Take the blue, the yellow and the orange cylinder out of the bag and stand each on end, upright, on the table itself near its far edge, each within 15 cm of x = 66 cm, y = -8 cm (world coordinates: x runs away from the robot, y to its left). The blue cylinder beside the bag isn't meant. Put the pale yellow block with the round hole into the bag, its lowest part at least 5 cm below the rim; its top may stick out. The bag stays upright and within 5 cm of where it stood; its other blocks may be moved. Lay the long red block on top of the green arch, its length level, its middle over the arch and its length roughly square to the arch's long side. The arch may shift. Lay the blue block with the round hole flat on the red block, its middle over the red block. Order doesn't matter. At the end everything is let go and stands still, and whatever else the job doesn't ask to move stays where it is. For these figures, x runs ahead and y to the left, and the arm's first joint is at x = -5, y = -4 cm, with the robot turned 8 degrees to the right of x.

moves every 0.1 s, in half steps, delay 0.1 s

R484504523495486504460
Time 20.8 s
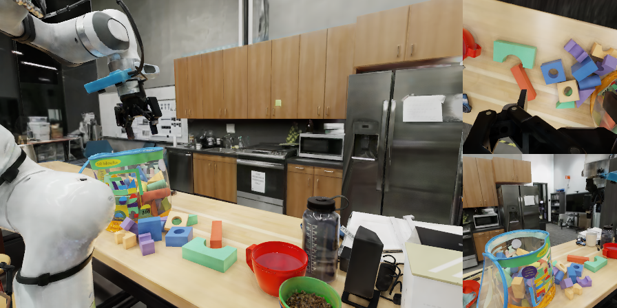C508 R437515431518598498410517539089e402461317

R467508547490472507460
R452510567487460510463
R443508586484454514474
R442506593483452517484
R443506595483454517495
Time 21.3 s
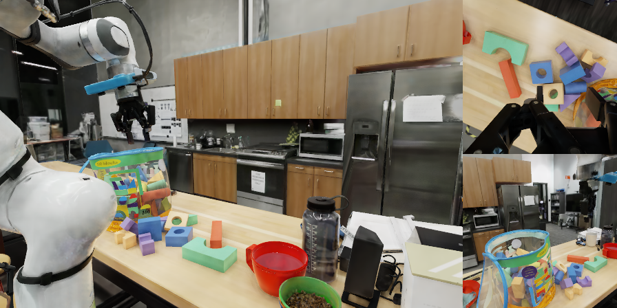C508 R431518438516599494404516521052e406458323

R443504595483454517500
R441504591483454517500
R442502589483454517500
R440502585481454516500
R441500583481452516500
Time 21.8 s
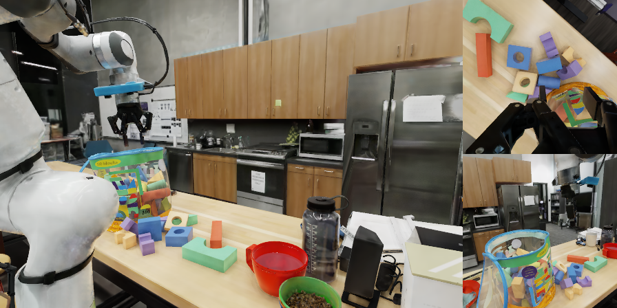C508 R421521453511599489401510491049e413453340

R441500583479452516500
R445502581479452516500
R448504582480452514500
R450506583480452514500
R452508582479452512500
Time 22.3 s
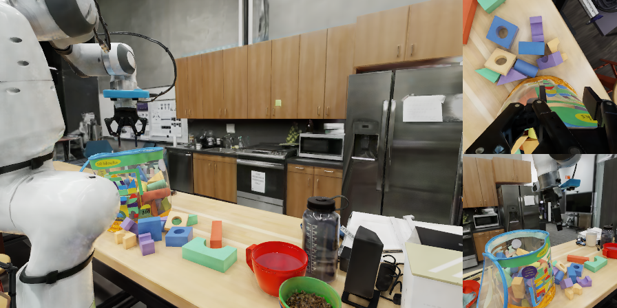C508 R410524466506598481408498462049e418452360

R454512581481452511500
R457516582481450511500
R459522579481450511500
R460524576481450511500
R462532571482450513500
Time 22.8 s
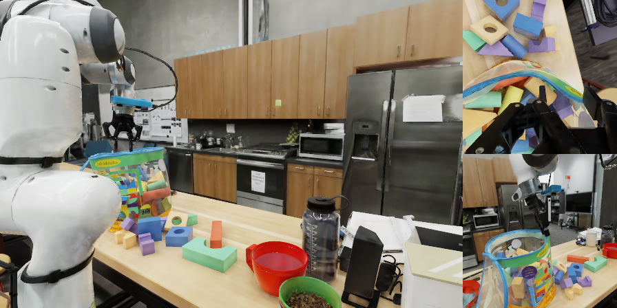C508 R401529478505596472424486437049e421458380

R462538566482448513500
R465546558482448513500
R467550553482448513500
R470554545482448513500
R472556540484450512500
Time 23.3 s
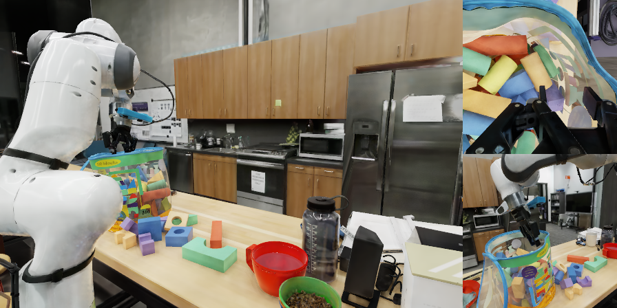C508 R393540486508593463449472419049e421467397

R475554532485452511500
R480548527487458510500
R485538520491464509500
R492518517494476505500
R496510515495480504500
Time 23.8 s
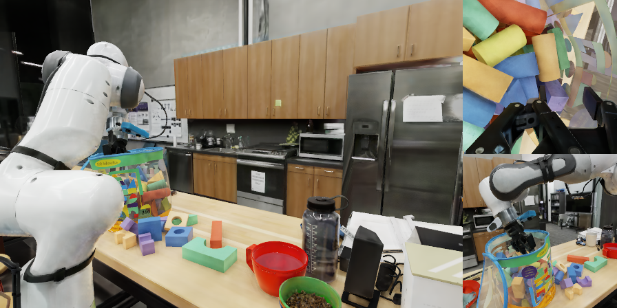C508 R388552489511590458474462411049e419475407

R498506514495482504500
R497508512497482504500
R498510510496482502500
R498510510496484502500
R496508511496484502500
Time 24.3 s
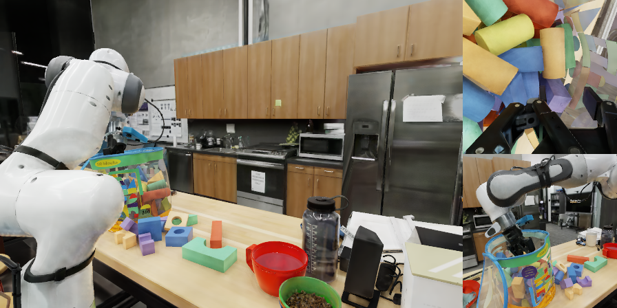C508 R387556490513589457483459410049e419478410

R497508512496486502500
R499504512498488501500
R501500511498490501500
R502494510500492500500
R505490511
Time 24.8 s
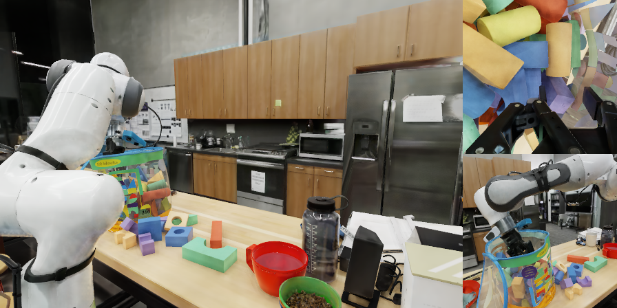C508 R386559490514589456489457410049e418480411

R505488511
R504490509
R503492507
R500496504
hold
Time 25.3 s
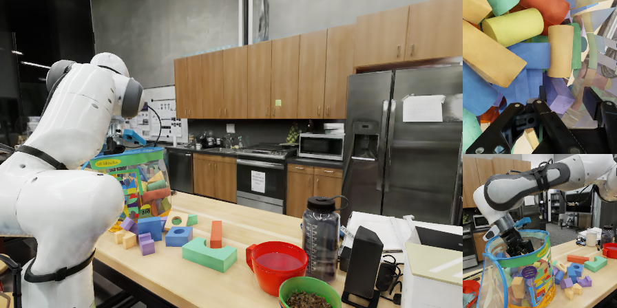C508 R386557491515589456491457410049e418480412

hold
hold
hold
hold
hold
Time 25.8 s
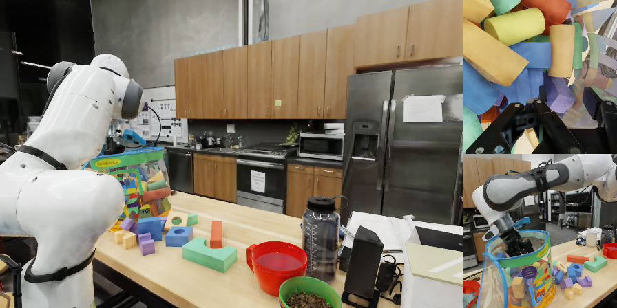C508 R386558491515589456492457410049e418481412

hold
R506524484
R512550468498502501500
R515572457
R517572457
R515558457
R514538463
R511524466504504500500
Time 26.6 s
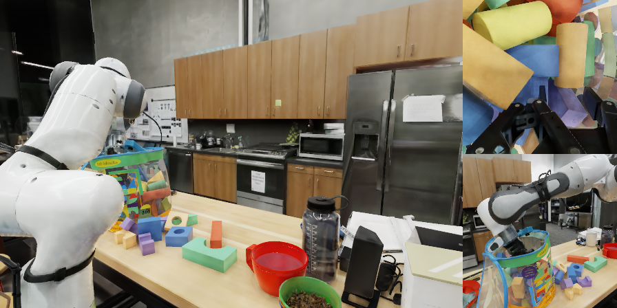C508 R388569488516587454492454411049e419481412

R508514470505504502500
R507512472505504502500
R507510477505506502500
R505510478504506503500
R504508480504506503500
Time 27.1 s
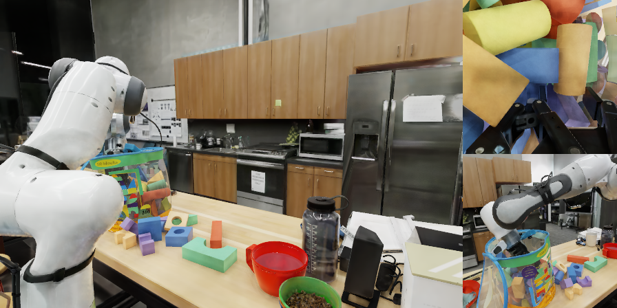C508 R389572485517587454492455411049e420479411

R503506483504506503500
R501504484504506503460
R501502484504506503460
R501502484504506503460
R501504484504506503464
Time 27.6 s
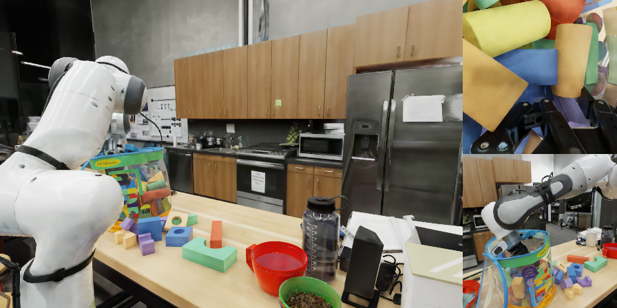C508 R389572485516588455492455411033e420478410

R502508486503504501470
R501508484500502500470
R499508487497502499470
R496506491
R497504495
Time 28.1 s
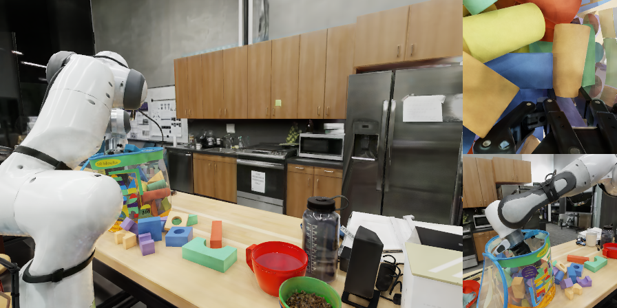C508 R389572484515589456491457410030e421476408

R496504495
R496504495
R499480503
R502454510
R506428517
R508406527
R510392535
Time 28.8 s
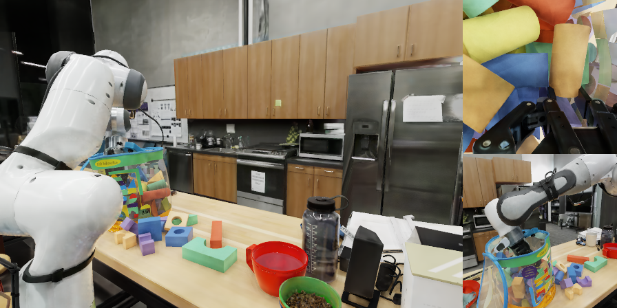C508 R390568483514588455490456411030e421475407

R510390540
R506420532
R503450525
R500476520499494503490
R499486516498494501490
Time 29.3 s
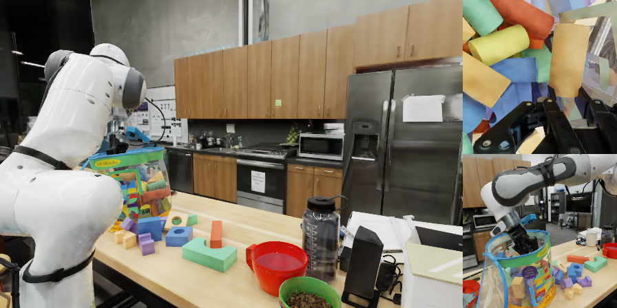C508 R391554487514588455488457411030e421475407

R500490515498494501490
R500490518
R502490519
R506492517
R508494512
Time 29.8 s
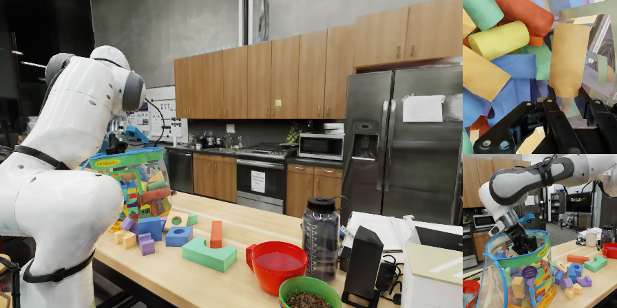C508 R390554487514588454490455411030e420477409

R508496507
R506498504
hold
hold
hold
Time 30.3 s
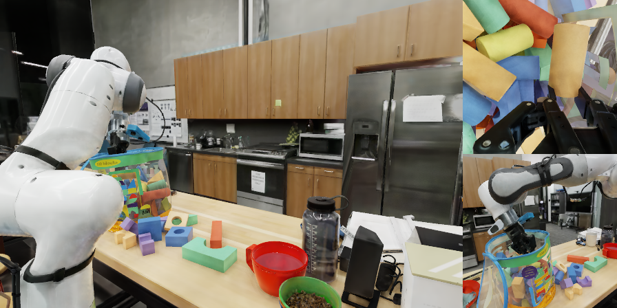C508 R391553489514588455490456411030e420477409

hold
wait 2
R511458515509506509490
R520418533517510517490
R529378548523516525490
R533356553526518532490
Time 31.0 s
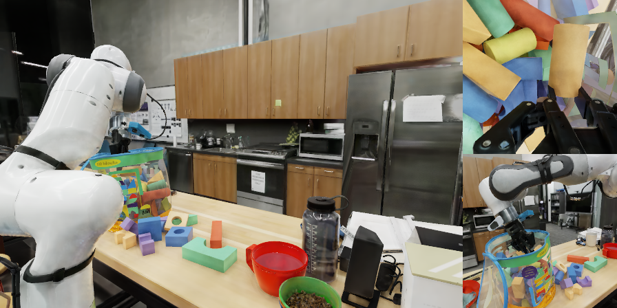C508 R393548492512590459489460409030e421477408

R542352551528520536490
R545358550529520537490
R559376550529520539490
R571390553530520541490
R577426552530520541490
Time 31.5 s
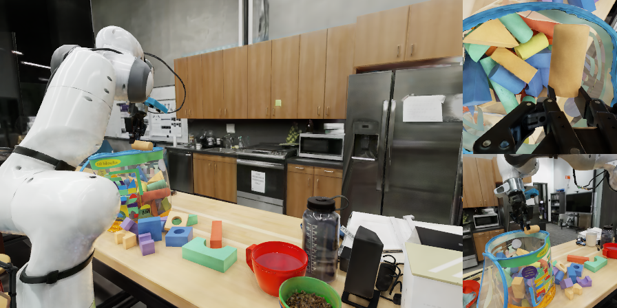C508 R404522502490596476484474405030e428472403

R579456547529520539490
R571478538525516535490
R566506529524516533490
R564522523523516531490
R563530517521516530490
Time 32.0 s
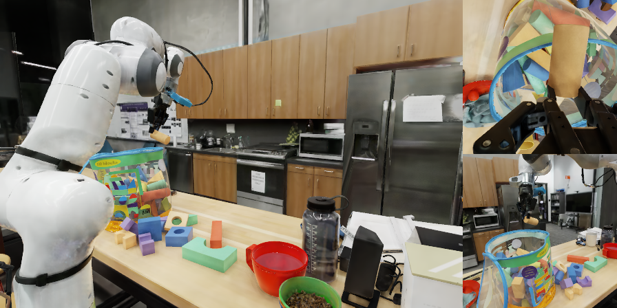C508 R420514512467594494479486403030e437470399

R566540513521516530490
R567546511522516529490
R564548510522518529490
R563554508522518527490
R561556509522518527490
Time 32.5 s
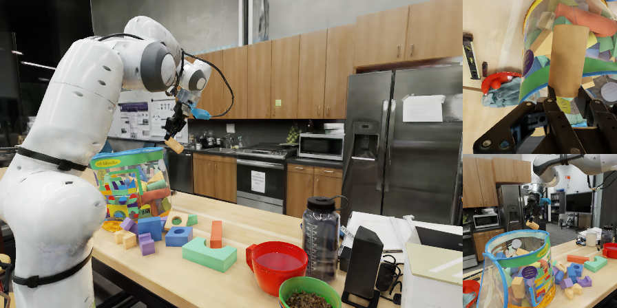C508 R434522517450586508473493404030e444468395

R559556508522518527490
R560558510522518527490
R561560511520518528490
R560562516520518528490
R560564520520518528490
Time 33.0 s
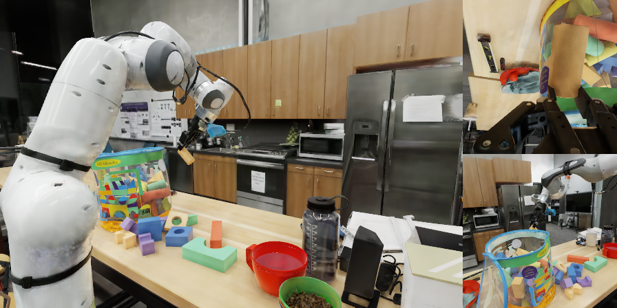C508 R447533519438575522467500406030e450469392

R561566522521518530490
R561564522521518530490
R562562524521518530490
R563562526521520530490
R563560526520520528490
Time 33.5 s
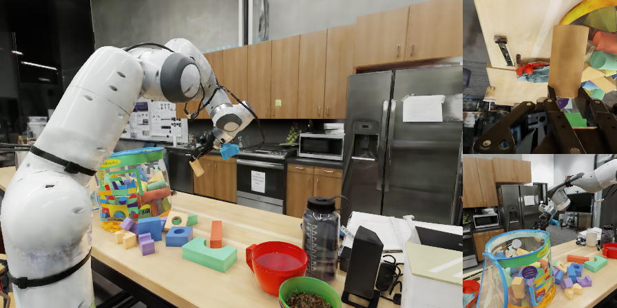C508 R459546523428561534459503409030e459475394

R564558528520518528490
R565556529522518529490
R564552534522518529490
R568552537523520531490
R569554539523520531490
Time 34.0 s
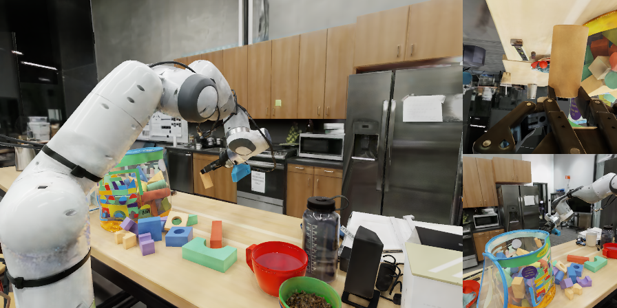C508 R470560525423546545452506412030e470485396

R567554539521518530490
R556558536519516526490
R546554532515514522490
R533544529513510518490
R527532525512510516490
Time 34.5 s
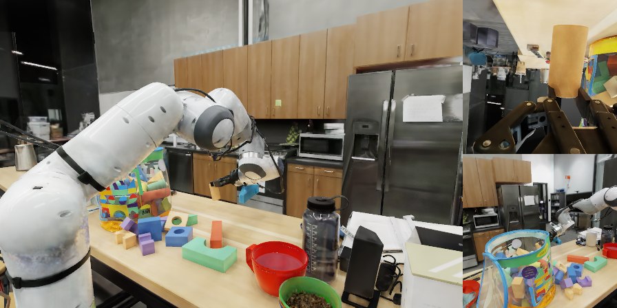C508 R479575528422532554445507417030e479499399

R523514520510508513490
R518508516510506511490
R515502513507506510490
R512498512506506508490
R510498511506506508490
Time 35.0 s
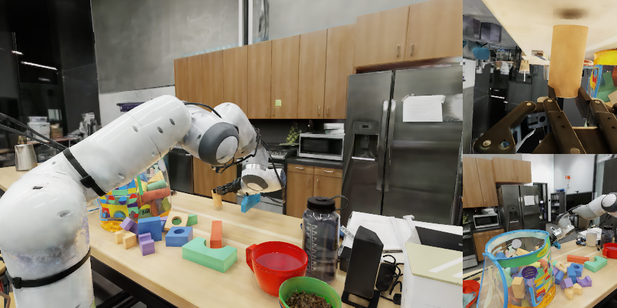C508 R481582530422528556444507418030e481507401

R509500509506504508490
R509498509505504506490
R509498509503504507490
R506496508503504507490
R506494508503504507490
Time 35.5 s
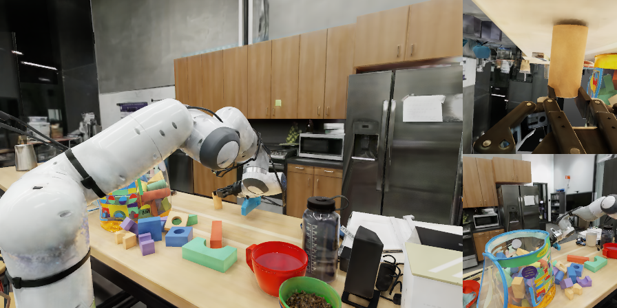C508 R482585530422527556443507418030e482509401

R506496508503504505490
R506494508503504505490
R506496508503504505490
R506496508503504505538
R505494506503504505538
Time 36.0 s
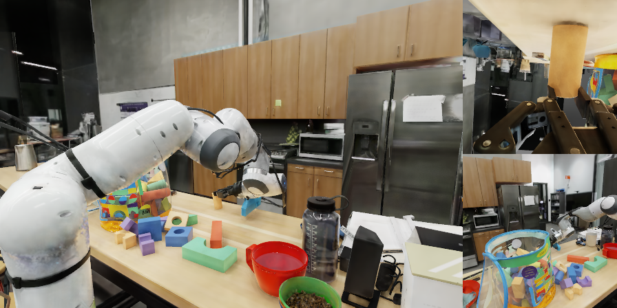C508 R482585530422527556444507418030e482510401

R505494506503504505538
R505494506503504505529
R506492508504504503520
R505490506504504503510
R506490504
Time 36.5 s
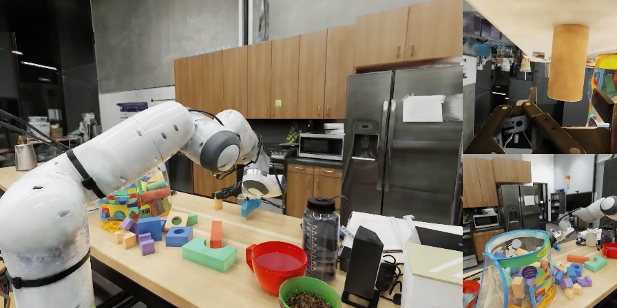C508 R482586530422526557443507418068e482511401

R505494502
R504498500
hold
hold
hold
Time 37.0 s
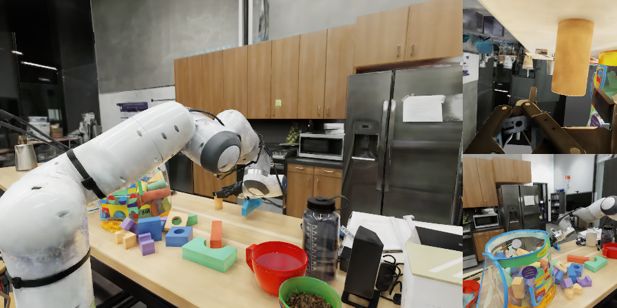C508 R483584531422524558442507419069e483511401

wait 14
R509460491
R517422485
R485390478500494485500
R447372472499486470500
R411370466496480458500
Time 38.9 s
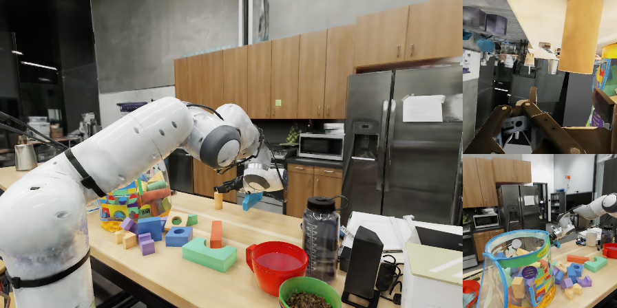C508 R483576531423525558442511419068e481505399

R392378462495478447500
R386390458494476441481
R388398455496478440481
R394402452498478439483
R401406453498478439494
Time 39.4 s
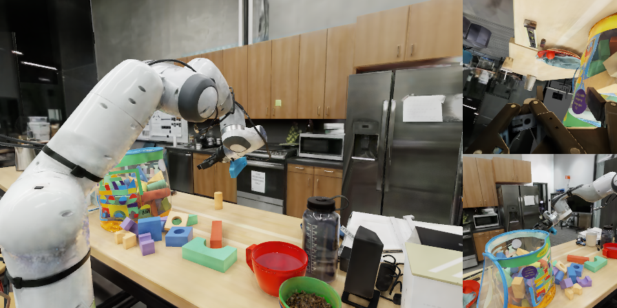C508 R463550529425545549460527413052e467481394

R406410454499480441500
R409410456499480441500
R409414461498482444500
R410418463498484444500
R417432468500486447500
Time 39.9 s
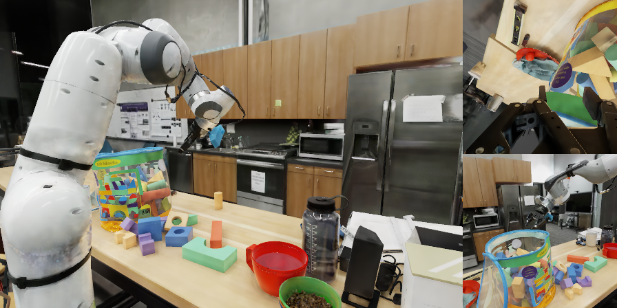C508 R443532524438568540486540410049e448465386

R424446469500488452500
R429466471500490453500
R433478474501492455500
R433496474502492457500
R430506473504490456500
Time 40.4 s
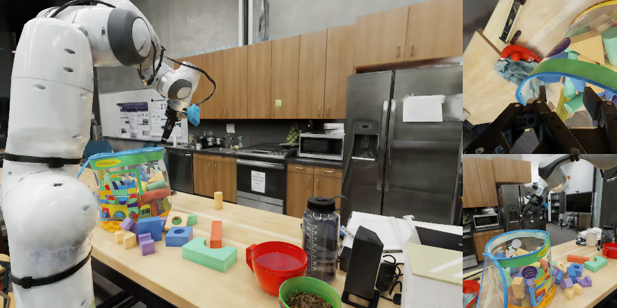C508 R425522520456582536510544411049e434458379

R430522473505490458500
R432532472505492458500
R437540474506492460500
R442544474506492462500
R445548477507494464500
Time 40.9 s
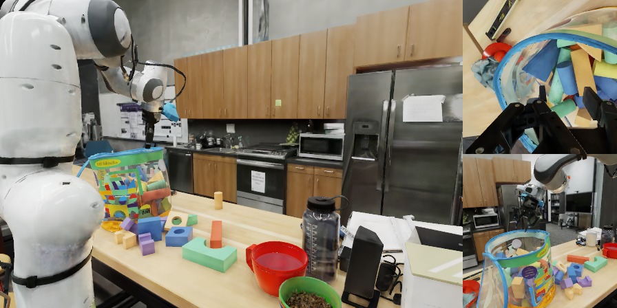C508 R409528516474590535530542414049e425455374

R445552477509494463500
R446550479508494465500
R446552479509494467500
R448550482509494467500
R451546485510494469500
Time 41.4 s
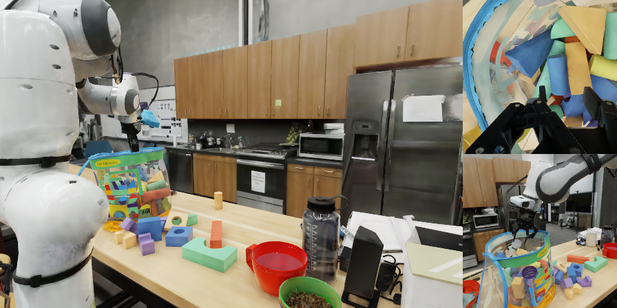C508 R397541511492592537547537420049e421455373

R464530493510498478500
R469524499508498483500
R473520504507500488500
R475520507507500488500
R474518510507500490500
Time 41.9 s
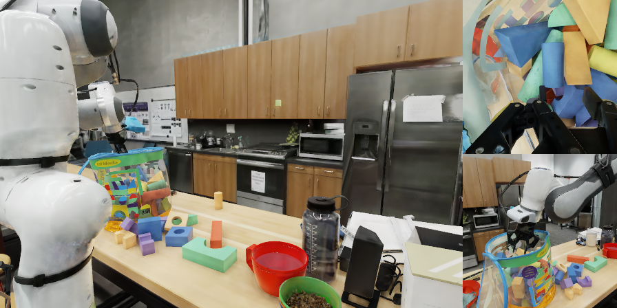C508 R390548507504592540557531424049e419455373

R476516511506502493500
R479510512506502495500
R483508515507502497500
R483506515507502497500
R484506512505504497500
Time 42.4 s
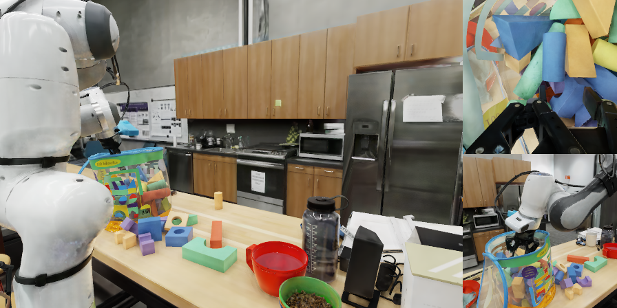C508 R386552505508590542561529426049e419455374

R484506512505504497500
R487502515504504498500
R492498517504504500500
R497494517505506502500
R498492519505506502500
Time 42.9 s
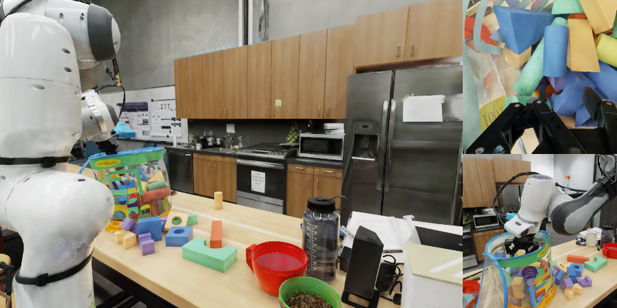C508 R384554505510590542563528427049e419456375

R498492519505506502500
R498492519505506502500
R497492517
R498494514
R497494512
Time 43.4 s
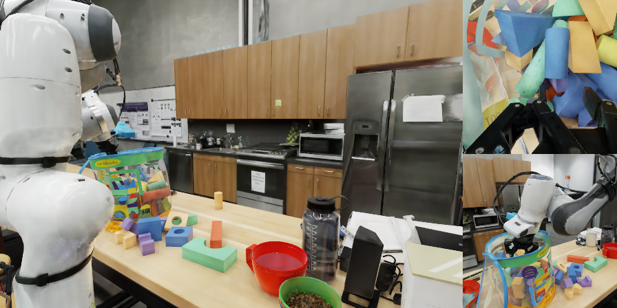C508 R384554506510589544561529426049e420456376

R498496510
R500498504
hold
hold
hold
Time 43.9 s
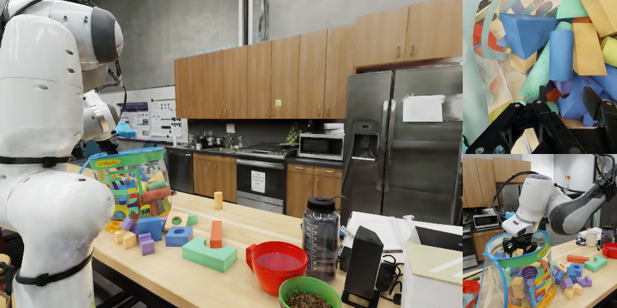C508 R384553507510589544560530426049e420456377

hold
R504526509493500494500
R508554523489500492500
R510576531484502490500
R506574532486502493500
R504564531490502498500
R503544525
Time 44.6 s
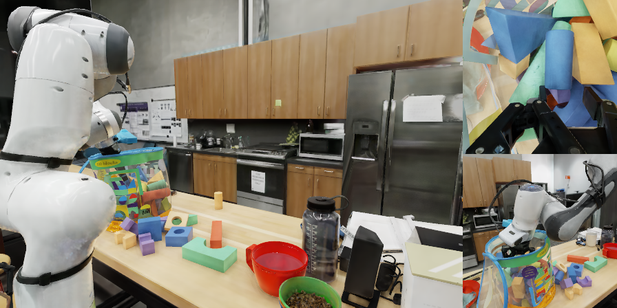C508 R386563510514591540562523425049e423460385

R504530518
R501516513
R502510510
R501506506
R502504504
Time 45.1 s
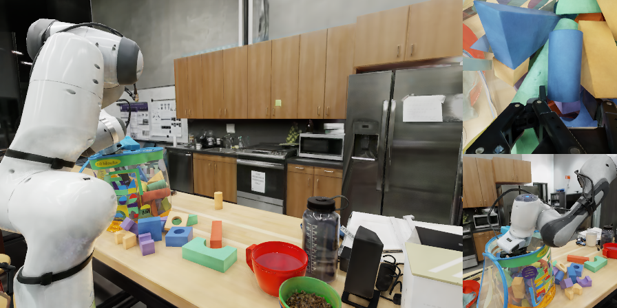C508 R386569513514591538562522424049e425463392

hold
R501500502
R501498502500500500460
R501498502500500500460
R501498502500500500460
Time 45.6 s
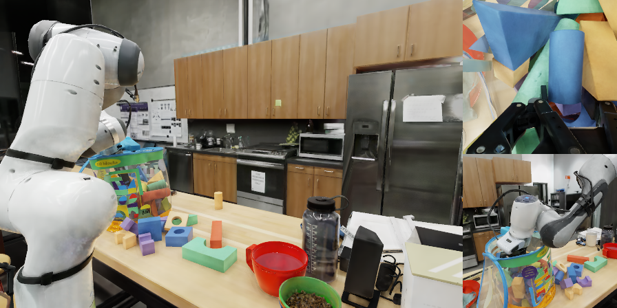C508 R386569514514591538561522424041e425464392

R500498500499500498465
R500500500499500498469
R502500499499500498469
R502500499500500500469
hold
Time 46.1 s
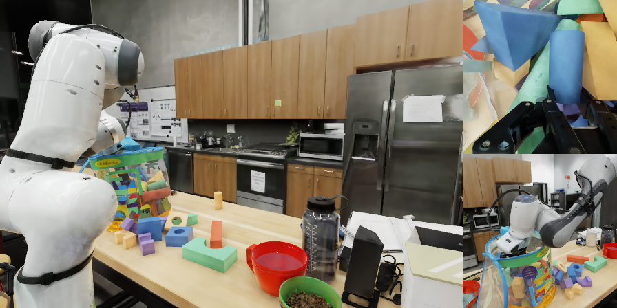C508 R386569514515591538562522424032e425463392

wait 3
R495476494
R488452488
R483426482
R478408473
R479400465
R482398462
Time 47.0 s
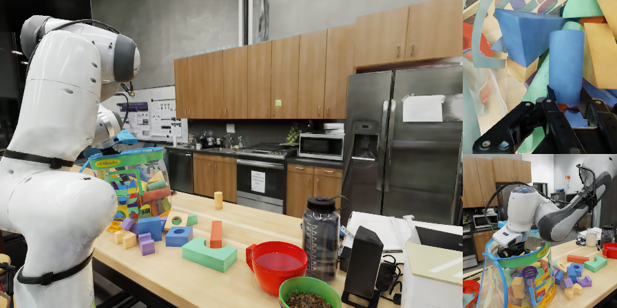C508 R383561514514591539560523424032e424462389

R492428468
R500460476
R504486480
R506500484494498501490
R504504485494498501490
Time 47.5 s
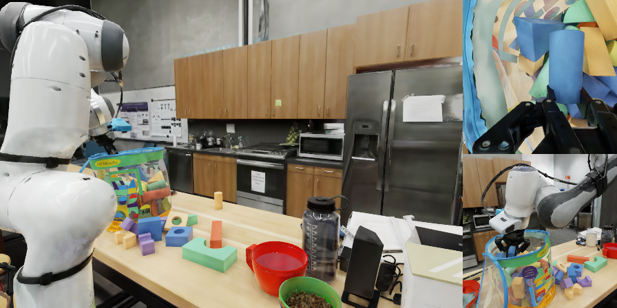C508 R381549511516590540560523424032e421458382

R502502486495496503490
R499500489
R500500491
R501500493
R501500493
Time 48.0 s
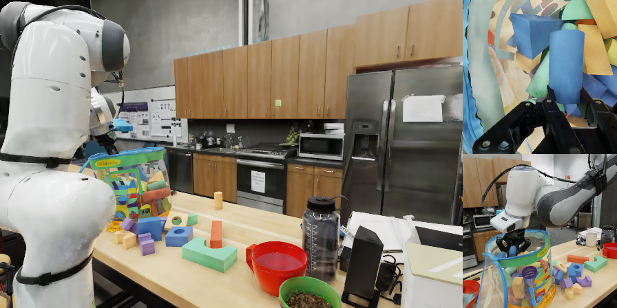C508 R381550510514592538561522424032e421458382

R502498495
R503498496
hold
hold
hold
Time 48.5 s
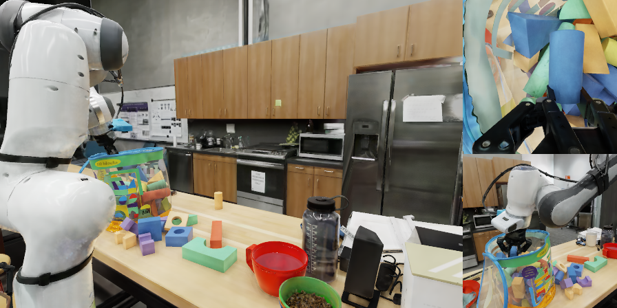C508 R382550509515591538561521424032e421458381

hold
hold
hold
hold
hold
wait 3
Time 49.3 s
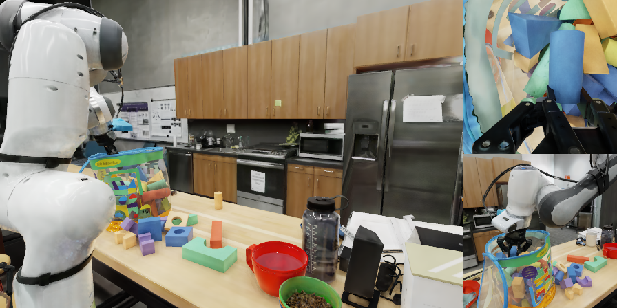C508 R382550509514591538562522424032e421458381

R525464506499506512490
R552426513496510524490
R579392518496512530490
R590372522497514532490
R591372519494514534490
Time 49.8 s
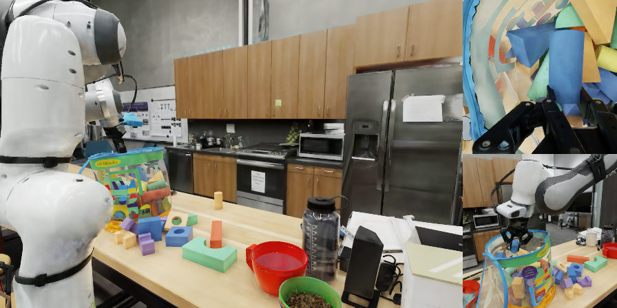C508 R389541511504593536554528421032e421456377

R586380513490514536490
R591396511488514541490
R596410512486514546490
R595440509486512546490
R589462507485510544490
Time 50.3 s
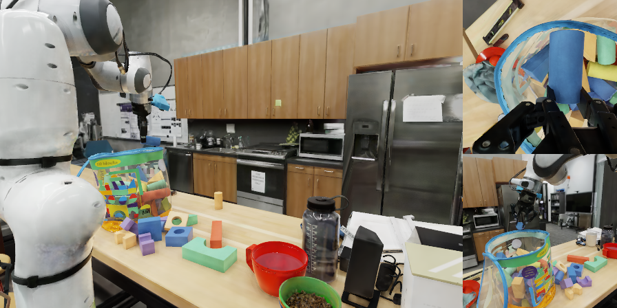C508 R410520514484592534535538414032e423455372

R579492508485508544490
R570510507484508545490
R565528507484506545490
R565538507484506545490
R562544506485506544490
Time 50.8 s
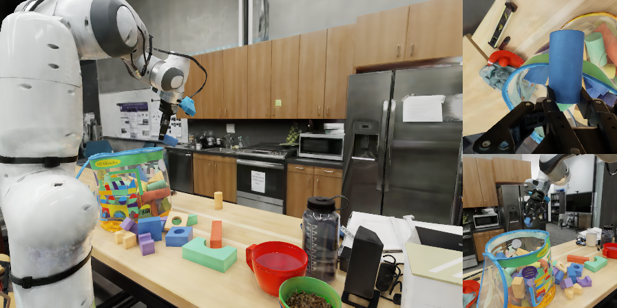C508 R428520514463587532515539409032e431456375

R557548504485506544490
R553552504487504543490
R549554501487504543490
R547556502486504542490
R547558502488504541490
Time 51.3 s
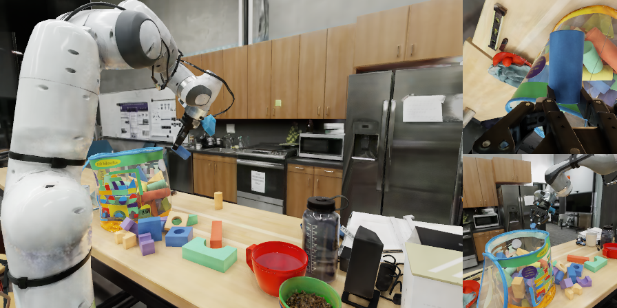C508 R442531514445578531498535406032e442460381

R546560503488504541490
R545562501489502543490
R543560502488502541490
R545562501489502543490
R546562503491502542490
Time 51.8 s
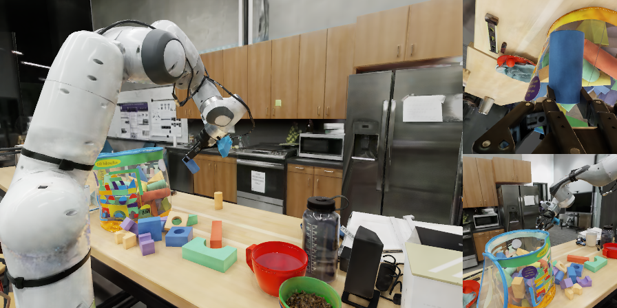C508 R453544513431565531483527405032e454467386

R544560504491502542490
R544562504491502542490
R546562503491502542490
R544560504492502539490
R544564504492502539490
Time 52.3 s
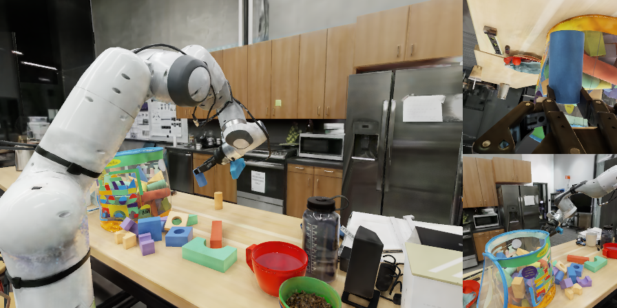C508 R464557512420550534470517406032e466477390

R544568504492502539490
R541570503490502540490
R533574504492500535490
R522574505491498528490
R511566506493496523490
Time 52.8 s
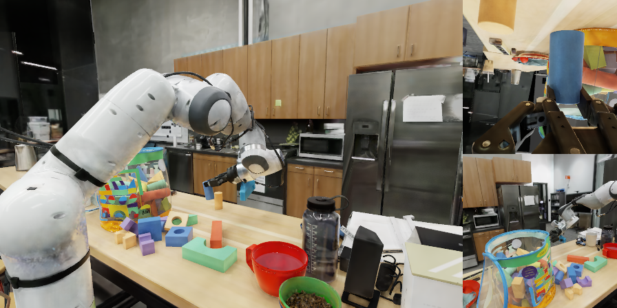C508 R474571511415535538462507408032e477491393

R505554506493494519490
R500538504496494515490
R496530502496492511490
R492526502495492509490
R491522500496492506490
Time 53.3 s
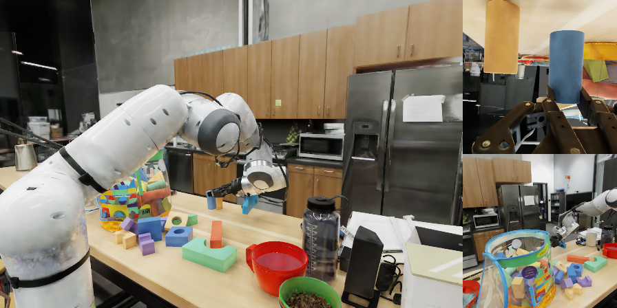C508 R476580512413529540460504409032e482501396

R488522499496490506490
R488522497495490504490
R486520498495490504490
R485522496495490504490
R485522496496490502490
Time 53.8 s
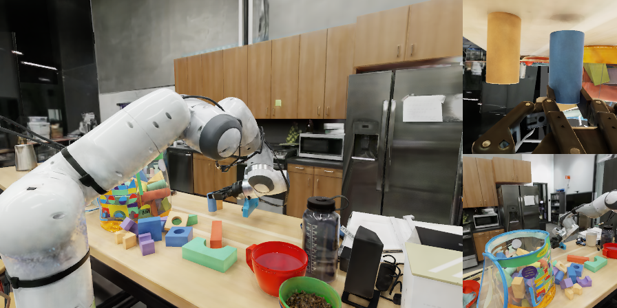C508 R477583512413528540459503409032e483503396

R485522496496490502490
R486520498496490502490
R486520498496490502490
R486518498496490502490
R486518498496490502537
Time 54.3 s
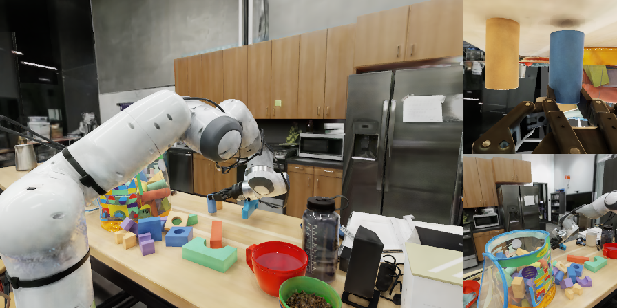C508 R477584512413528540459502409032e483504396

R486516498498490501537
R486514498498488501537
R486514498498488501528
R486514498498488501518
R488514497497490499508
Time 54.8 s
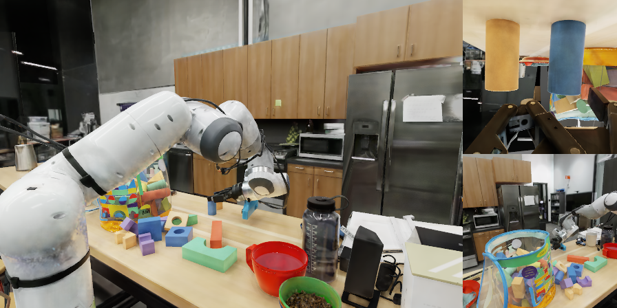C508 R476585512412527539460502409064e483505397

R491512495497492499500
R497506495
R502500495
R505496496
R504496498
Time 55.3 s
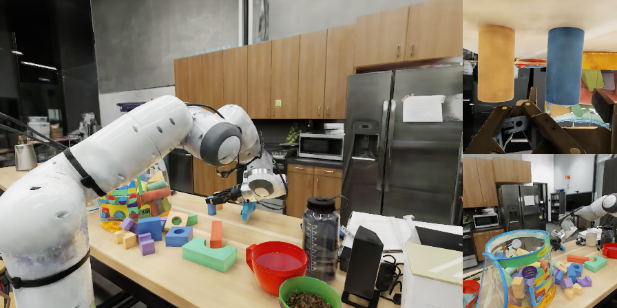C508 R475587512411528535464502407068e483507399

hold
hold
hold
hold
hold
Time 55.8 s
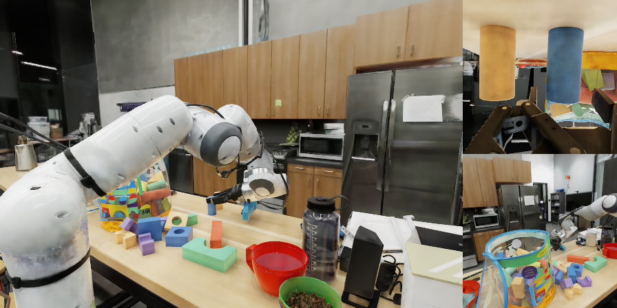C508 R475586512411528535464501407068e483507399

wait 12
R510462493
R521424488
R494392487489508490500
R462376489478516477500
R429372489470522468500
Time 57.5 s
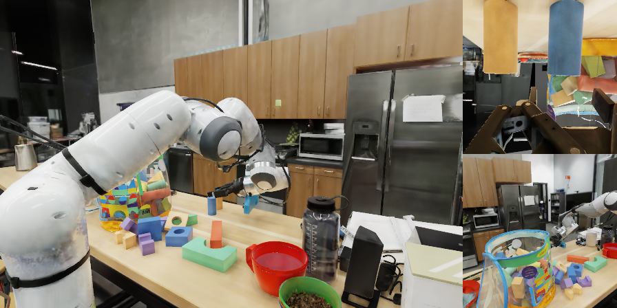C508 R477577511411529536462500407068e481501396

R407374490466528461500
R400380485464530457481
R404386479464534455481
R410390478464534457484
R415394478467536458495
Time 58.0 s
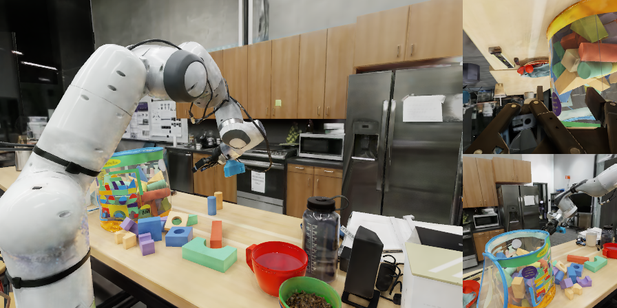C508 R460553512425555537450490414052e461472388

R419400478467534458500
R423404481469534457500
R421410486469532457500
R418416490472532458500
R420430495475532461500
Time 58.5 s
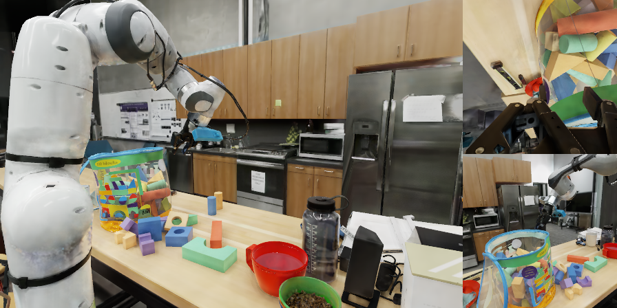C508 R443534509450580533432487427049e437458377

R424444498477530464500
R425460500478528468500
R423468505478528468500
R420480509478528468500
R417488508477528469500
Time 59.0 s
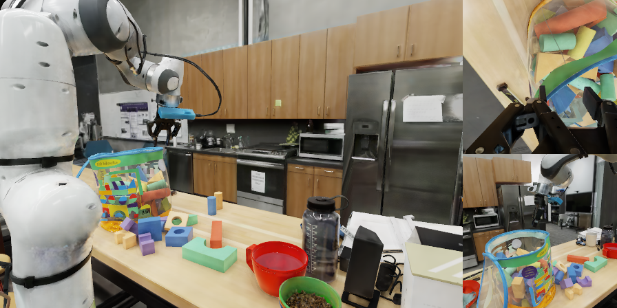C508 R426526506477595523419494442049e426455372

R418504505475528470500
R422518508473528471500
R433540512474528472500
R441554514474528472500
R453570513473528475500
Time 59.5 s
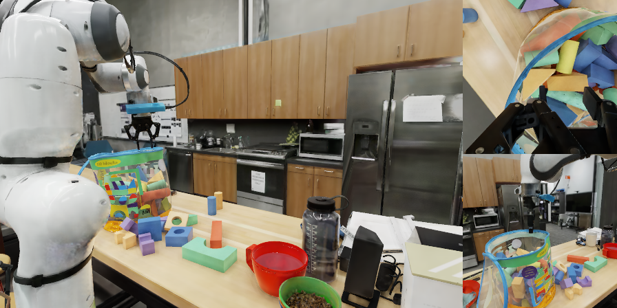C508 R412530501505600507410507458049e424457377

R459578512474526477500
R466580512475526479500
R471576514478524482500
R477556517483518488500
R482546517486516489500
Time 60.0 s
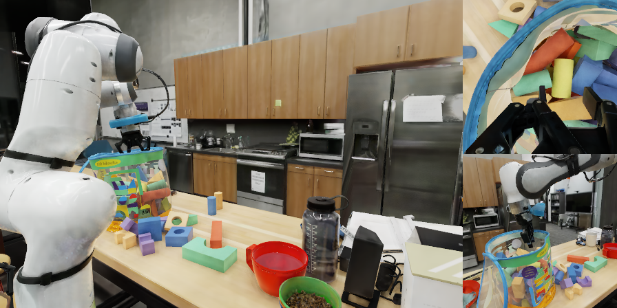C508 R407546498522597489406518470049e425463391

R485536516487514491500
R487532515489512492500
R485528516492510493500
R485526516493508494500
R484522514493506494500
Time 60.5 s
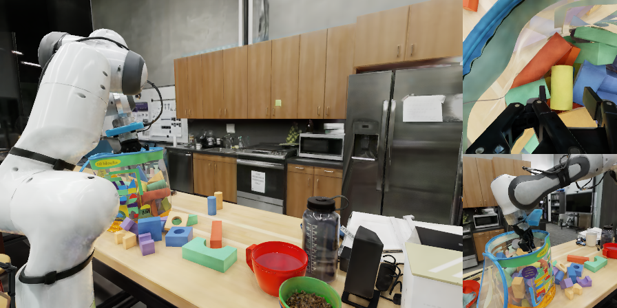C508 R406553497528594480406523475049e425468399

R484518514494506496500
R486518513494506496500
R486518513494506496500
R487514515496506497500
R488510517
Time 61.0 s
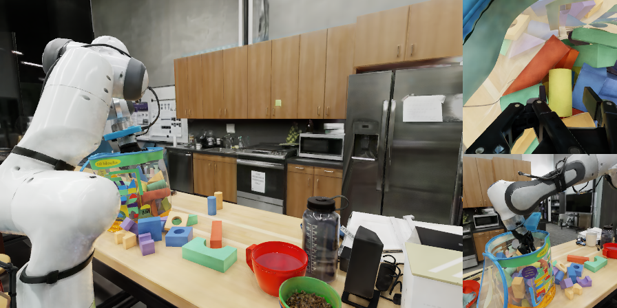C508 R405557497530592476406525477049e424470402

R488504517
R490502516
R490500516
R489500514
R492502511
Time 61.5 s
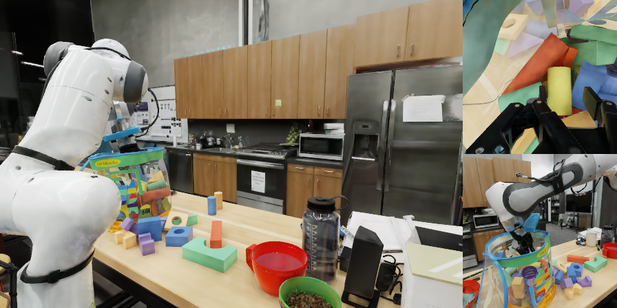C508 R404558498531592475406526478049e424472404

R496502506
hold
hold
hold
hold
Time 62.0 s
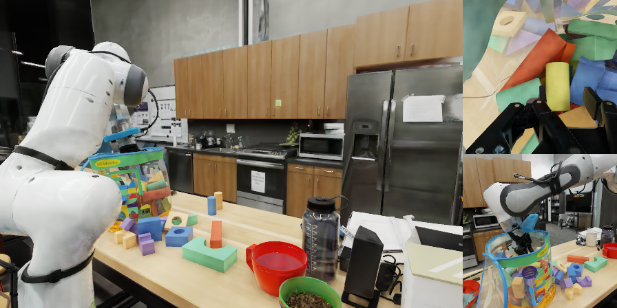C508 R404558499530592475406525479049e423473405

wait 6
R510526489498500501500
R519552480
R529578471496502500500
R526568479
R521558484
R515548491
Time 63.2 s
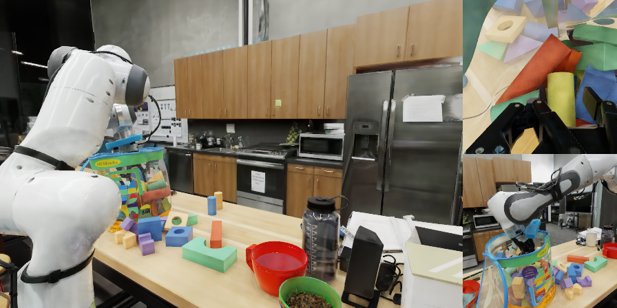C508 R407566495531591471406525478049e424474405

R510540493
R510538493
R508532494
R509526496
R507522497
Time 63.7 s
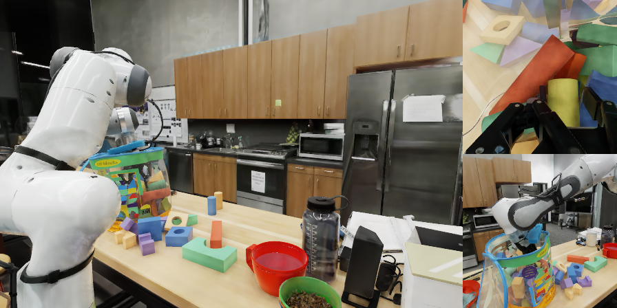C508 R408571494531591471406525478049e425474405

R507524497
R507522497
R507522497
R505522496505500502460
R505522496505500502460
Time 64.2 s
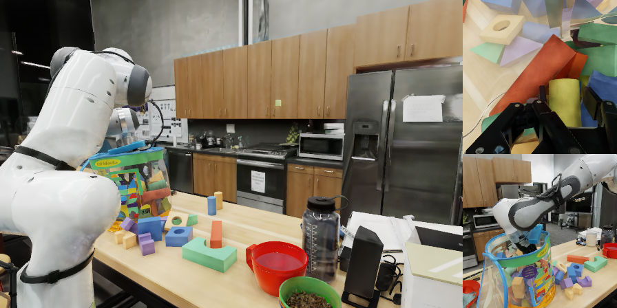C508 R409571494530591471405525479048e425474405

R505520496503500501460
R506514493502500499464
R504508494500500500470
R504508494500500500470
R504506494498500501470
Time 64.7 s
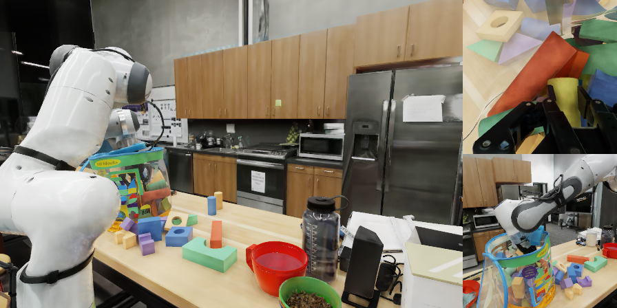C508 R409573494530592474405525479031e426473404

R502506495
R502506495
R502506495
R502506495
R503482488
R504458480
R504432471
R502408466
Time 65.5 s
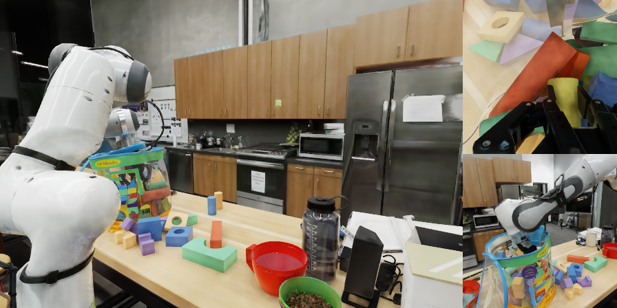C508 R409572494530592474405525479031e426471403

R500392458
R499382454
R497408464495496503490
R493438475495496504490
R490466483494496505490
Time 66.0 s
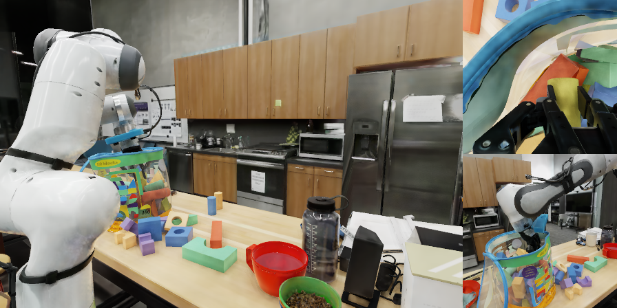C508 R411558489532592475406527481031e424466396

R490480487494496505490
R489482490494496507490
R489480494494496507490
R491480495496498506490
R493482499
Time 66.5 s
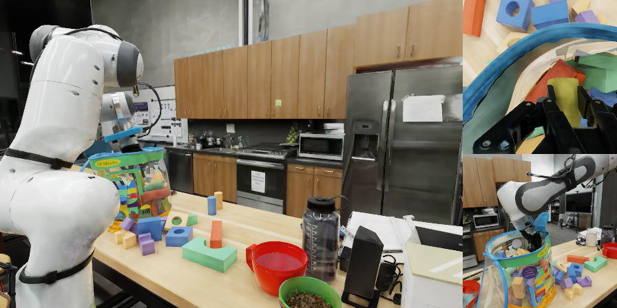C508 R411557487531591474406526479031e424465394

R495486503
R495492504
R498498505
R500502504
R499504503
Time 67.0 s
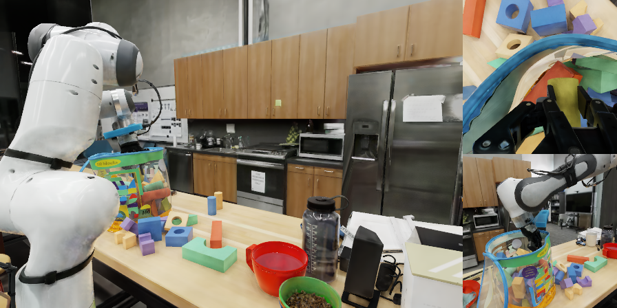C508 R410554487530592474405525479031e424464393

R499504503
R499504503
R499504503
R499504503
R499502503
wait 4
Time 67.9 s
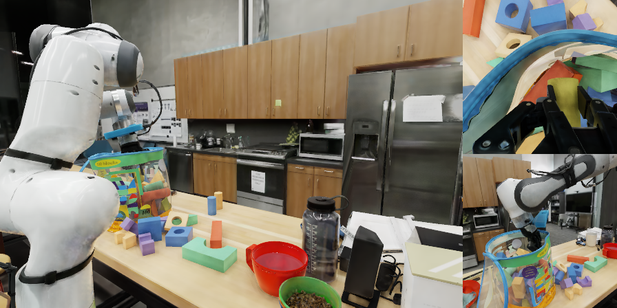C508 R410555487529592473405524479031e424464393

hold
R500456520508492507490
R499414540518486516490
R506376555526480523490
R516354559534476526490
R535354556537474527490
R549364552540472528490
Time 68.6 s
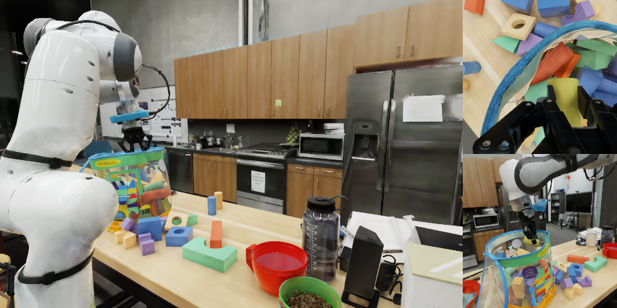C508 R410538496520597486405515472031e425462389

R561396545536474525490
R571422538534476522490
R582460530532478521490
R591486524531478519490
R594504518528480518490
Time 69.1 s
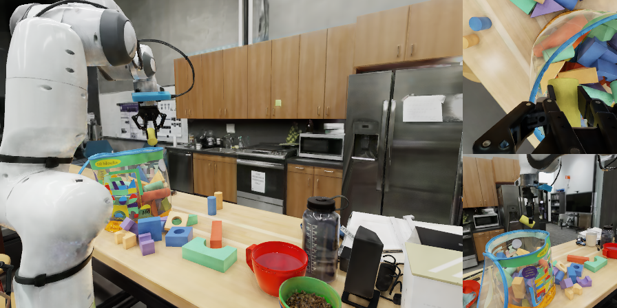C508 R421519505502600508408505460031e427457380

R593524510527482516490
R591536506526484514490
R587546501526486512490
R583552499525486511490
R580556496524488509490
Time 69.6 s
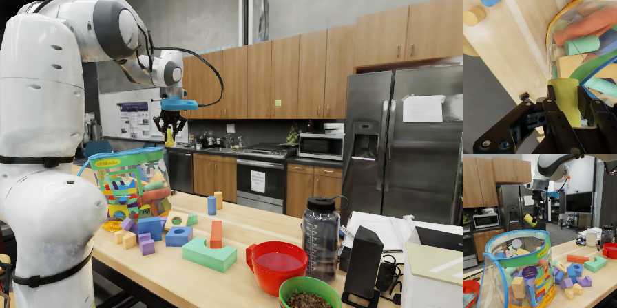C508 R438523510485596522413498450031e430456377

R579560494524488509490
R577564495524488509490
R576566498522490510490
R577570499522490510490
R579574503520490510490
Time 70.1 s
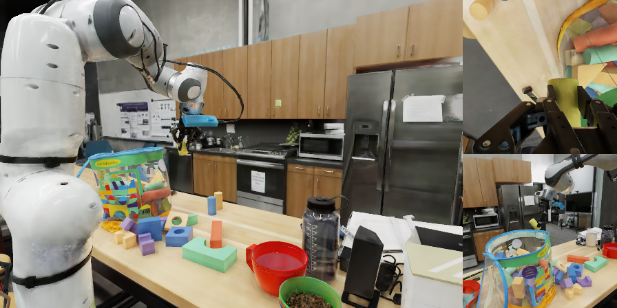C508 R451533511473591532418496442031e434457377

R577574504519490509490
R578576506519490509490
R576576507519490509490
R574576507519490509490
R577574508519490509490
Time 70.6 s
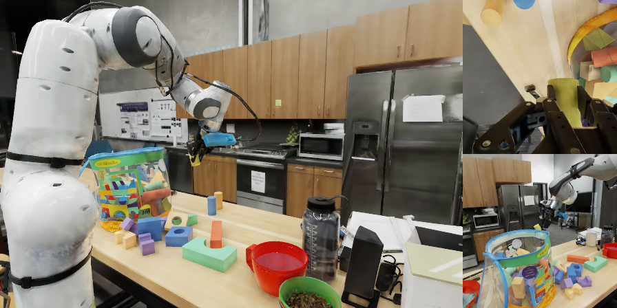C508 R464546511462584538424495435031e442460381

R578574510519490509490
R577570515519492509490
R578570516520490510490
R578570516520490510490
R576570515519488513490
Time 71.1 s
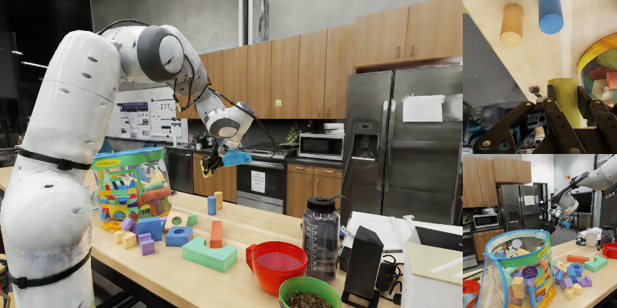C508 R476559512453576544429496430031e453467386

R573570515518488514490
R573570515518488514490
R571568515518488514490
R569572516518488514490
R569574516518488514490
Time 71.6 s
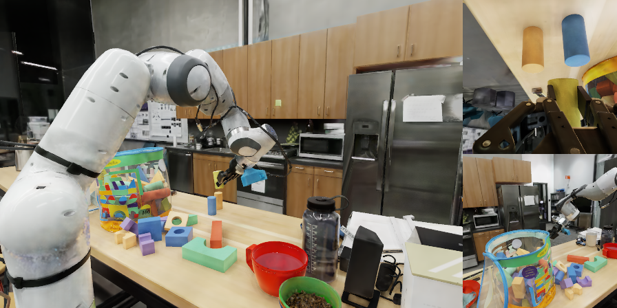C508 R489572513443567548435497424031e467478391

R568576517518488514490
R556580516516490510490
R544580515512494507490
R533574513509494505490
R523562511505496502490
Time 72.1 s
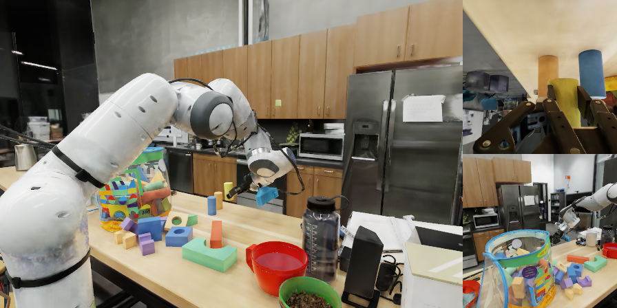C508 R498586514435557550439499421031e478494395

R518546509
R513538505
R507532501
R504528500
R502528499
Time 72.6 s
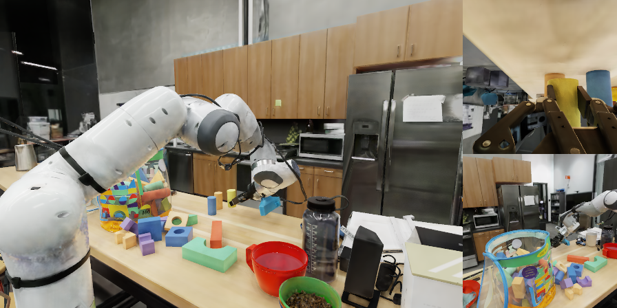C508 R501594516433554551439500421031e482502397

R502528499
R501526497500496496490
R501526497500496496490
R501526497497496495490
R501524497497496495490
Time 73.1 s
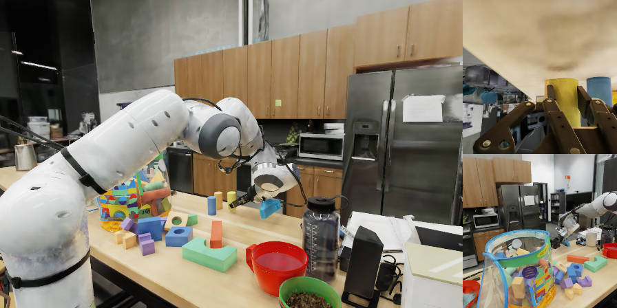C508 R501597516433554551439500420031e482504397

R501522497497496495490
R501520497497496495490
R501518497497496495490
R500516496497496495537
R500516496497496495537
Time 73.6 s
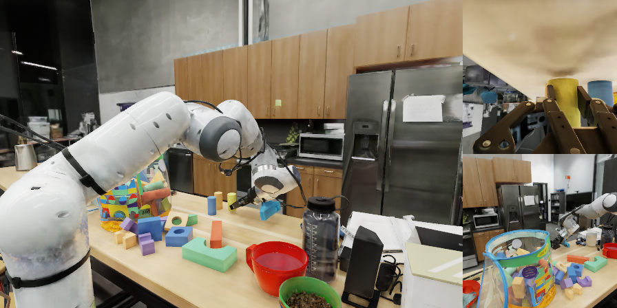C508 R501598516433553551439500421031e483505398

R500514496497496495537
R500514496497496495529
R500512496497498495519
R501510497498498496509
R502506499
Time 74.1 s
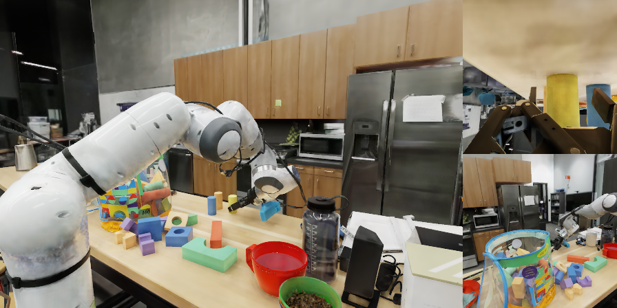C508 R501599516433555550441500420069e483506398

R502504499
hold
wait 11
R505466496
R508432494
R511400490
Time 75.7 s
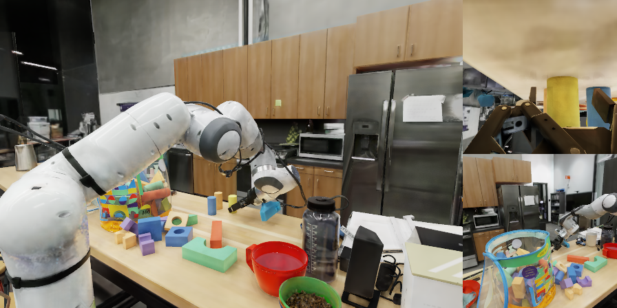C508 R501599516433556550441501419069e482505398

R510378484
R489392461485510500520
R467418443473520499520
R441446426463528497518
R426466417459532493508
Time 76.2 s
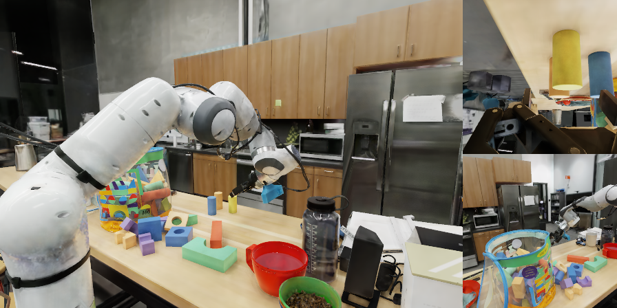C508 R503582515438560550437500422085e478494395

R418476415456534492500
R415480412456536492500
R414484410456536490500
R416486409457538489500
R415490407457538489500
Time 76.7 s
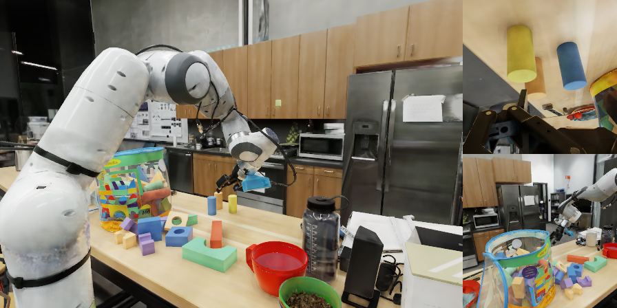C508 R491578507450574545424487437089e464475389

R417492406455536488500
R417494408455536488500
R419496412457536487500
R420496414457538487500
R420498414458538486500
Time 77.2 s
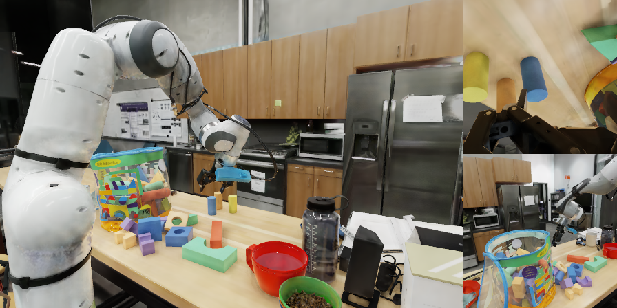C508 R476576496464587533412480458089e448464384

R423498415458538486500
R424498416458538486500
R447498434471528489500
R453500438474526492500
R459500440474526492500
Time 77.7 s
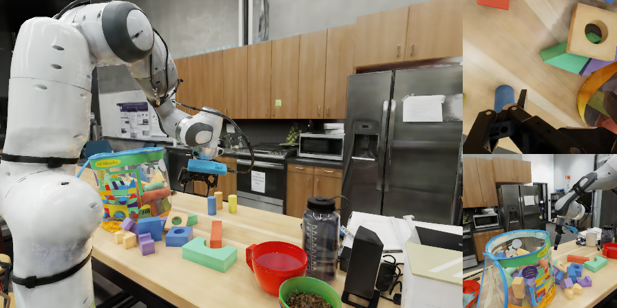C508 R463575487475595518404479479089e438458378

R461502439472524493500
R467502447478518495500
R468500451480516496500
R472500454481516498500
R474502453481514498500
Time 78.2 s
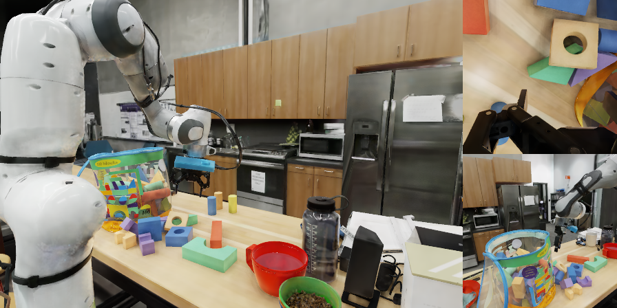C508 R457575482480597511402481491089e434457376

R473502457483514497500
R474500459483512497500
R474500459483512497500
R474500459485512496500
R478500462485510496500
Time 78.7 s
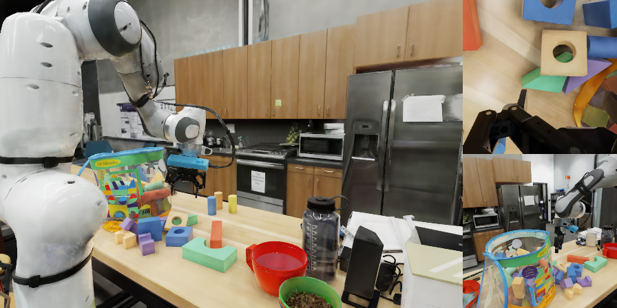C508 R454575479482598505402482498089e432456375

R481500465488508497500
R487502467490506498500
R490502469491506500500
R491502471493506499500
R491502471493506499500
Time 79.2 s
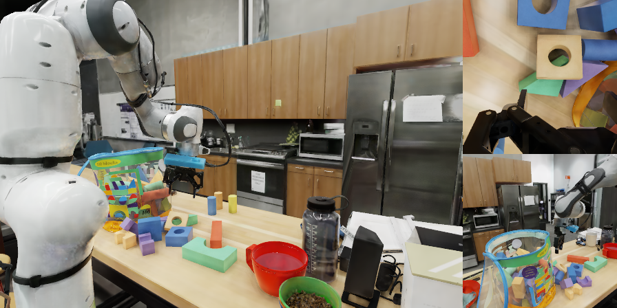C508 R452575478483599503401483500089e432456374

R491502471493504499500
R493500475493504499500
R497500484
R500498491
R503500496
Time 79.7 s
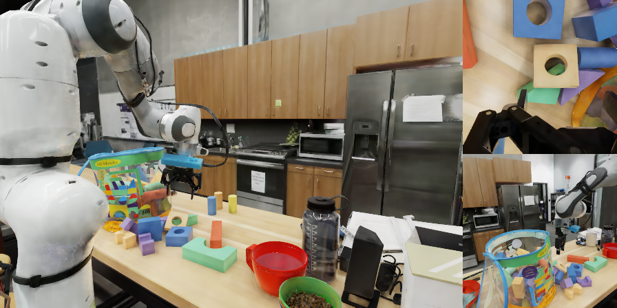C508 R451575475484599500401484503089e431455373

hold
hold
hold
hold
hold
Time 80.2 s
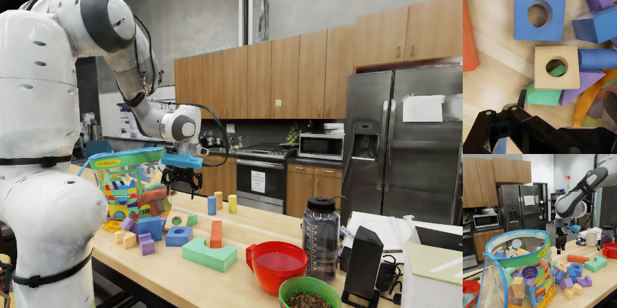C508 R451575474484599500401484504089e431455373

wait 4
R497526504502496504500
R495550503501494506500
R490578502502492508500
R486598509503492507500
R485598511504492509500
R484584512505494506500
R486570513506496504500
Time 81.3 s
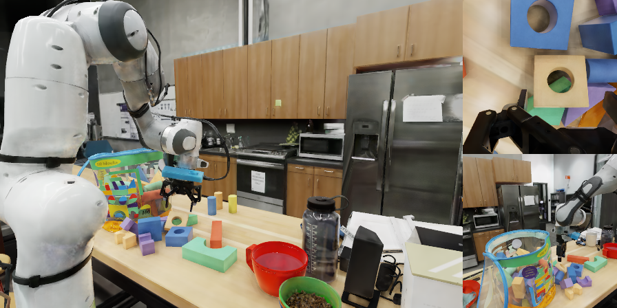C508 R450588473481598497402481501089e435458379

R489550514508498503500
R491538513507498501500
R492524511507498501500
R493518510505498502500
R495512509505498502460
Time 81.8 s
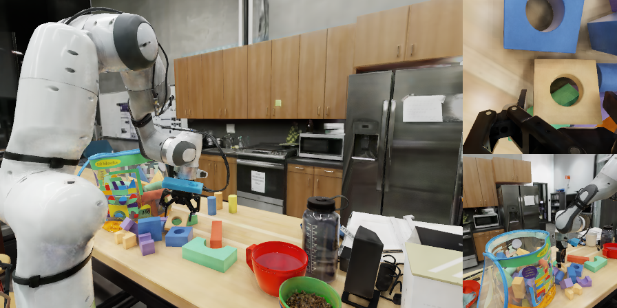C508 R448596473479598497402479500089e438460384

R496508511507498501460
R496508511507498501460
R496506511507500501460
R496506511507500501460
R494506507505500502460
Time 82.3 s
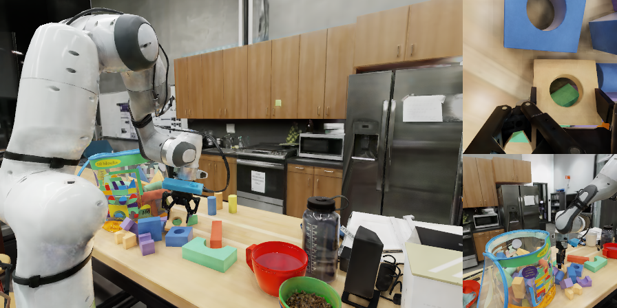C508 R448597473479598498402479499068e438461384

R495506504503500501460
R496504502
R498506501
R499504498
R499504498
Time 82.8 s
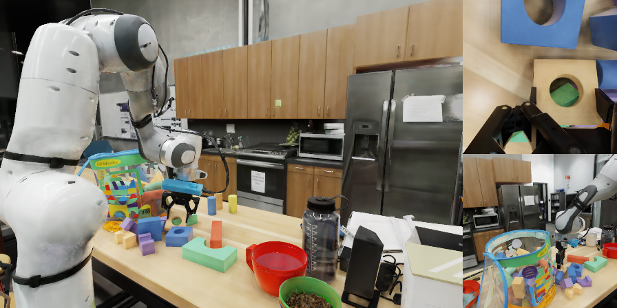C508 R448597474479598500402479499068e438461384

R507480488
R514456478
R527416459
R536378441
R532388445
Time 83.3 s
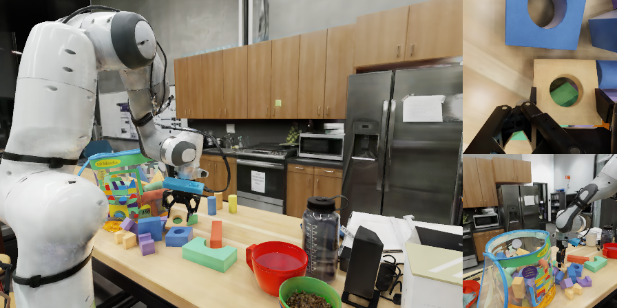C508 R449594473478598500402478499068e436459382

R521414455
R508450465
R501474473
R501484478
R503484483
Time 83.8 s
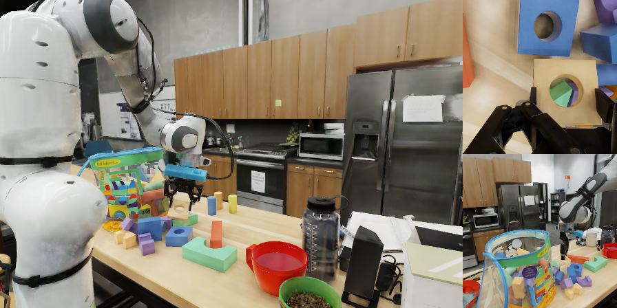C508 R452583469479598501402479499068e432456373

R505482487
R505484491
R502488495
R499496498
hold
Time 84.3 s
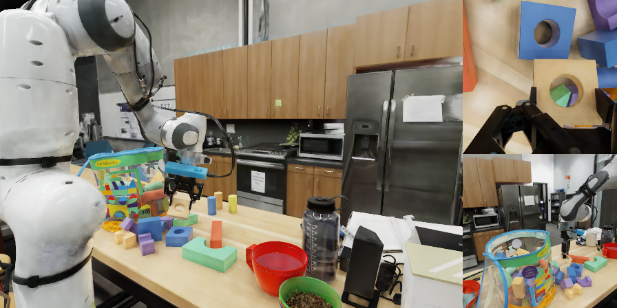C508 R453581467479598500402479499068e431455372

R498504501
R501504502
R503502501
R504502503
R504502503
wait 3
R489460510496496497490
R476416515495492494490
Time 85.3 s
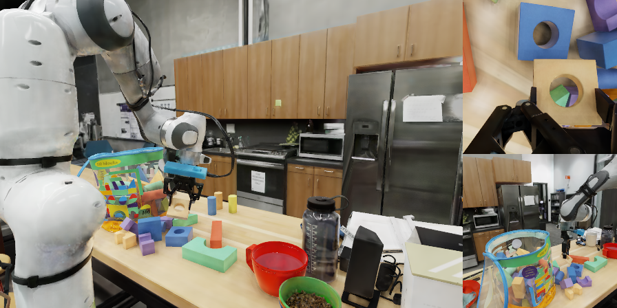C508 R452581467479598499402479499068e430455371

R464376523491490491490
R457350527490490489490
R455342527490490489490
R453346526490490489490
R454354528490492489490
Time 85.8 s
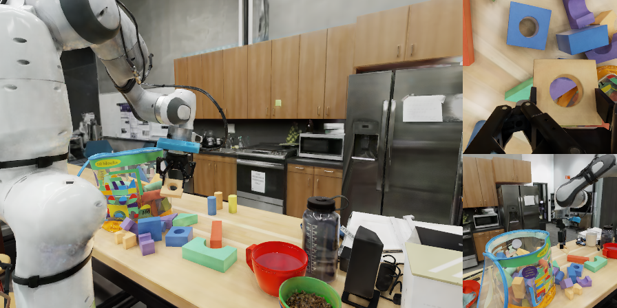C508 R446559470483598494402483492068e426453366

R453358531488492488490
R446364536488490488490
R441368543488490488490
R430380553487490491490
R421392563487490491490
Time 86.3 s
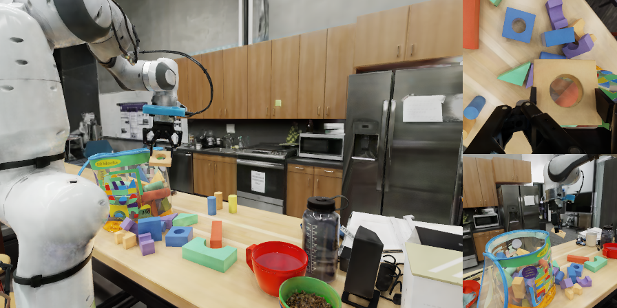C508 R435533474492599487402490485068e423453365

R420422570487492491490
R421446572488494493490
R426464572489494494490
R425486570487494495490
R422500569489494494490
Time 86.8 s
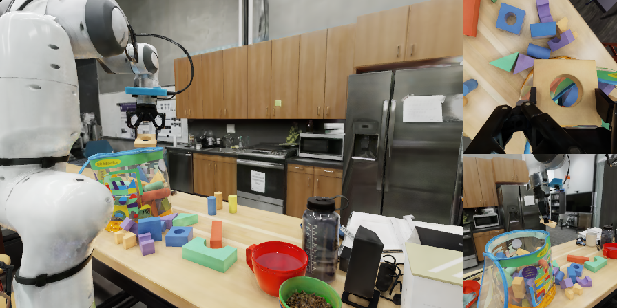C508 R420519482499598481403495478068e425456376

R419510568489494494490
R423532562489494494490
R431550554489494494490
R436564547490494493490
R448576535490496493490
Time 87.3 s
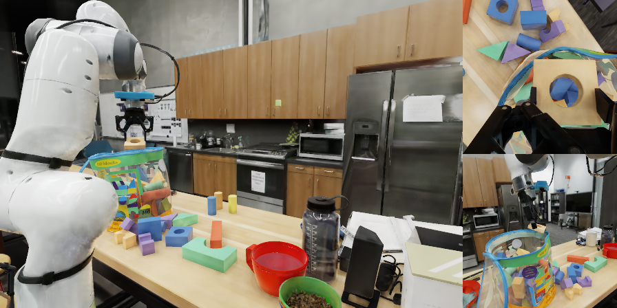C508 R407524491504597476404497472068e425463391

R458584524491496495490
R465586519493496494490
R473590513496496495490
R476596505497496495490
R479598497499496494490
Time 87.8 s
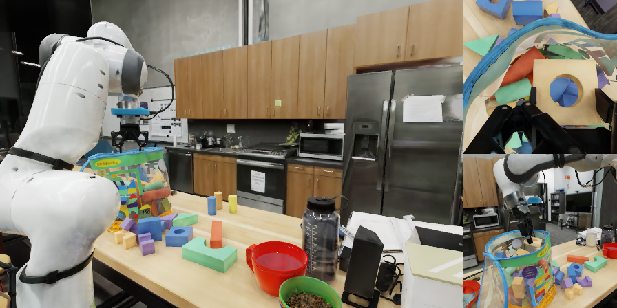C508 R401539493507595469405497468068e425468399

R483598492499496494490
R486590489499496494490
R489580490501498493490
R489568492502498495490
R491552495
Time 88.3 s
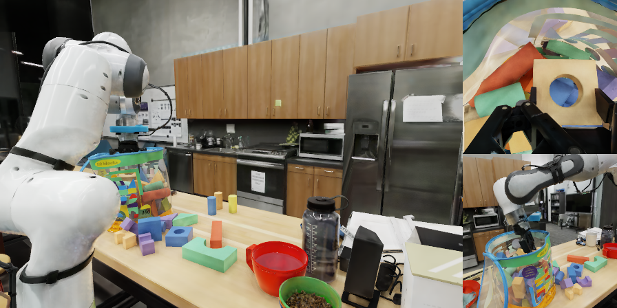C508 R399555491510594467406497465068e425469401

R493544499
R495538503505502496490
R495534504505502496490
R496530506
R498530505
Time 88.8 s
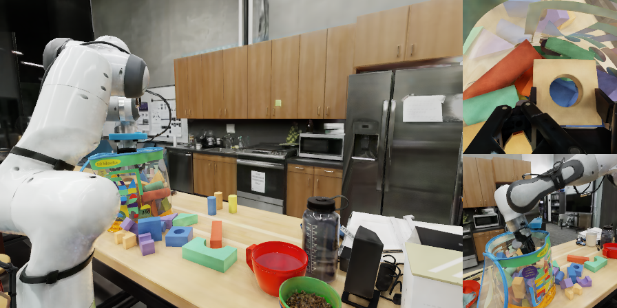C508 R398561490510594467407498464068e425470401

R498530505
R499530507
R499528507
R499526507
R499520507503502496521
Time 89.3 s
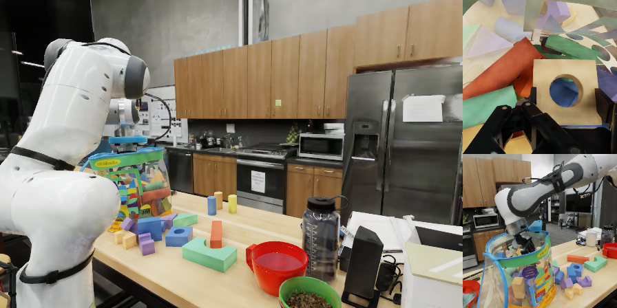C508 R398564490510594467407498464068e425470401

R499516507503502496521
R499514507503502496521
R499512507503502496514
R499512507
R496512506
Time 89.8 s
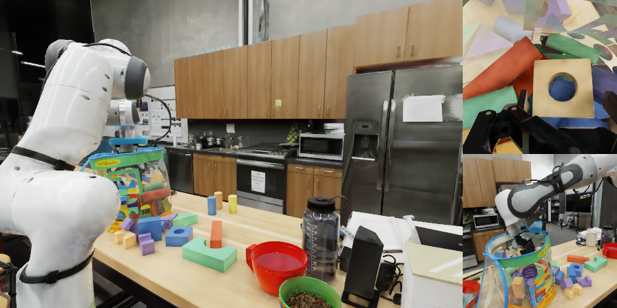C508 R398565490511594467407498464089e425470402

R495510504
R496504502
hold
hold
hold
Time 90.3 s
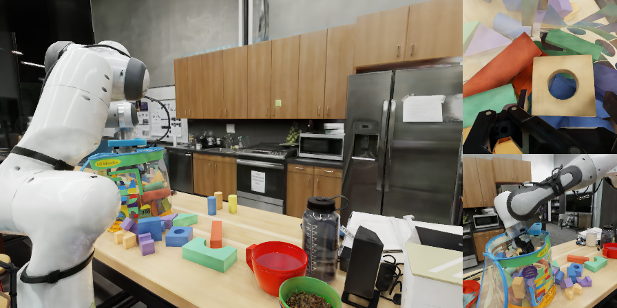C508 R398567491512594468406499465089e425471402

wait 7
R499450503
R496406506
R506368499502502499500
R512350492504502500500
R523348478505504502475
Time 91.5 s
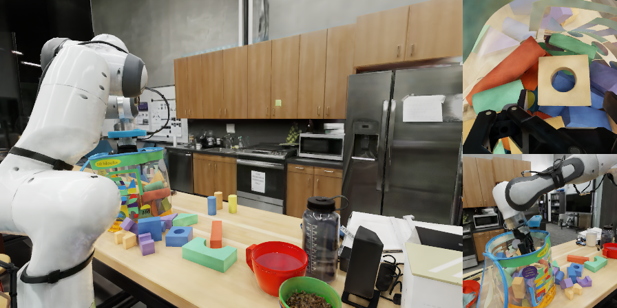C508 R399555493513595471406502466089e424469399

R529354469506504504475
R554372455505506506478
R574390446504506509489
R586428438504506509500
R588462433502506510500
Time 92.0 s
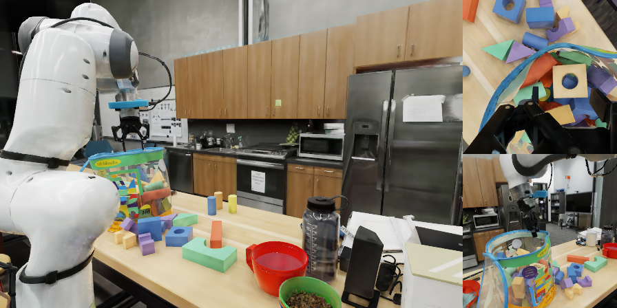C508 R408529489513597478405506471064e423461387

R580488430502504510500
R575510434504504509500
R572522438504502509500
R573536439506502508500
R572544442506504508500
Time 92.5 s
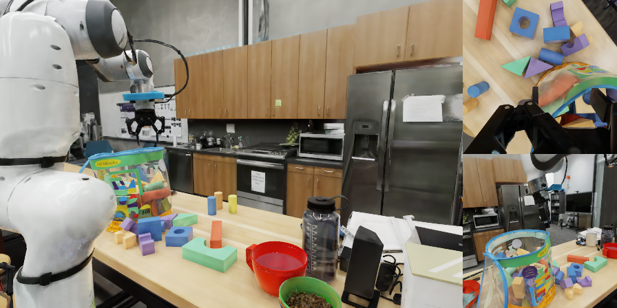C508 R425525480510598481403505476065e423455374

R571550445507504510500
R566556447507504510500
R563560451508504507500
R560562454508504507500
R557566456508504507500
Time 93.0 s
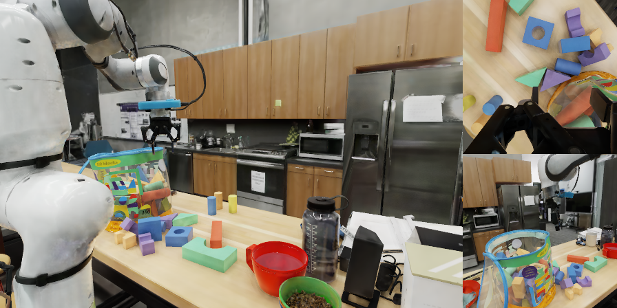C508 R441533473507599484402504481065e422453365

R558566458508504507500
R557566460508504507500
R555568461508504507500
R554568464508504507500
R552568465508502507500
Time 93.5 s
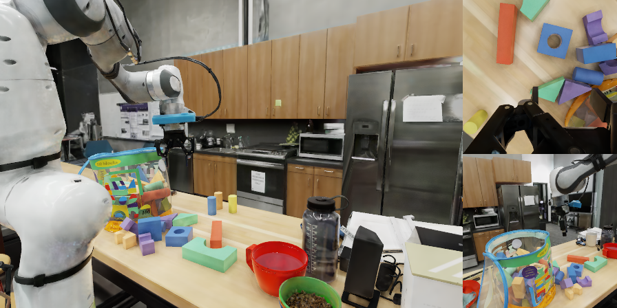C508 R454544467506599488401504486065e422452361

R553568467508502507500
R552566469508504507500
R554568468508504507500
R554568470508504507500
R553570471508504507500
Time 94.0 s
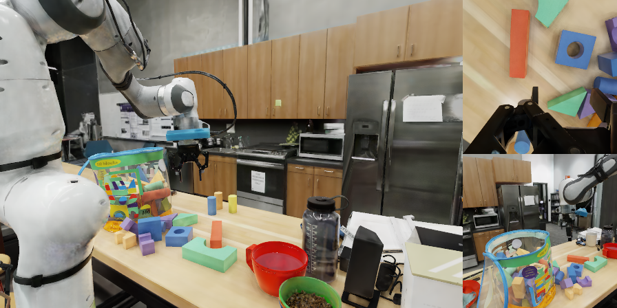C508 R466556461505600492401504490065e424452360

R554572473508504507500
R555574476508504507500
R552572478506504508500
R535558486504502509500
R529550491503502507500
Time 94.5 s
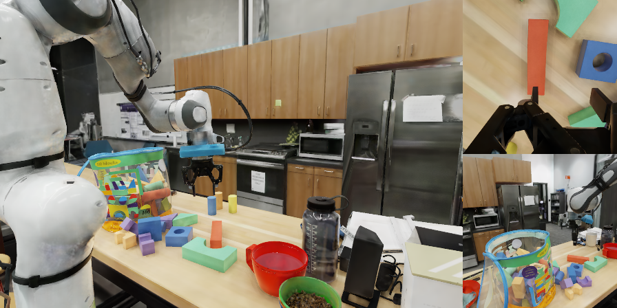C508 R478567456503600496400503495065e426452361

R524544495505500506500
R522540496505500506500
R522538494505500506500
R517534494503500507500
R514530496503500505500
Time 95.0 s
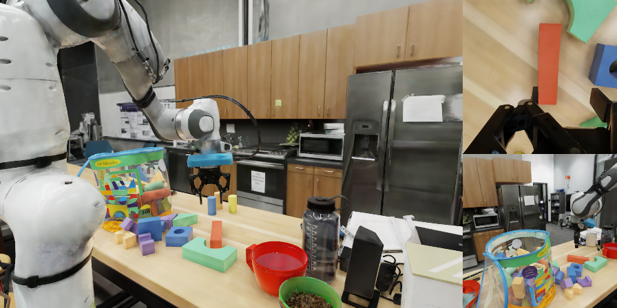C508 R483573454502600498400502497065e429453363

R512528497503500505500
R510526498503498505500
R512526497503498505500
R510526498503498505500
R506522499503498505500
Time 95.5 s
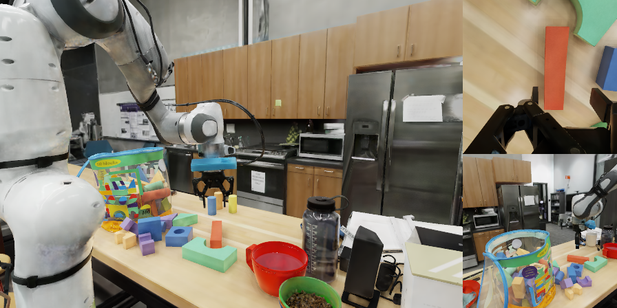C508 R486576453502600499400502498065e430453364

R503520501503498505500
R499516503503498505500
R498514501
R498514501
R498514501
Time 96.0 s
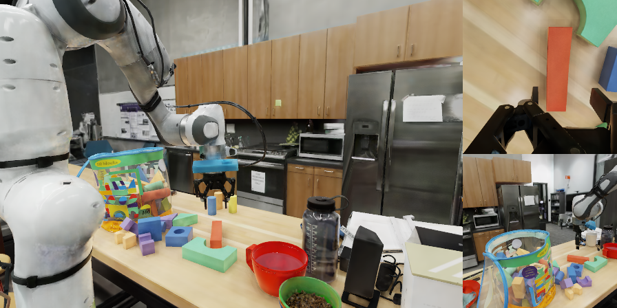C508 R487577452502600499400502498065e431453365

R498512501
R498510501
R499504503
R497500504
R497498504
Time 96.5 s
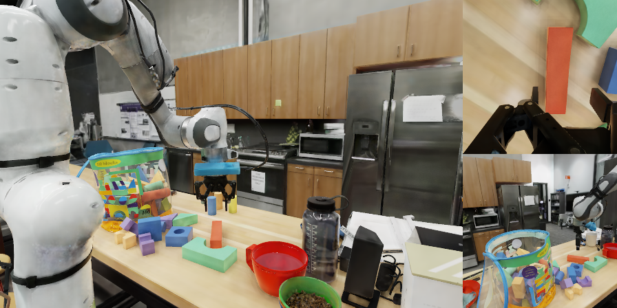C508 R487579452500600500400500497065e432454365

R499498503
hold
hold
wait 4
R500522500
R500548500
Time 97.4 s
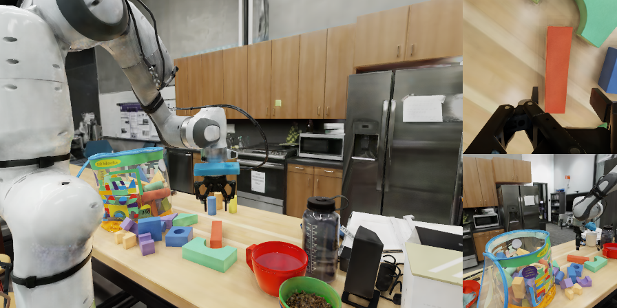C508 R487579453500600500400500497065e432454366

R500576500
R498598496
R498594496
R498582496
R501568497
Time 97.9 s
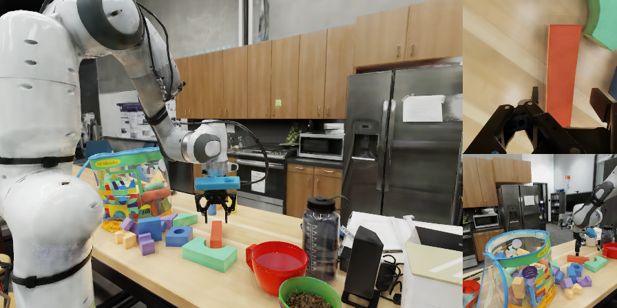C508 R487591453499600501400499497065e437456372

R501550497
R502538495
R502526495
R502518495
R502510495498498496460
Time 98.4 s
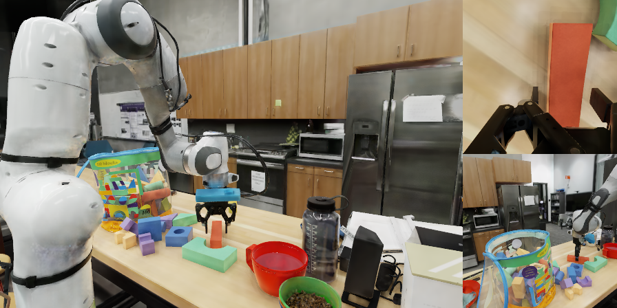C508 R486599453498600501400498497065e441458377

R502508495496498497460
R501506493496498497460
R501506493496498497460
R501506493496498497460
R501506493496500497469
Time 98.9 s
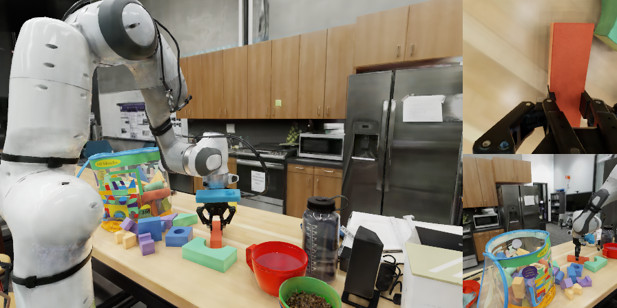C508 R487600453499600501400499497031e441458377

R499504494497502499469
R500504496499502498469
R500502496
hold
hold
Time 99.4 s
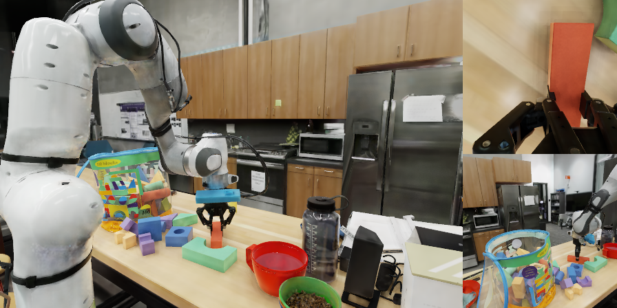C508 R487600453500600500400500496031e441458377

hold
R499474498
R499446498
R499408498
R498374496
R496388497
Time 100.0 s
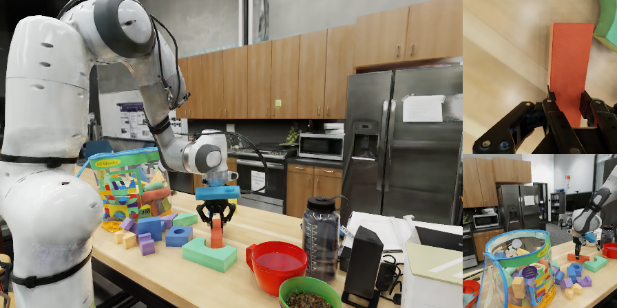C508 R487596453501600500400501497031e440457375

R495418498
R493454499
R491478500
R491488500498500505490
R491488500498500505490
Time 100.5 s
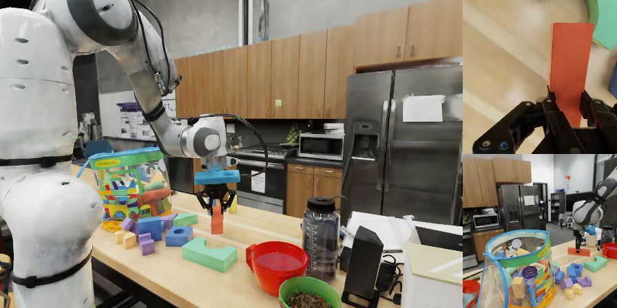C508 R488585452502600500400502497031e434455369

R493488503
R496486506
R497488508
R498490505
R497496504
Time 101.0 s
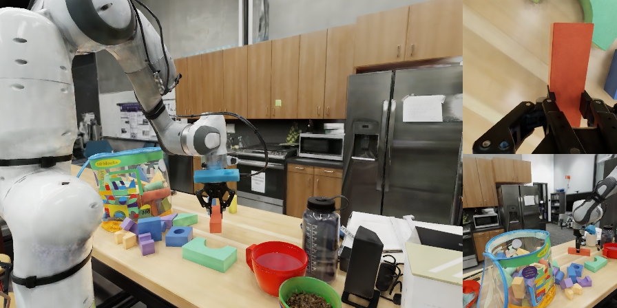C508 R487584452500600499400500498031e434454368

hold
hold
hold
hold
hold
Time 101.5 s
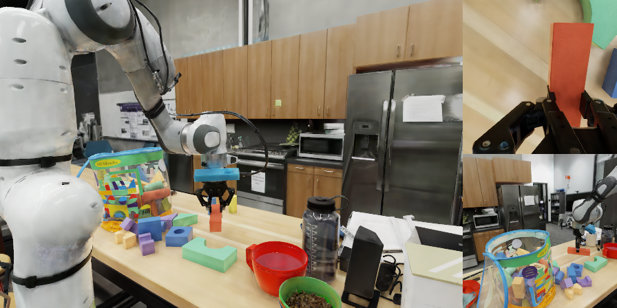C508 R487583453500600500400500497031e434454368

R497500475500514500490
R492500449498526501490
R487498424498538501490
R486494407497544499490
R483490398498548496490
R481488394498550496490
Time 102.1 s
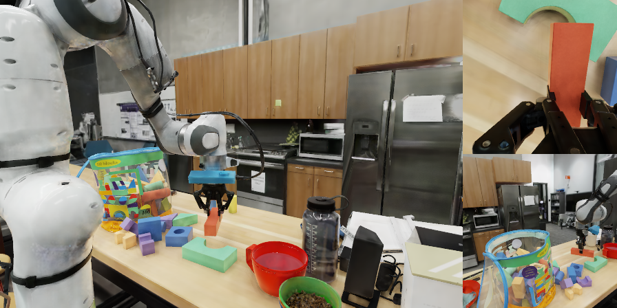C508 R485584445498600498401498512031e431453364

R479488393498550496490
R480490395498550496490
R480500401498546496490
R484506413498542496490
R487510424498536496490
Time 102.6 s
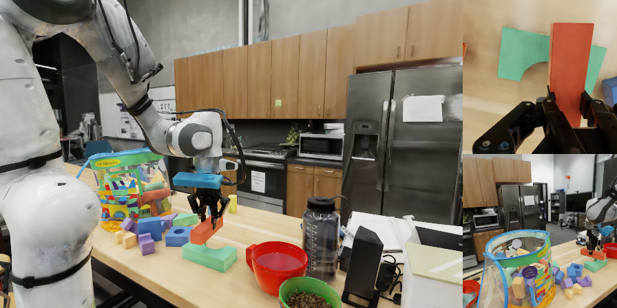C508 R482583429498600497408499538031e423452353

R492510444500528496490
R497516464500518496490
R501522478502512495490
R505522487503510496490
R507526492503508496490
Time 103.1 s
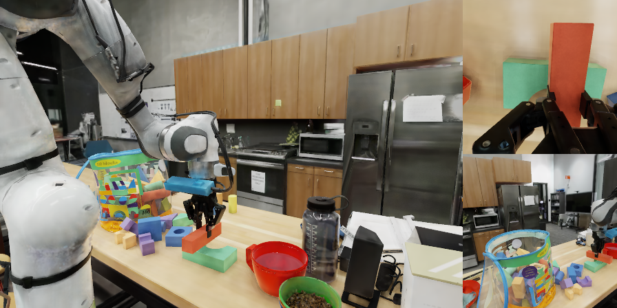C508 R479585421497600496412499548031e420452349

R511526495502508495490
R512526497502508495490
R512526497502508495490
R511526495502506495490
R511524495502506495490
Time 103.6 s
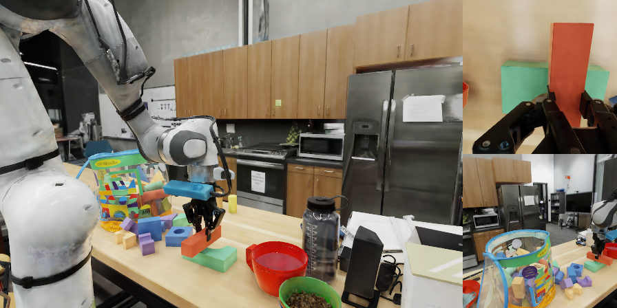C508 R479587421497600496413499549031e420452350

R509522496502506495490
R509518496502506495490
R510516498502506495490
R510514498502506495529
R510514498500506496529
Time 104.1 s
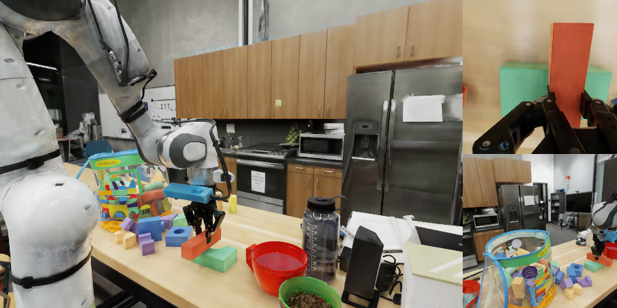C508 R479589421497600496413499549031e421451351

R509514496501506497529
R510512498500506496521
R509512496501504497511
R507508497
R505504496
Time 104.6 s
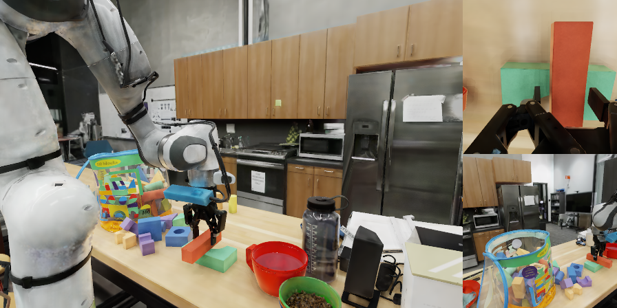C508 R480590421498600497414499551060e422452352

hold
hold
hold
hold
hold
hold
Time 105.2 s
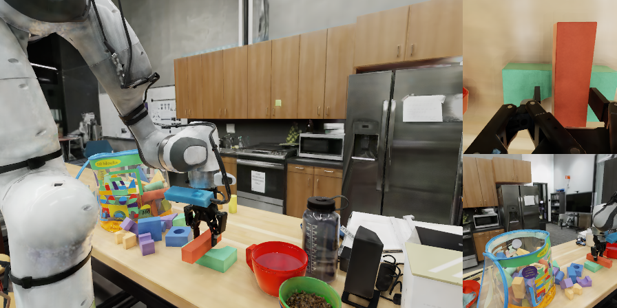C508 R480591420498600497414500551060e422452352

hold
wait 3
R500450500
R500404500
R478408519500490500528
R457430540502480499528
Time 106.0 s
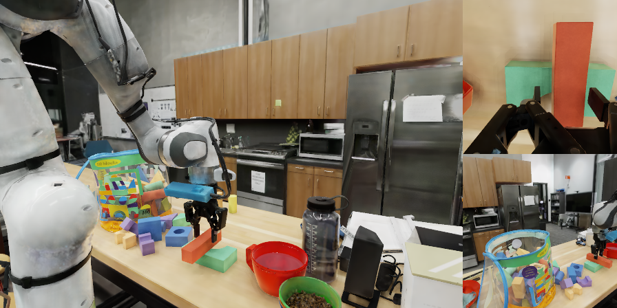C508 R481586421499600497414500550062e420452350

R435462555502470499526
R420488564500464504516
R416498566499462507506
R419500568501462506500
R427500570502464508500
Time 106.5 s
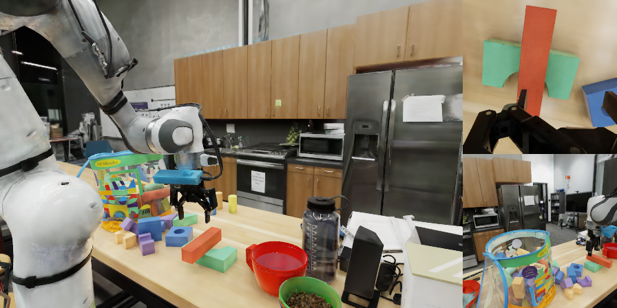C508 R471579430503600498407504535089e415452345

R444502559502472508500
R451502556502476510500
R456504552502478510500
R459504550502480510500
R460504547502482510500
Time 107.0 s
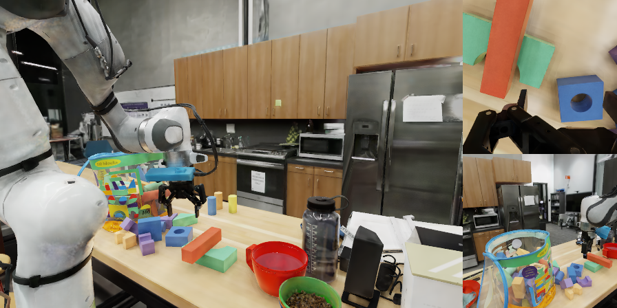C508 R462579437504600499402504521089e415452347

R465504543502484510500
R468504539502486510500
R470504536502486508500
R472504535502486508500
R472504535502488508500
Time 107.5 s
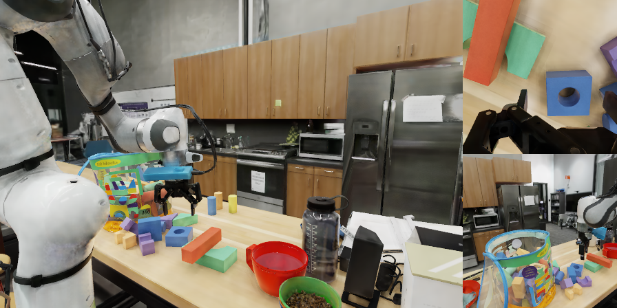C508 R458579441504600499401504514089e416452348

R473504532502488508500
R478502528502490510500
R482502524502492510500
R484502523502494508500
R485502520502496508500
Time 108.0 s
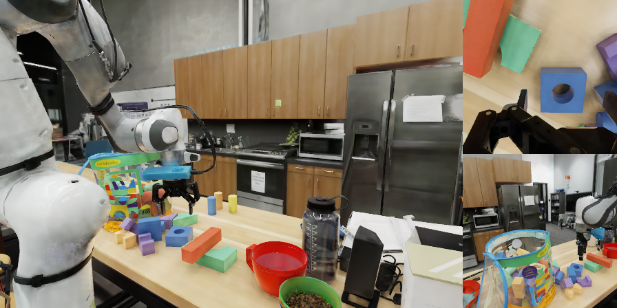C508 R456579443503600499401504510089e417452350

R485502520502496508500
R488502517502496508500
R493502512501498506500
R498502505
hold
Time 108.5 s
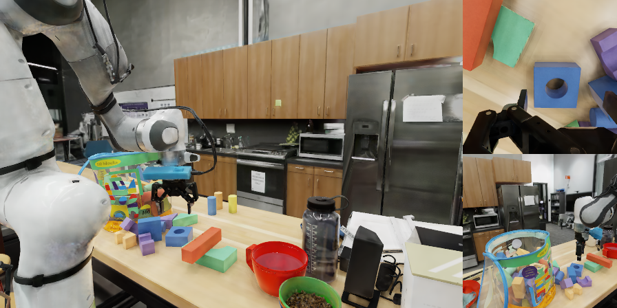C508 R454579445500600500400500508089e418452351

hold
R500498496
R498498496
R498498496
R498498496
R500498496
R500498496
R500498496
R500524496
R500550496
R501580497
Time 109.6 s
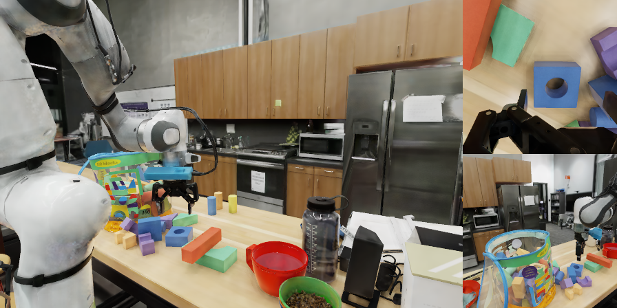C508 R454580445499600500400499508089e419452353

R502602499
R500600500
R501590502
R504576503
R504558503
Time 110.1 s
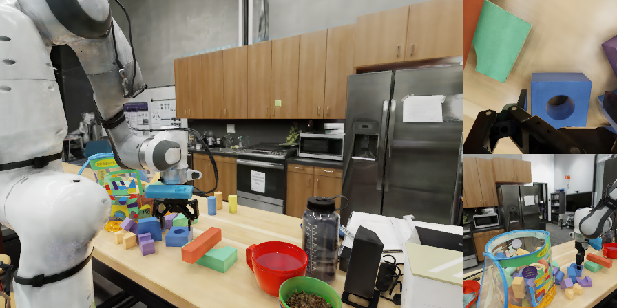C508 R454595445498600499400498509089e425453362

R505546502
R505532502
R507522501
R507514501502502495460
R507510501502502495460
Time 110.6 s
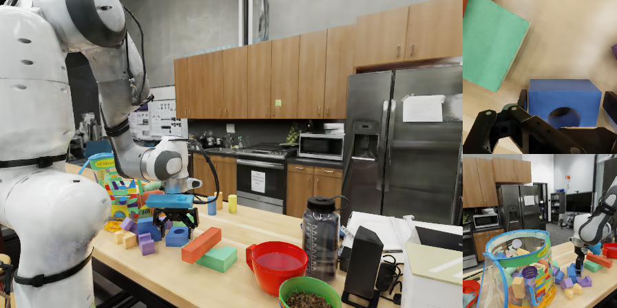C508 R453601445497600499400497508088e428454368

R507508501502502495460
R506508499502502495460
R505508497500500496460
R503508496501500497460
R501506497499500498460
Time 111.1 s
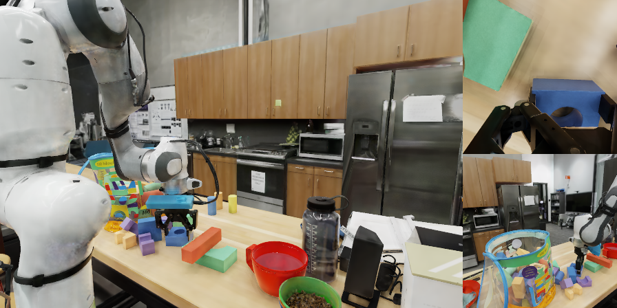C508 R454601446499600500400499508070e429454369

R500504496
R500504496
R500504496
R500504496
R500478496
R500452496
R500416496
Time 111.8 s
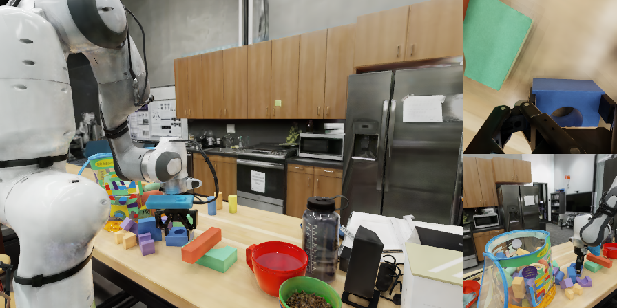C508 R455601446500600500400500508070e428454368

R497386495
R495362498
R491350500
R487384500
R484424499501498506490
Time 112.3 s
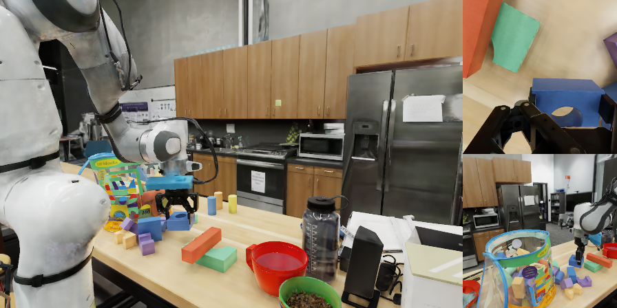C508 R457585446503600499401503510070e421452357

R481460498502496508490
R481480498500496509490
R481486498500496509490
R481486498500496509490
R485484500499496507490
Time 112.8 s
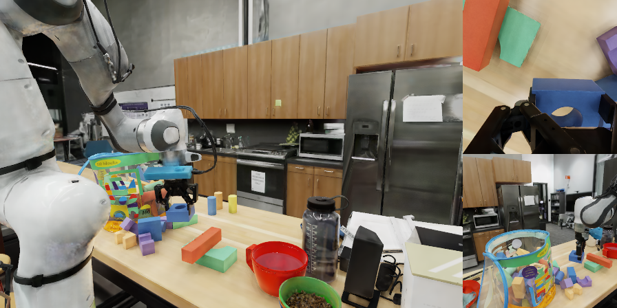C508 R456579445502600500401502510070e418452351

R488484503500496504490
R493488503
R497492504
hold
hold
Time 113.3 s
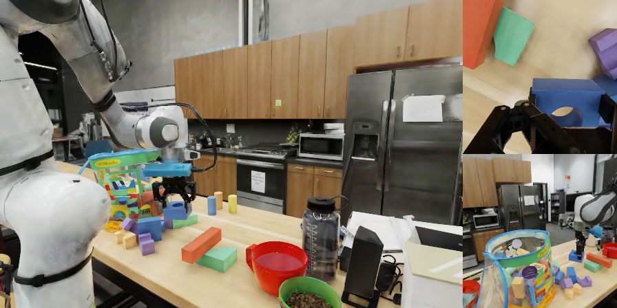C508 R454577445500600500400500508070e417452350

hold
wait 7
R518500476500510500490
R535496453498520501490
R545494439498524501490
R552492423499530498490
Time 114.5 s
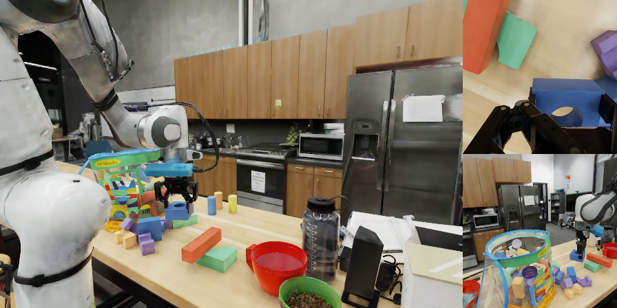C508 R457577443499600499401499512070e417452349

R552488414498534496490
R547488412500534496490
R548486409500534496490
R548488409499532494490
R550496408499532494490
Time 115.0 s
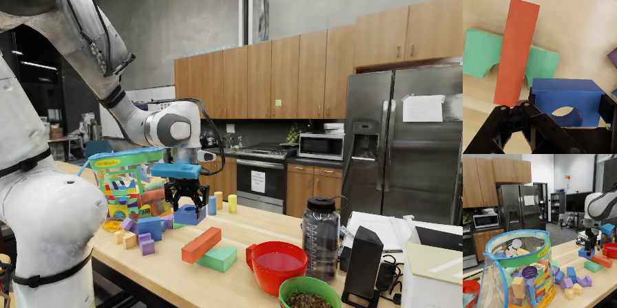C508 R467575431496600498404497529070e415452343

R548502414497532495490
R542508421497528493490
R536508430497524493490
R527508445497518493490
R517514461497512493490
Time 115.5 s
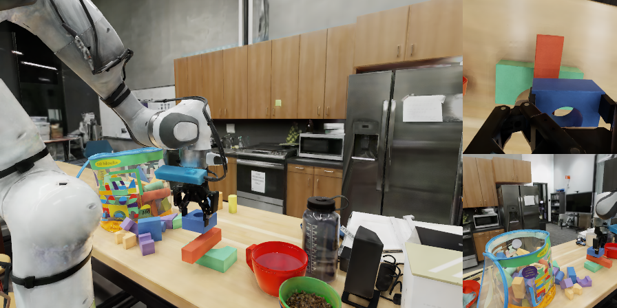C508 R474576419495600499410496544070e411453339

R511520473496508491490
R509524481498506490490
R510522484498506490490
R512524488500504491490
R513526490498504492490
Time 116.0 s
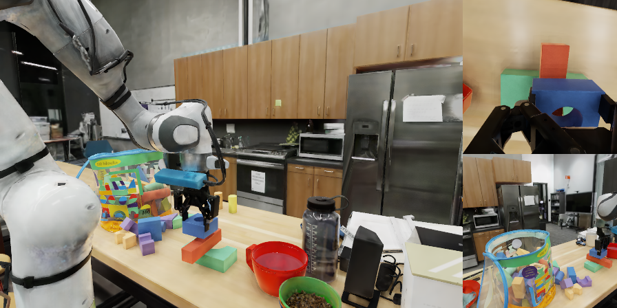C508 R474578416495600498411496546070e411453339

R513528490498504492490
R513528490498504492490
R514526491500504491490
R514520491500504491490
R511516490500504491490
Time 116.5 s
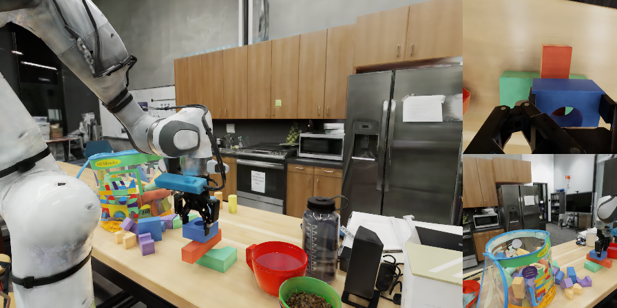C508 R474581416495600498412496546070e413453340

R511512490498504492490
R511510490498504492490
R511510490500504491490
R511510490500504491490
R509508491498502492490
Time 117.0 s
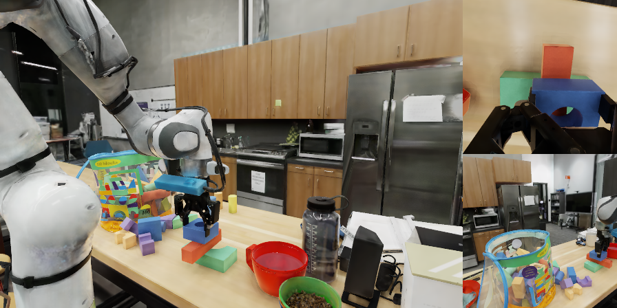C508 R475582416496600498412497547070e413453341

R507506492
R505502496
hold
hold
hold
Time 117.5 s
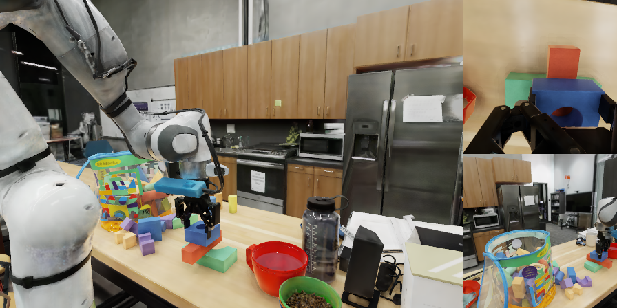C508 R476583415499600497412500548070e413453341

hold
R500498500500500500519
R498498501500500500519
R498498501500500500519
R500498500500500500512
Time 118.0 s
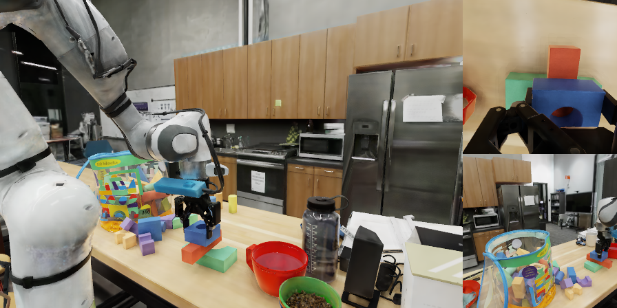C508 R476583415499600497412500548081e412453341

hold
hold
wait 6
R500452500
R500406500
R498362501
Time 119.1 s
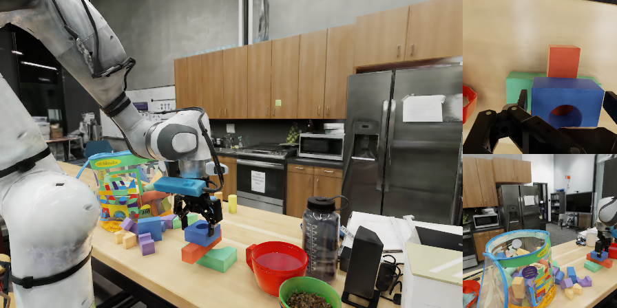C508 R476581415499600497412501548089e411453339

R501334502
R498374501
R496424497
R496472495
R498496496
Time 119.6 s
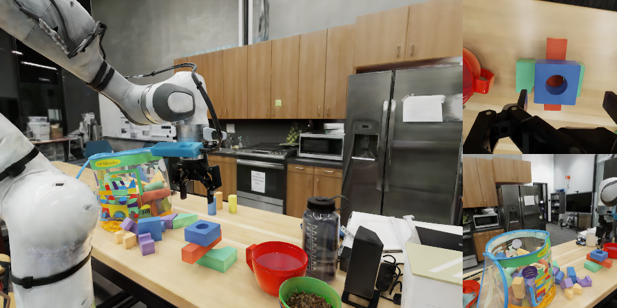C508 R476559416501600499412502548089e402457329

R499502498498500505500
R499502498498500505500
hold
hold
R501500506
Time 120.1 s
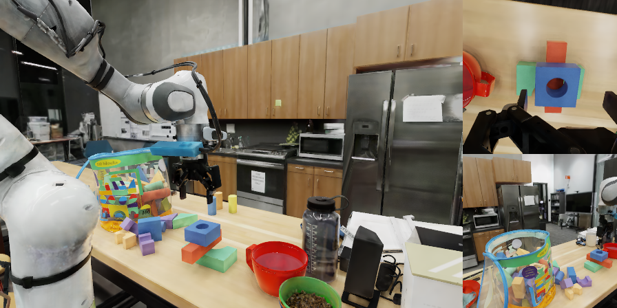C508 R476559414500600498413501548089e401457329

R499498507
R499498507
R498498505
R497498504
R496498502
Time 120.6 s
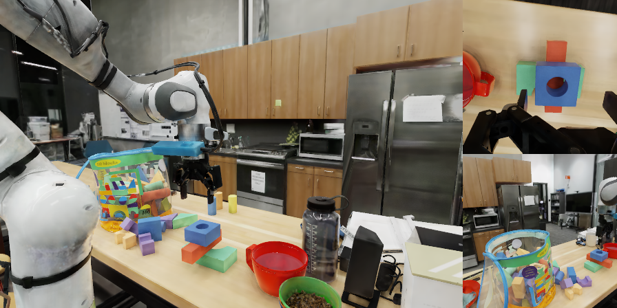C508 R476559415499600497413501548089e402457330

hold
hold
hold
hold
hold
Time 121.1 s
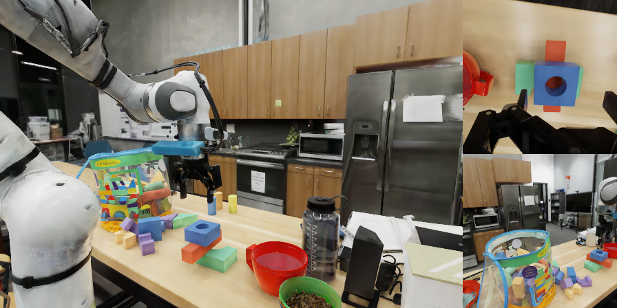C508 R476559415499600497412500548089e403457329

hold
hold
hold
hold
hold
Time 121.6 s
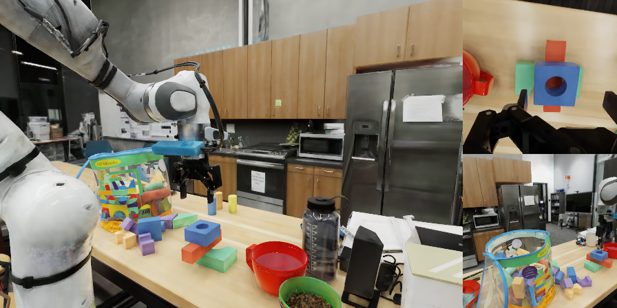C508 R476559415499600497412500548089e403457329

hold
hold
hold
hold
hold
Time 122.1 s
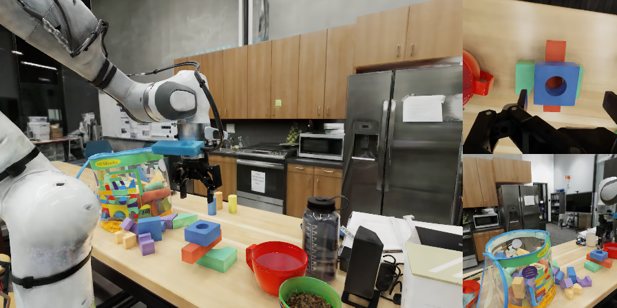C508 R476559415499600498412500548089e403457329

done
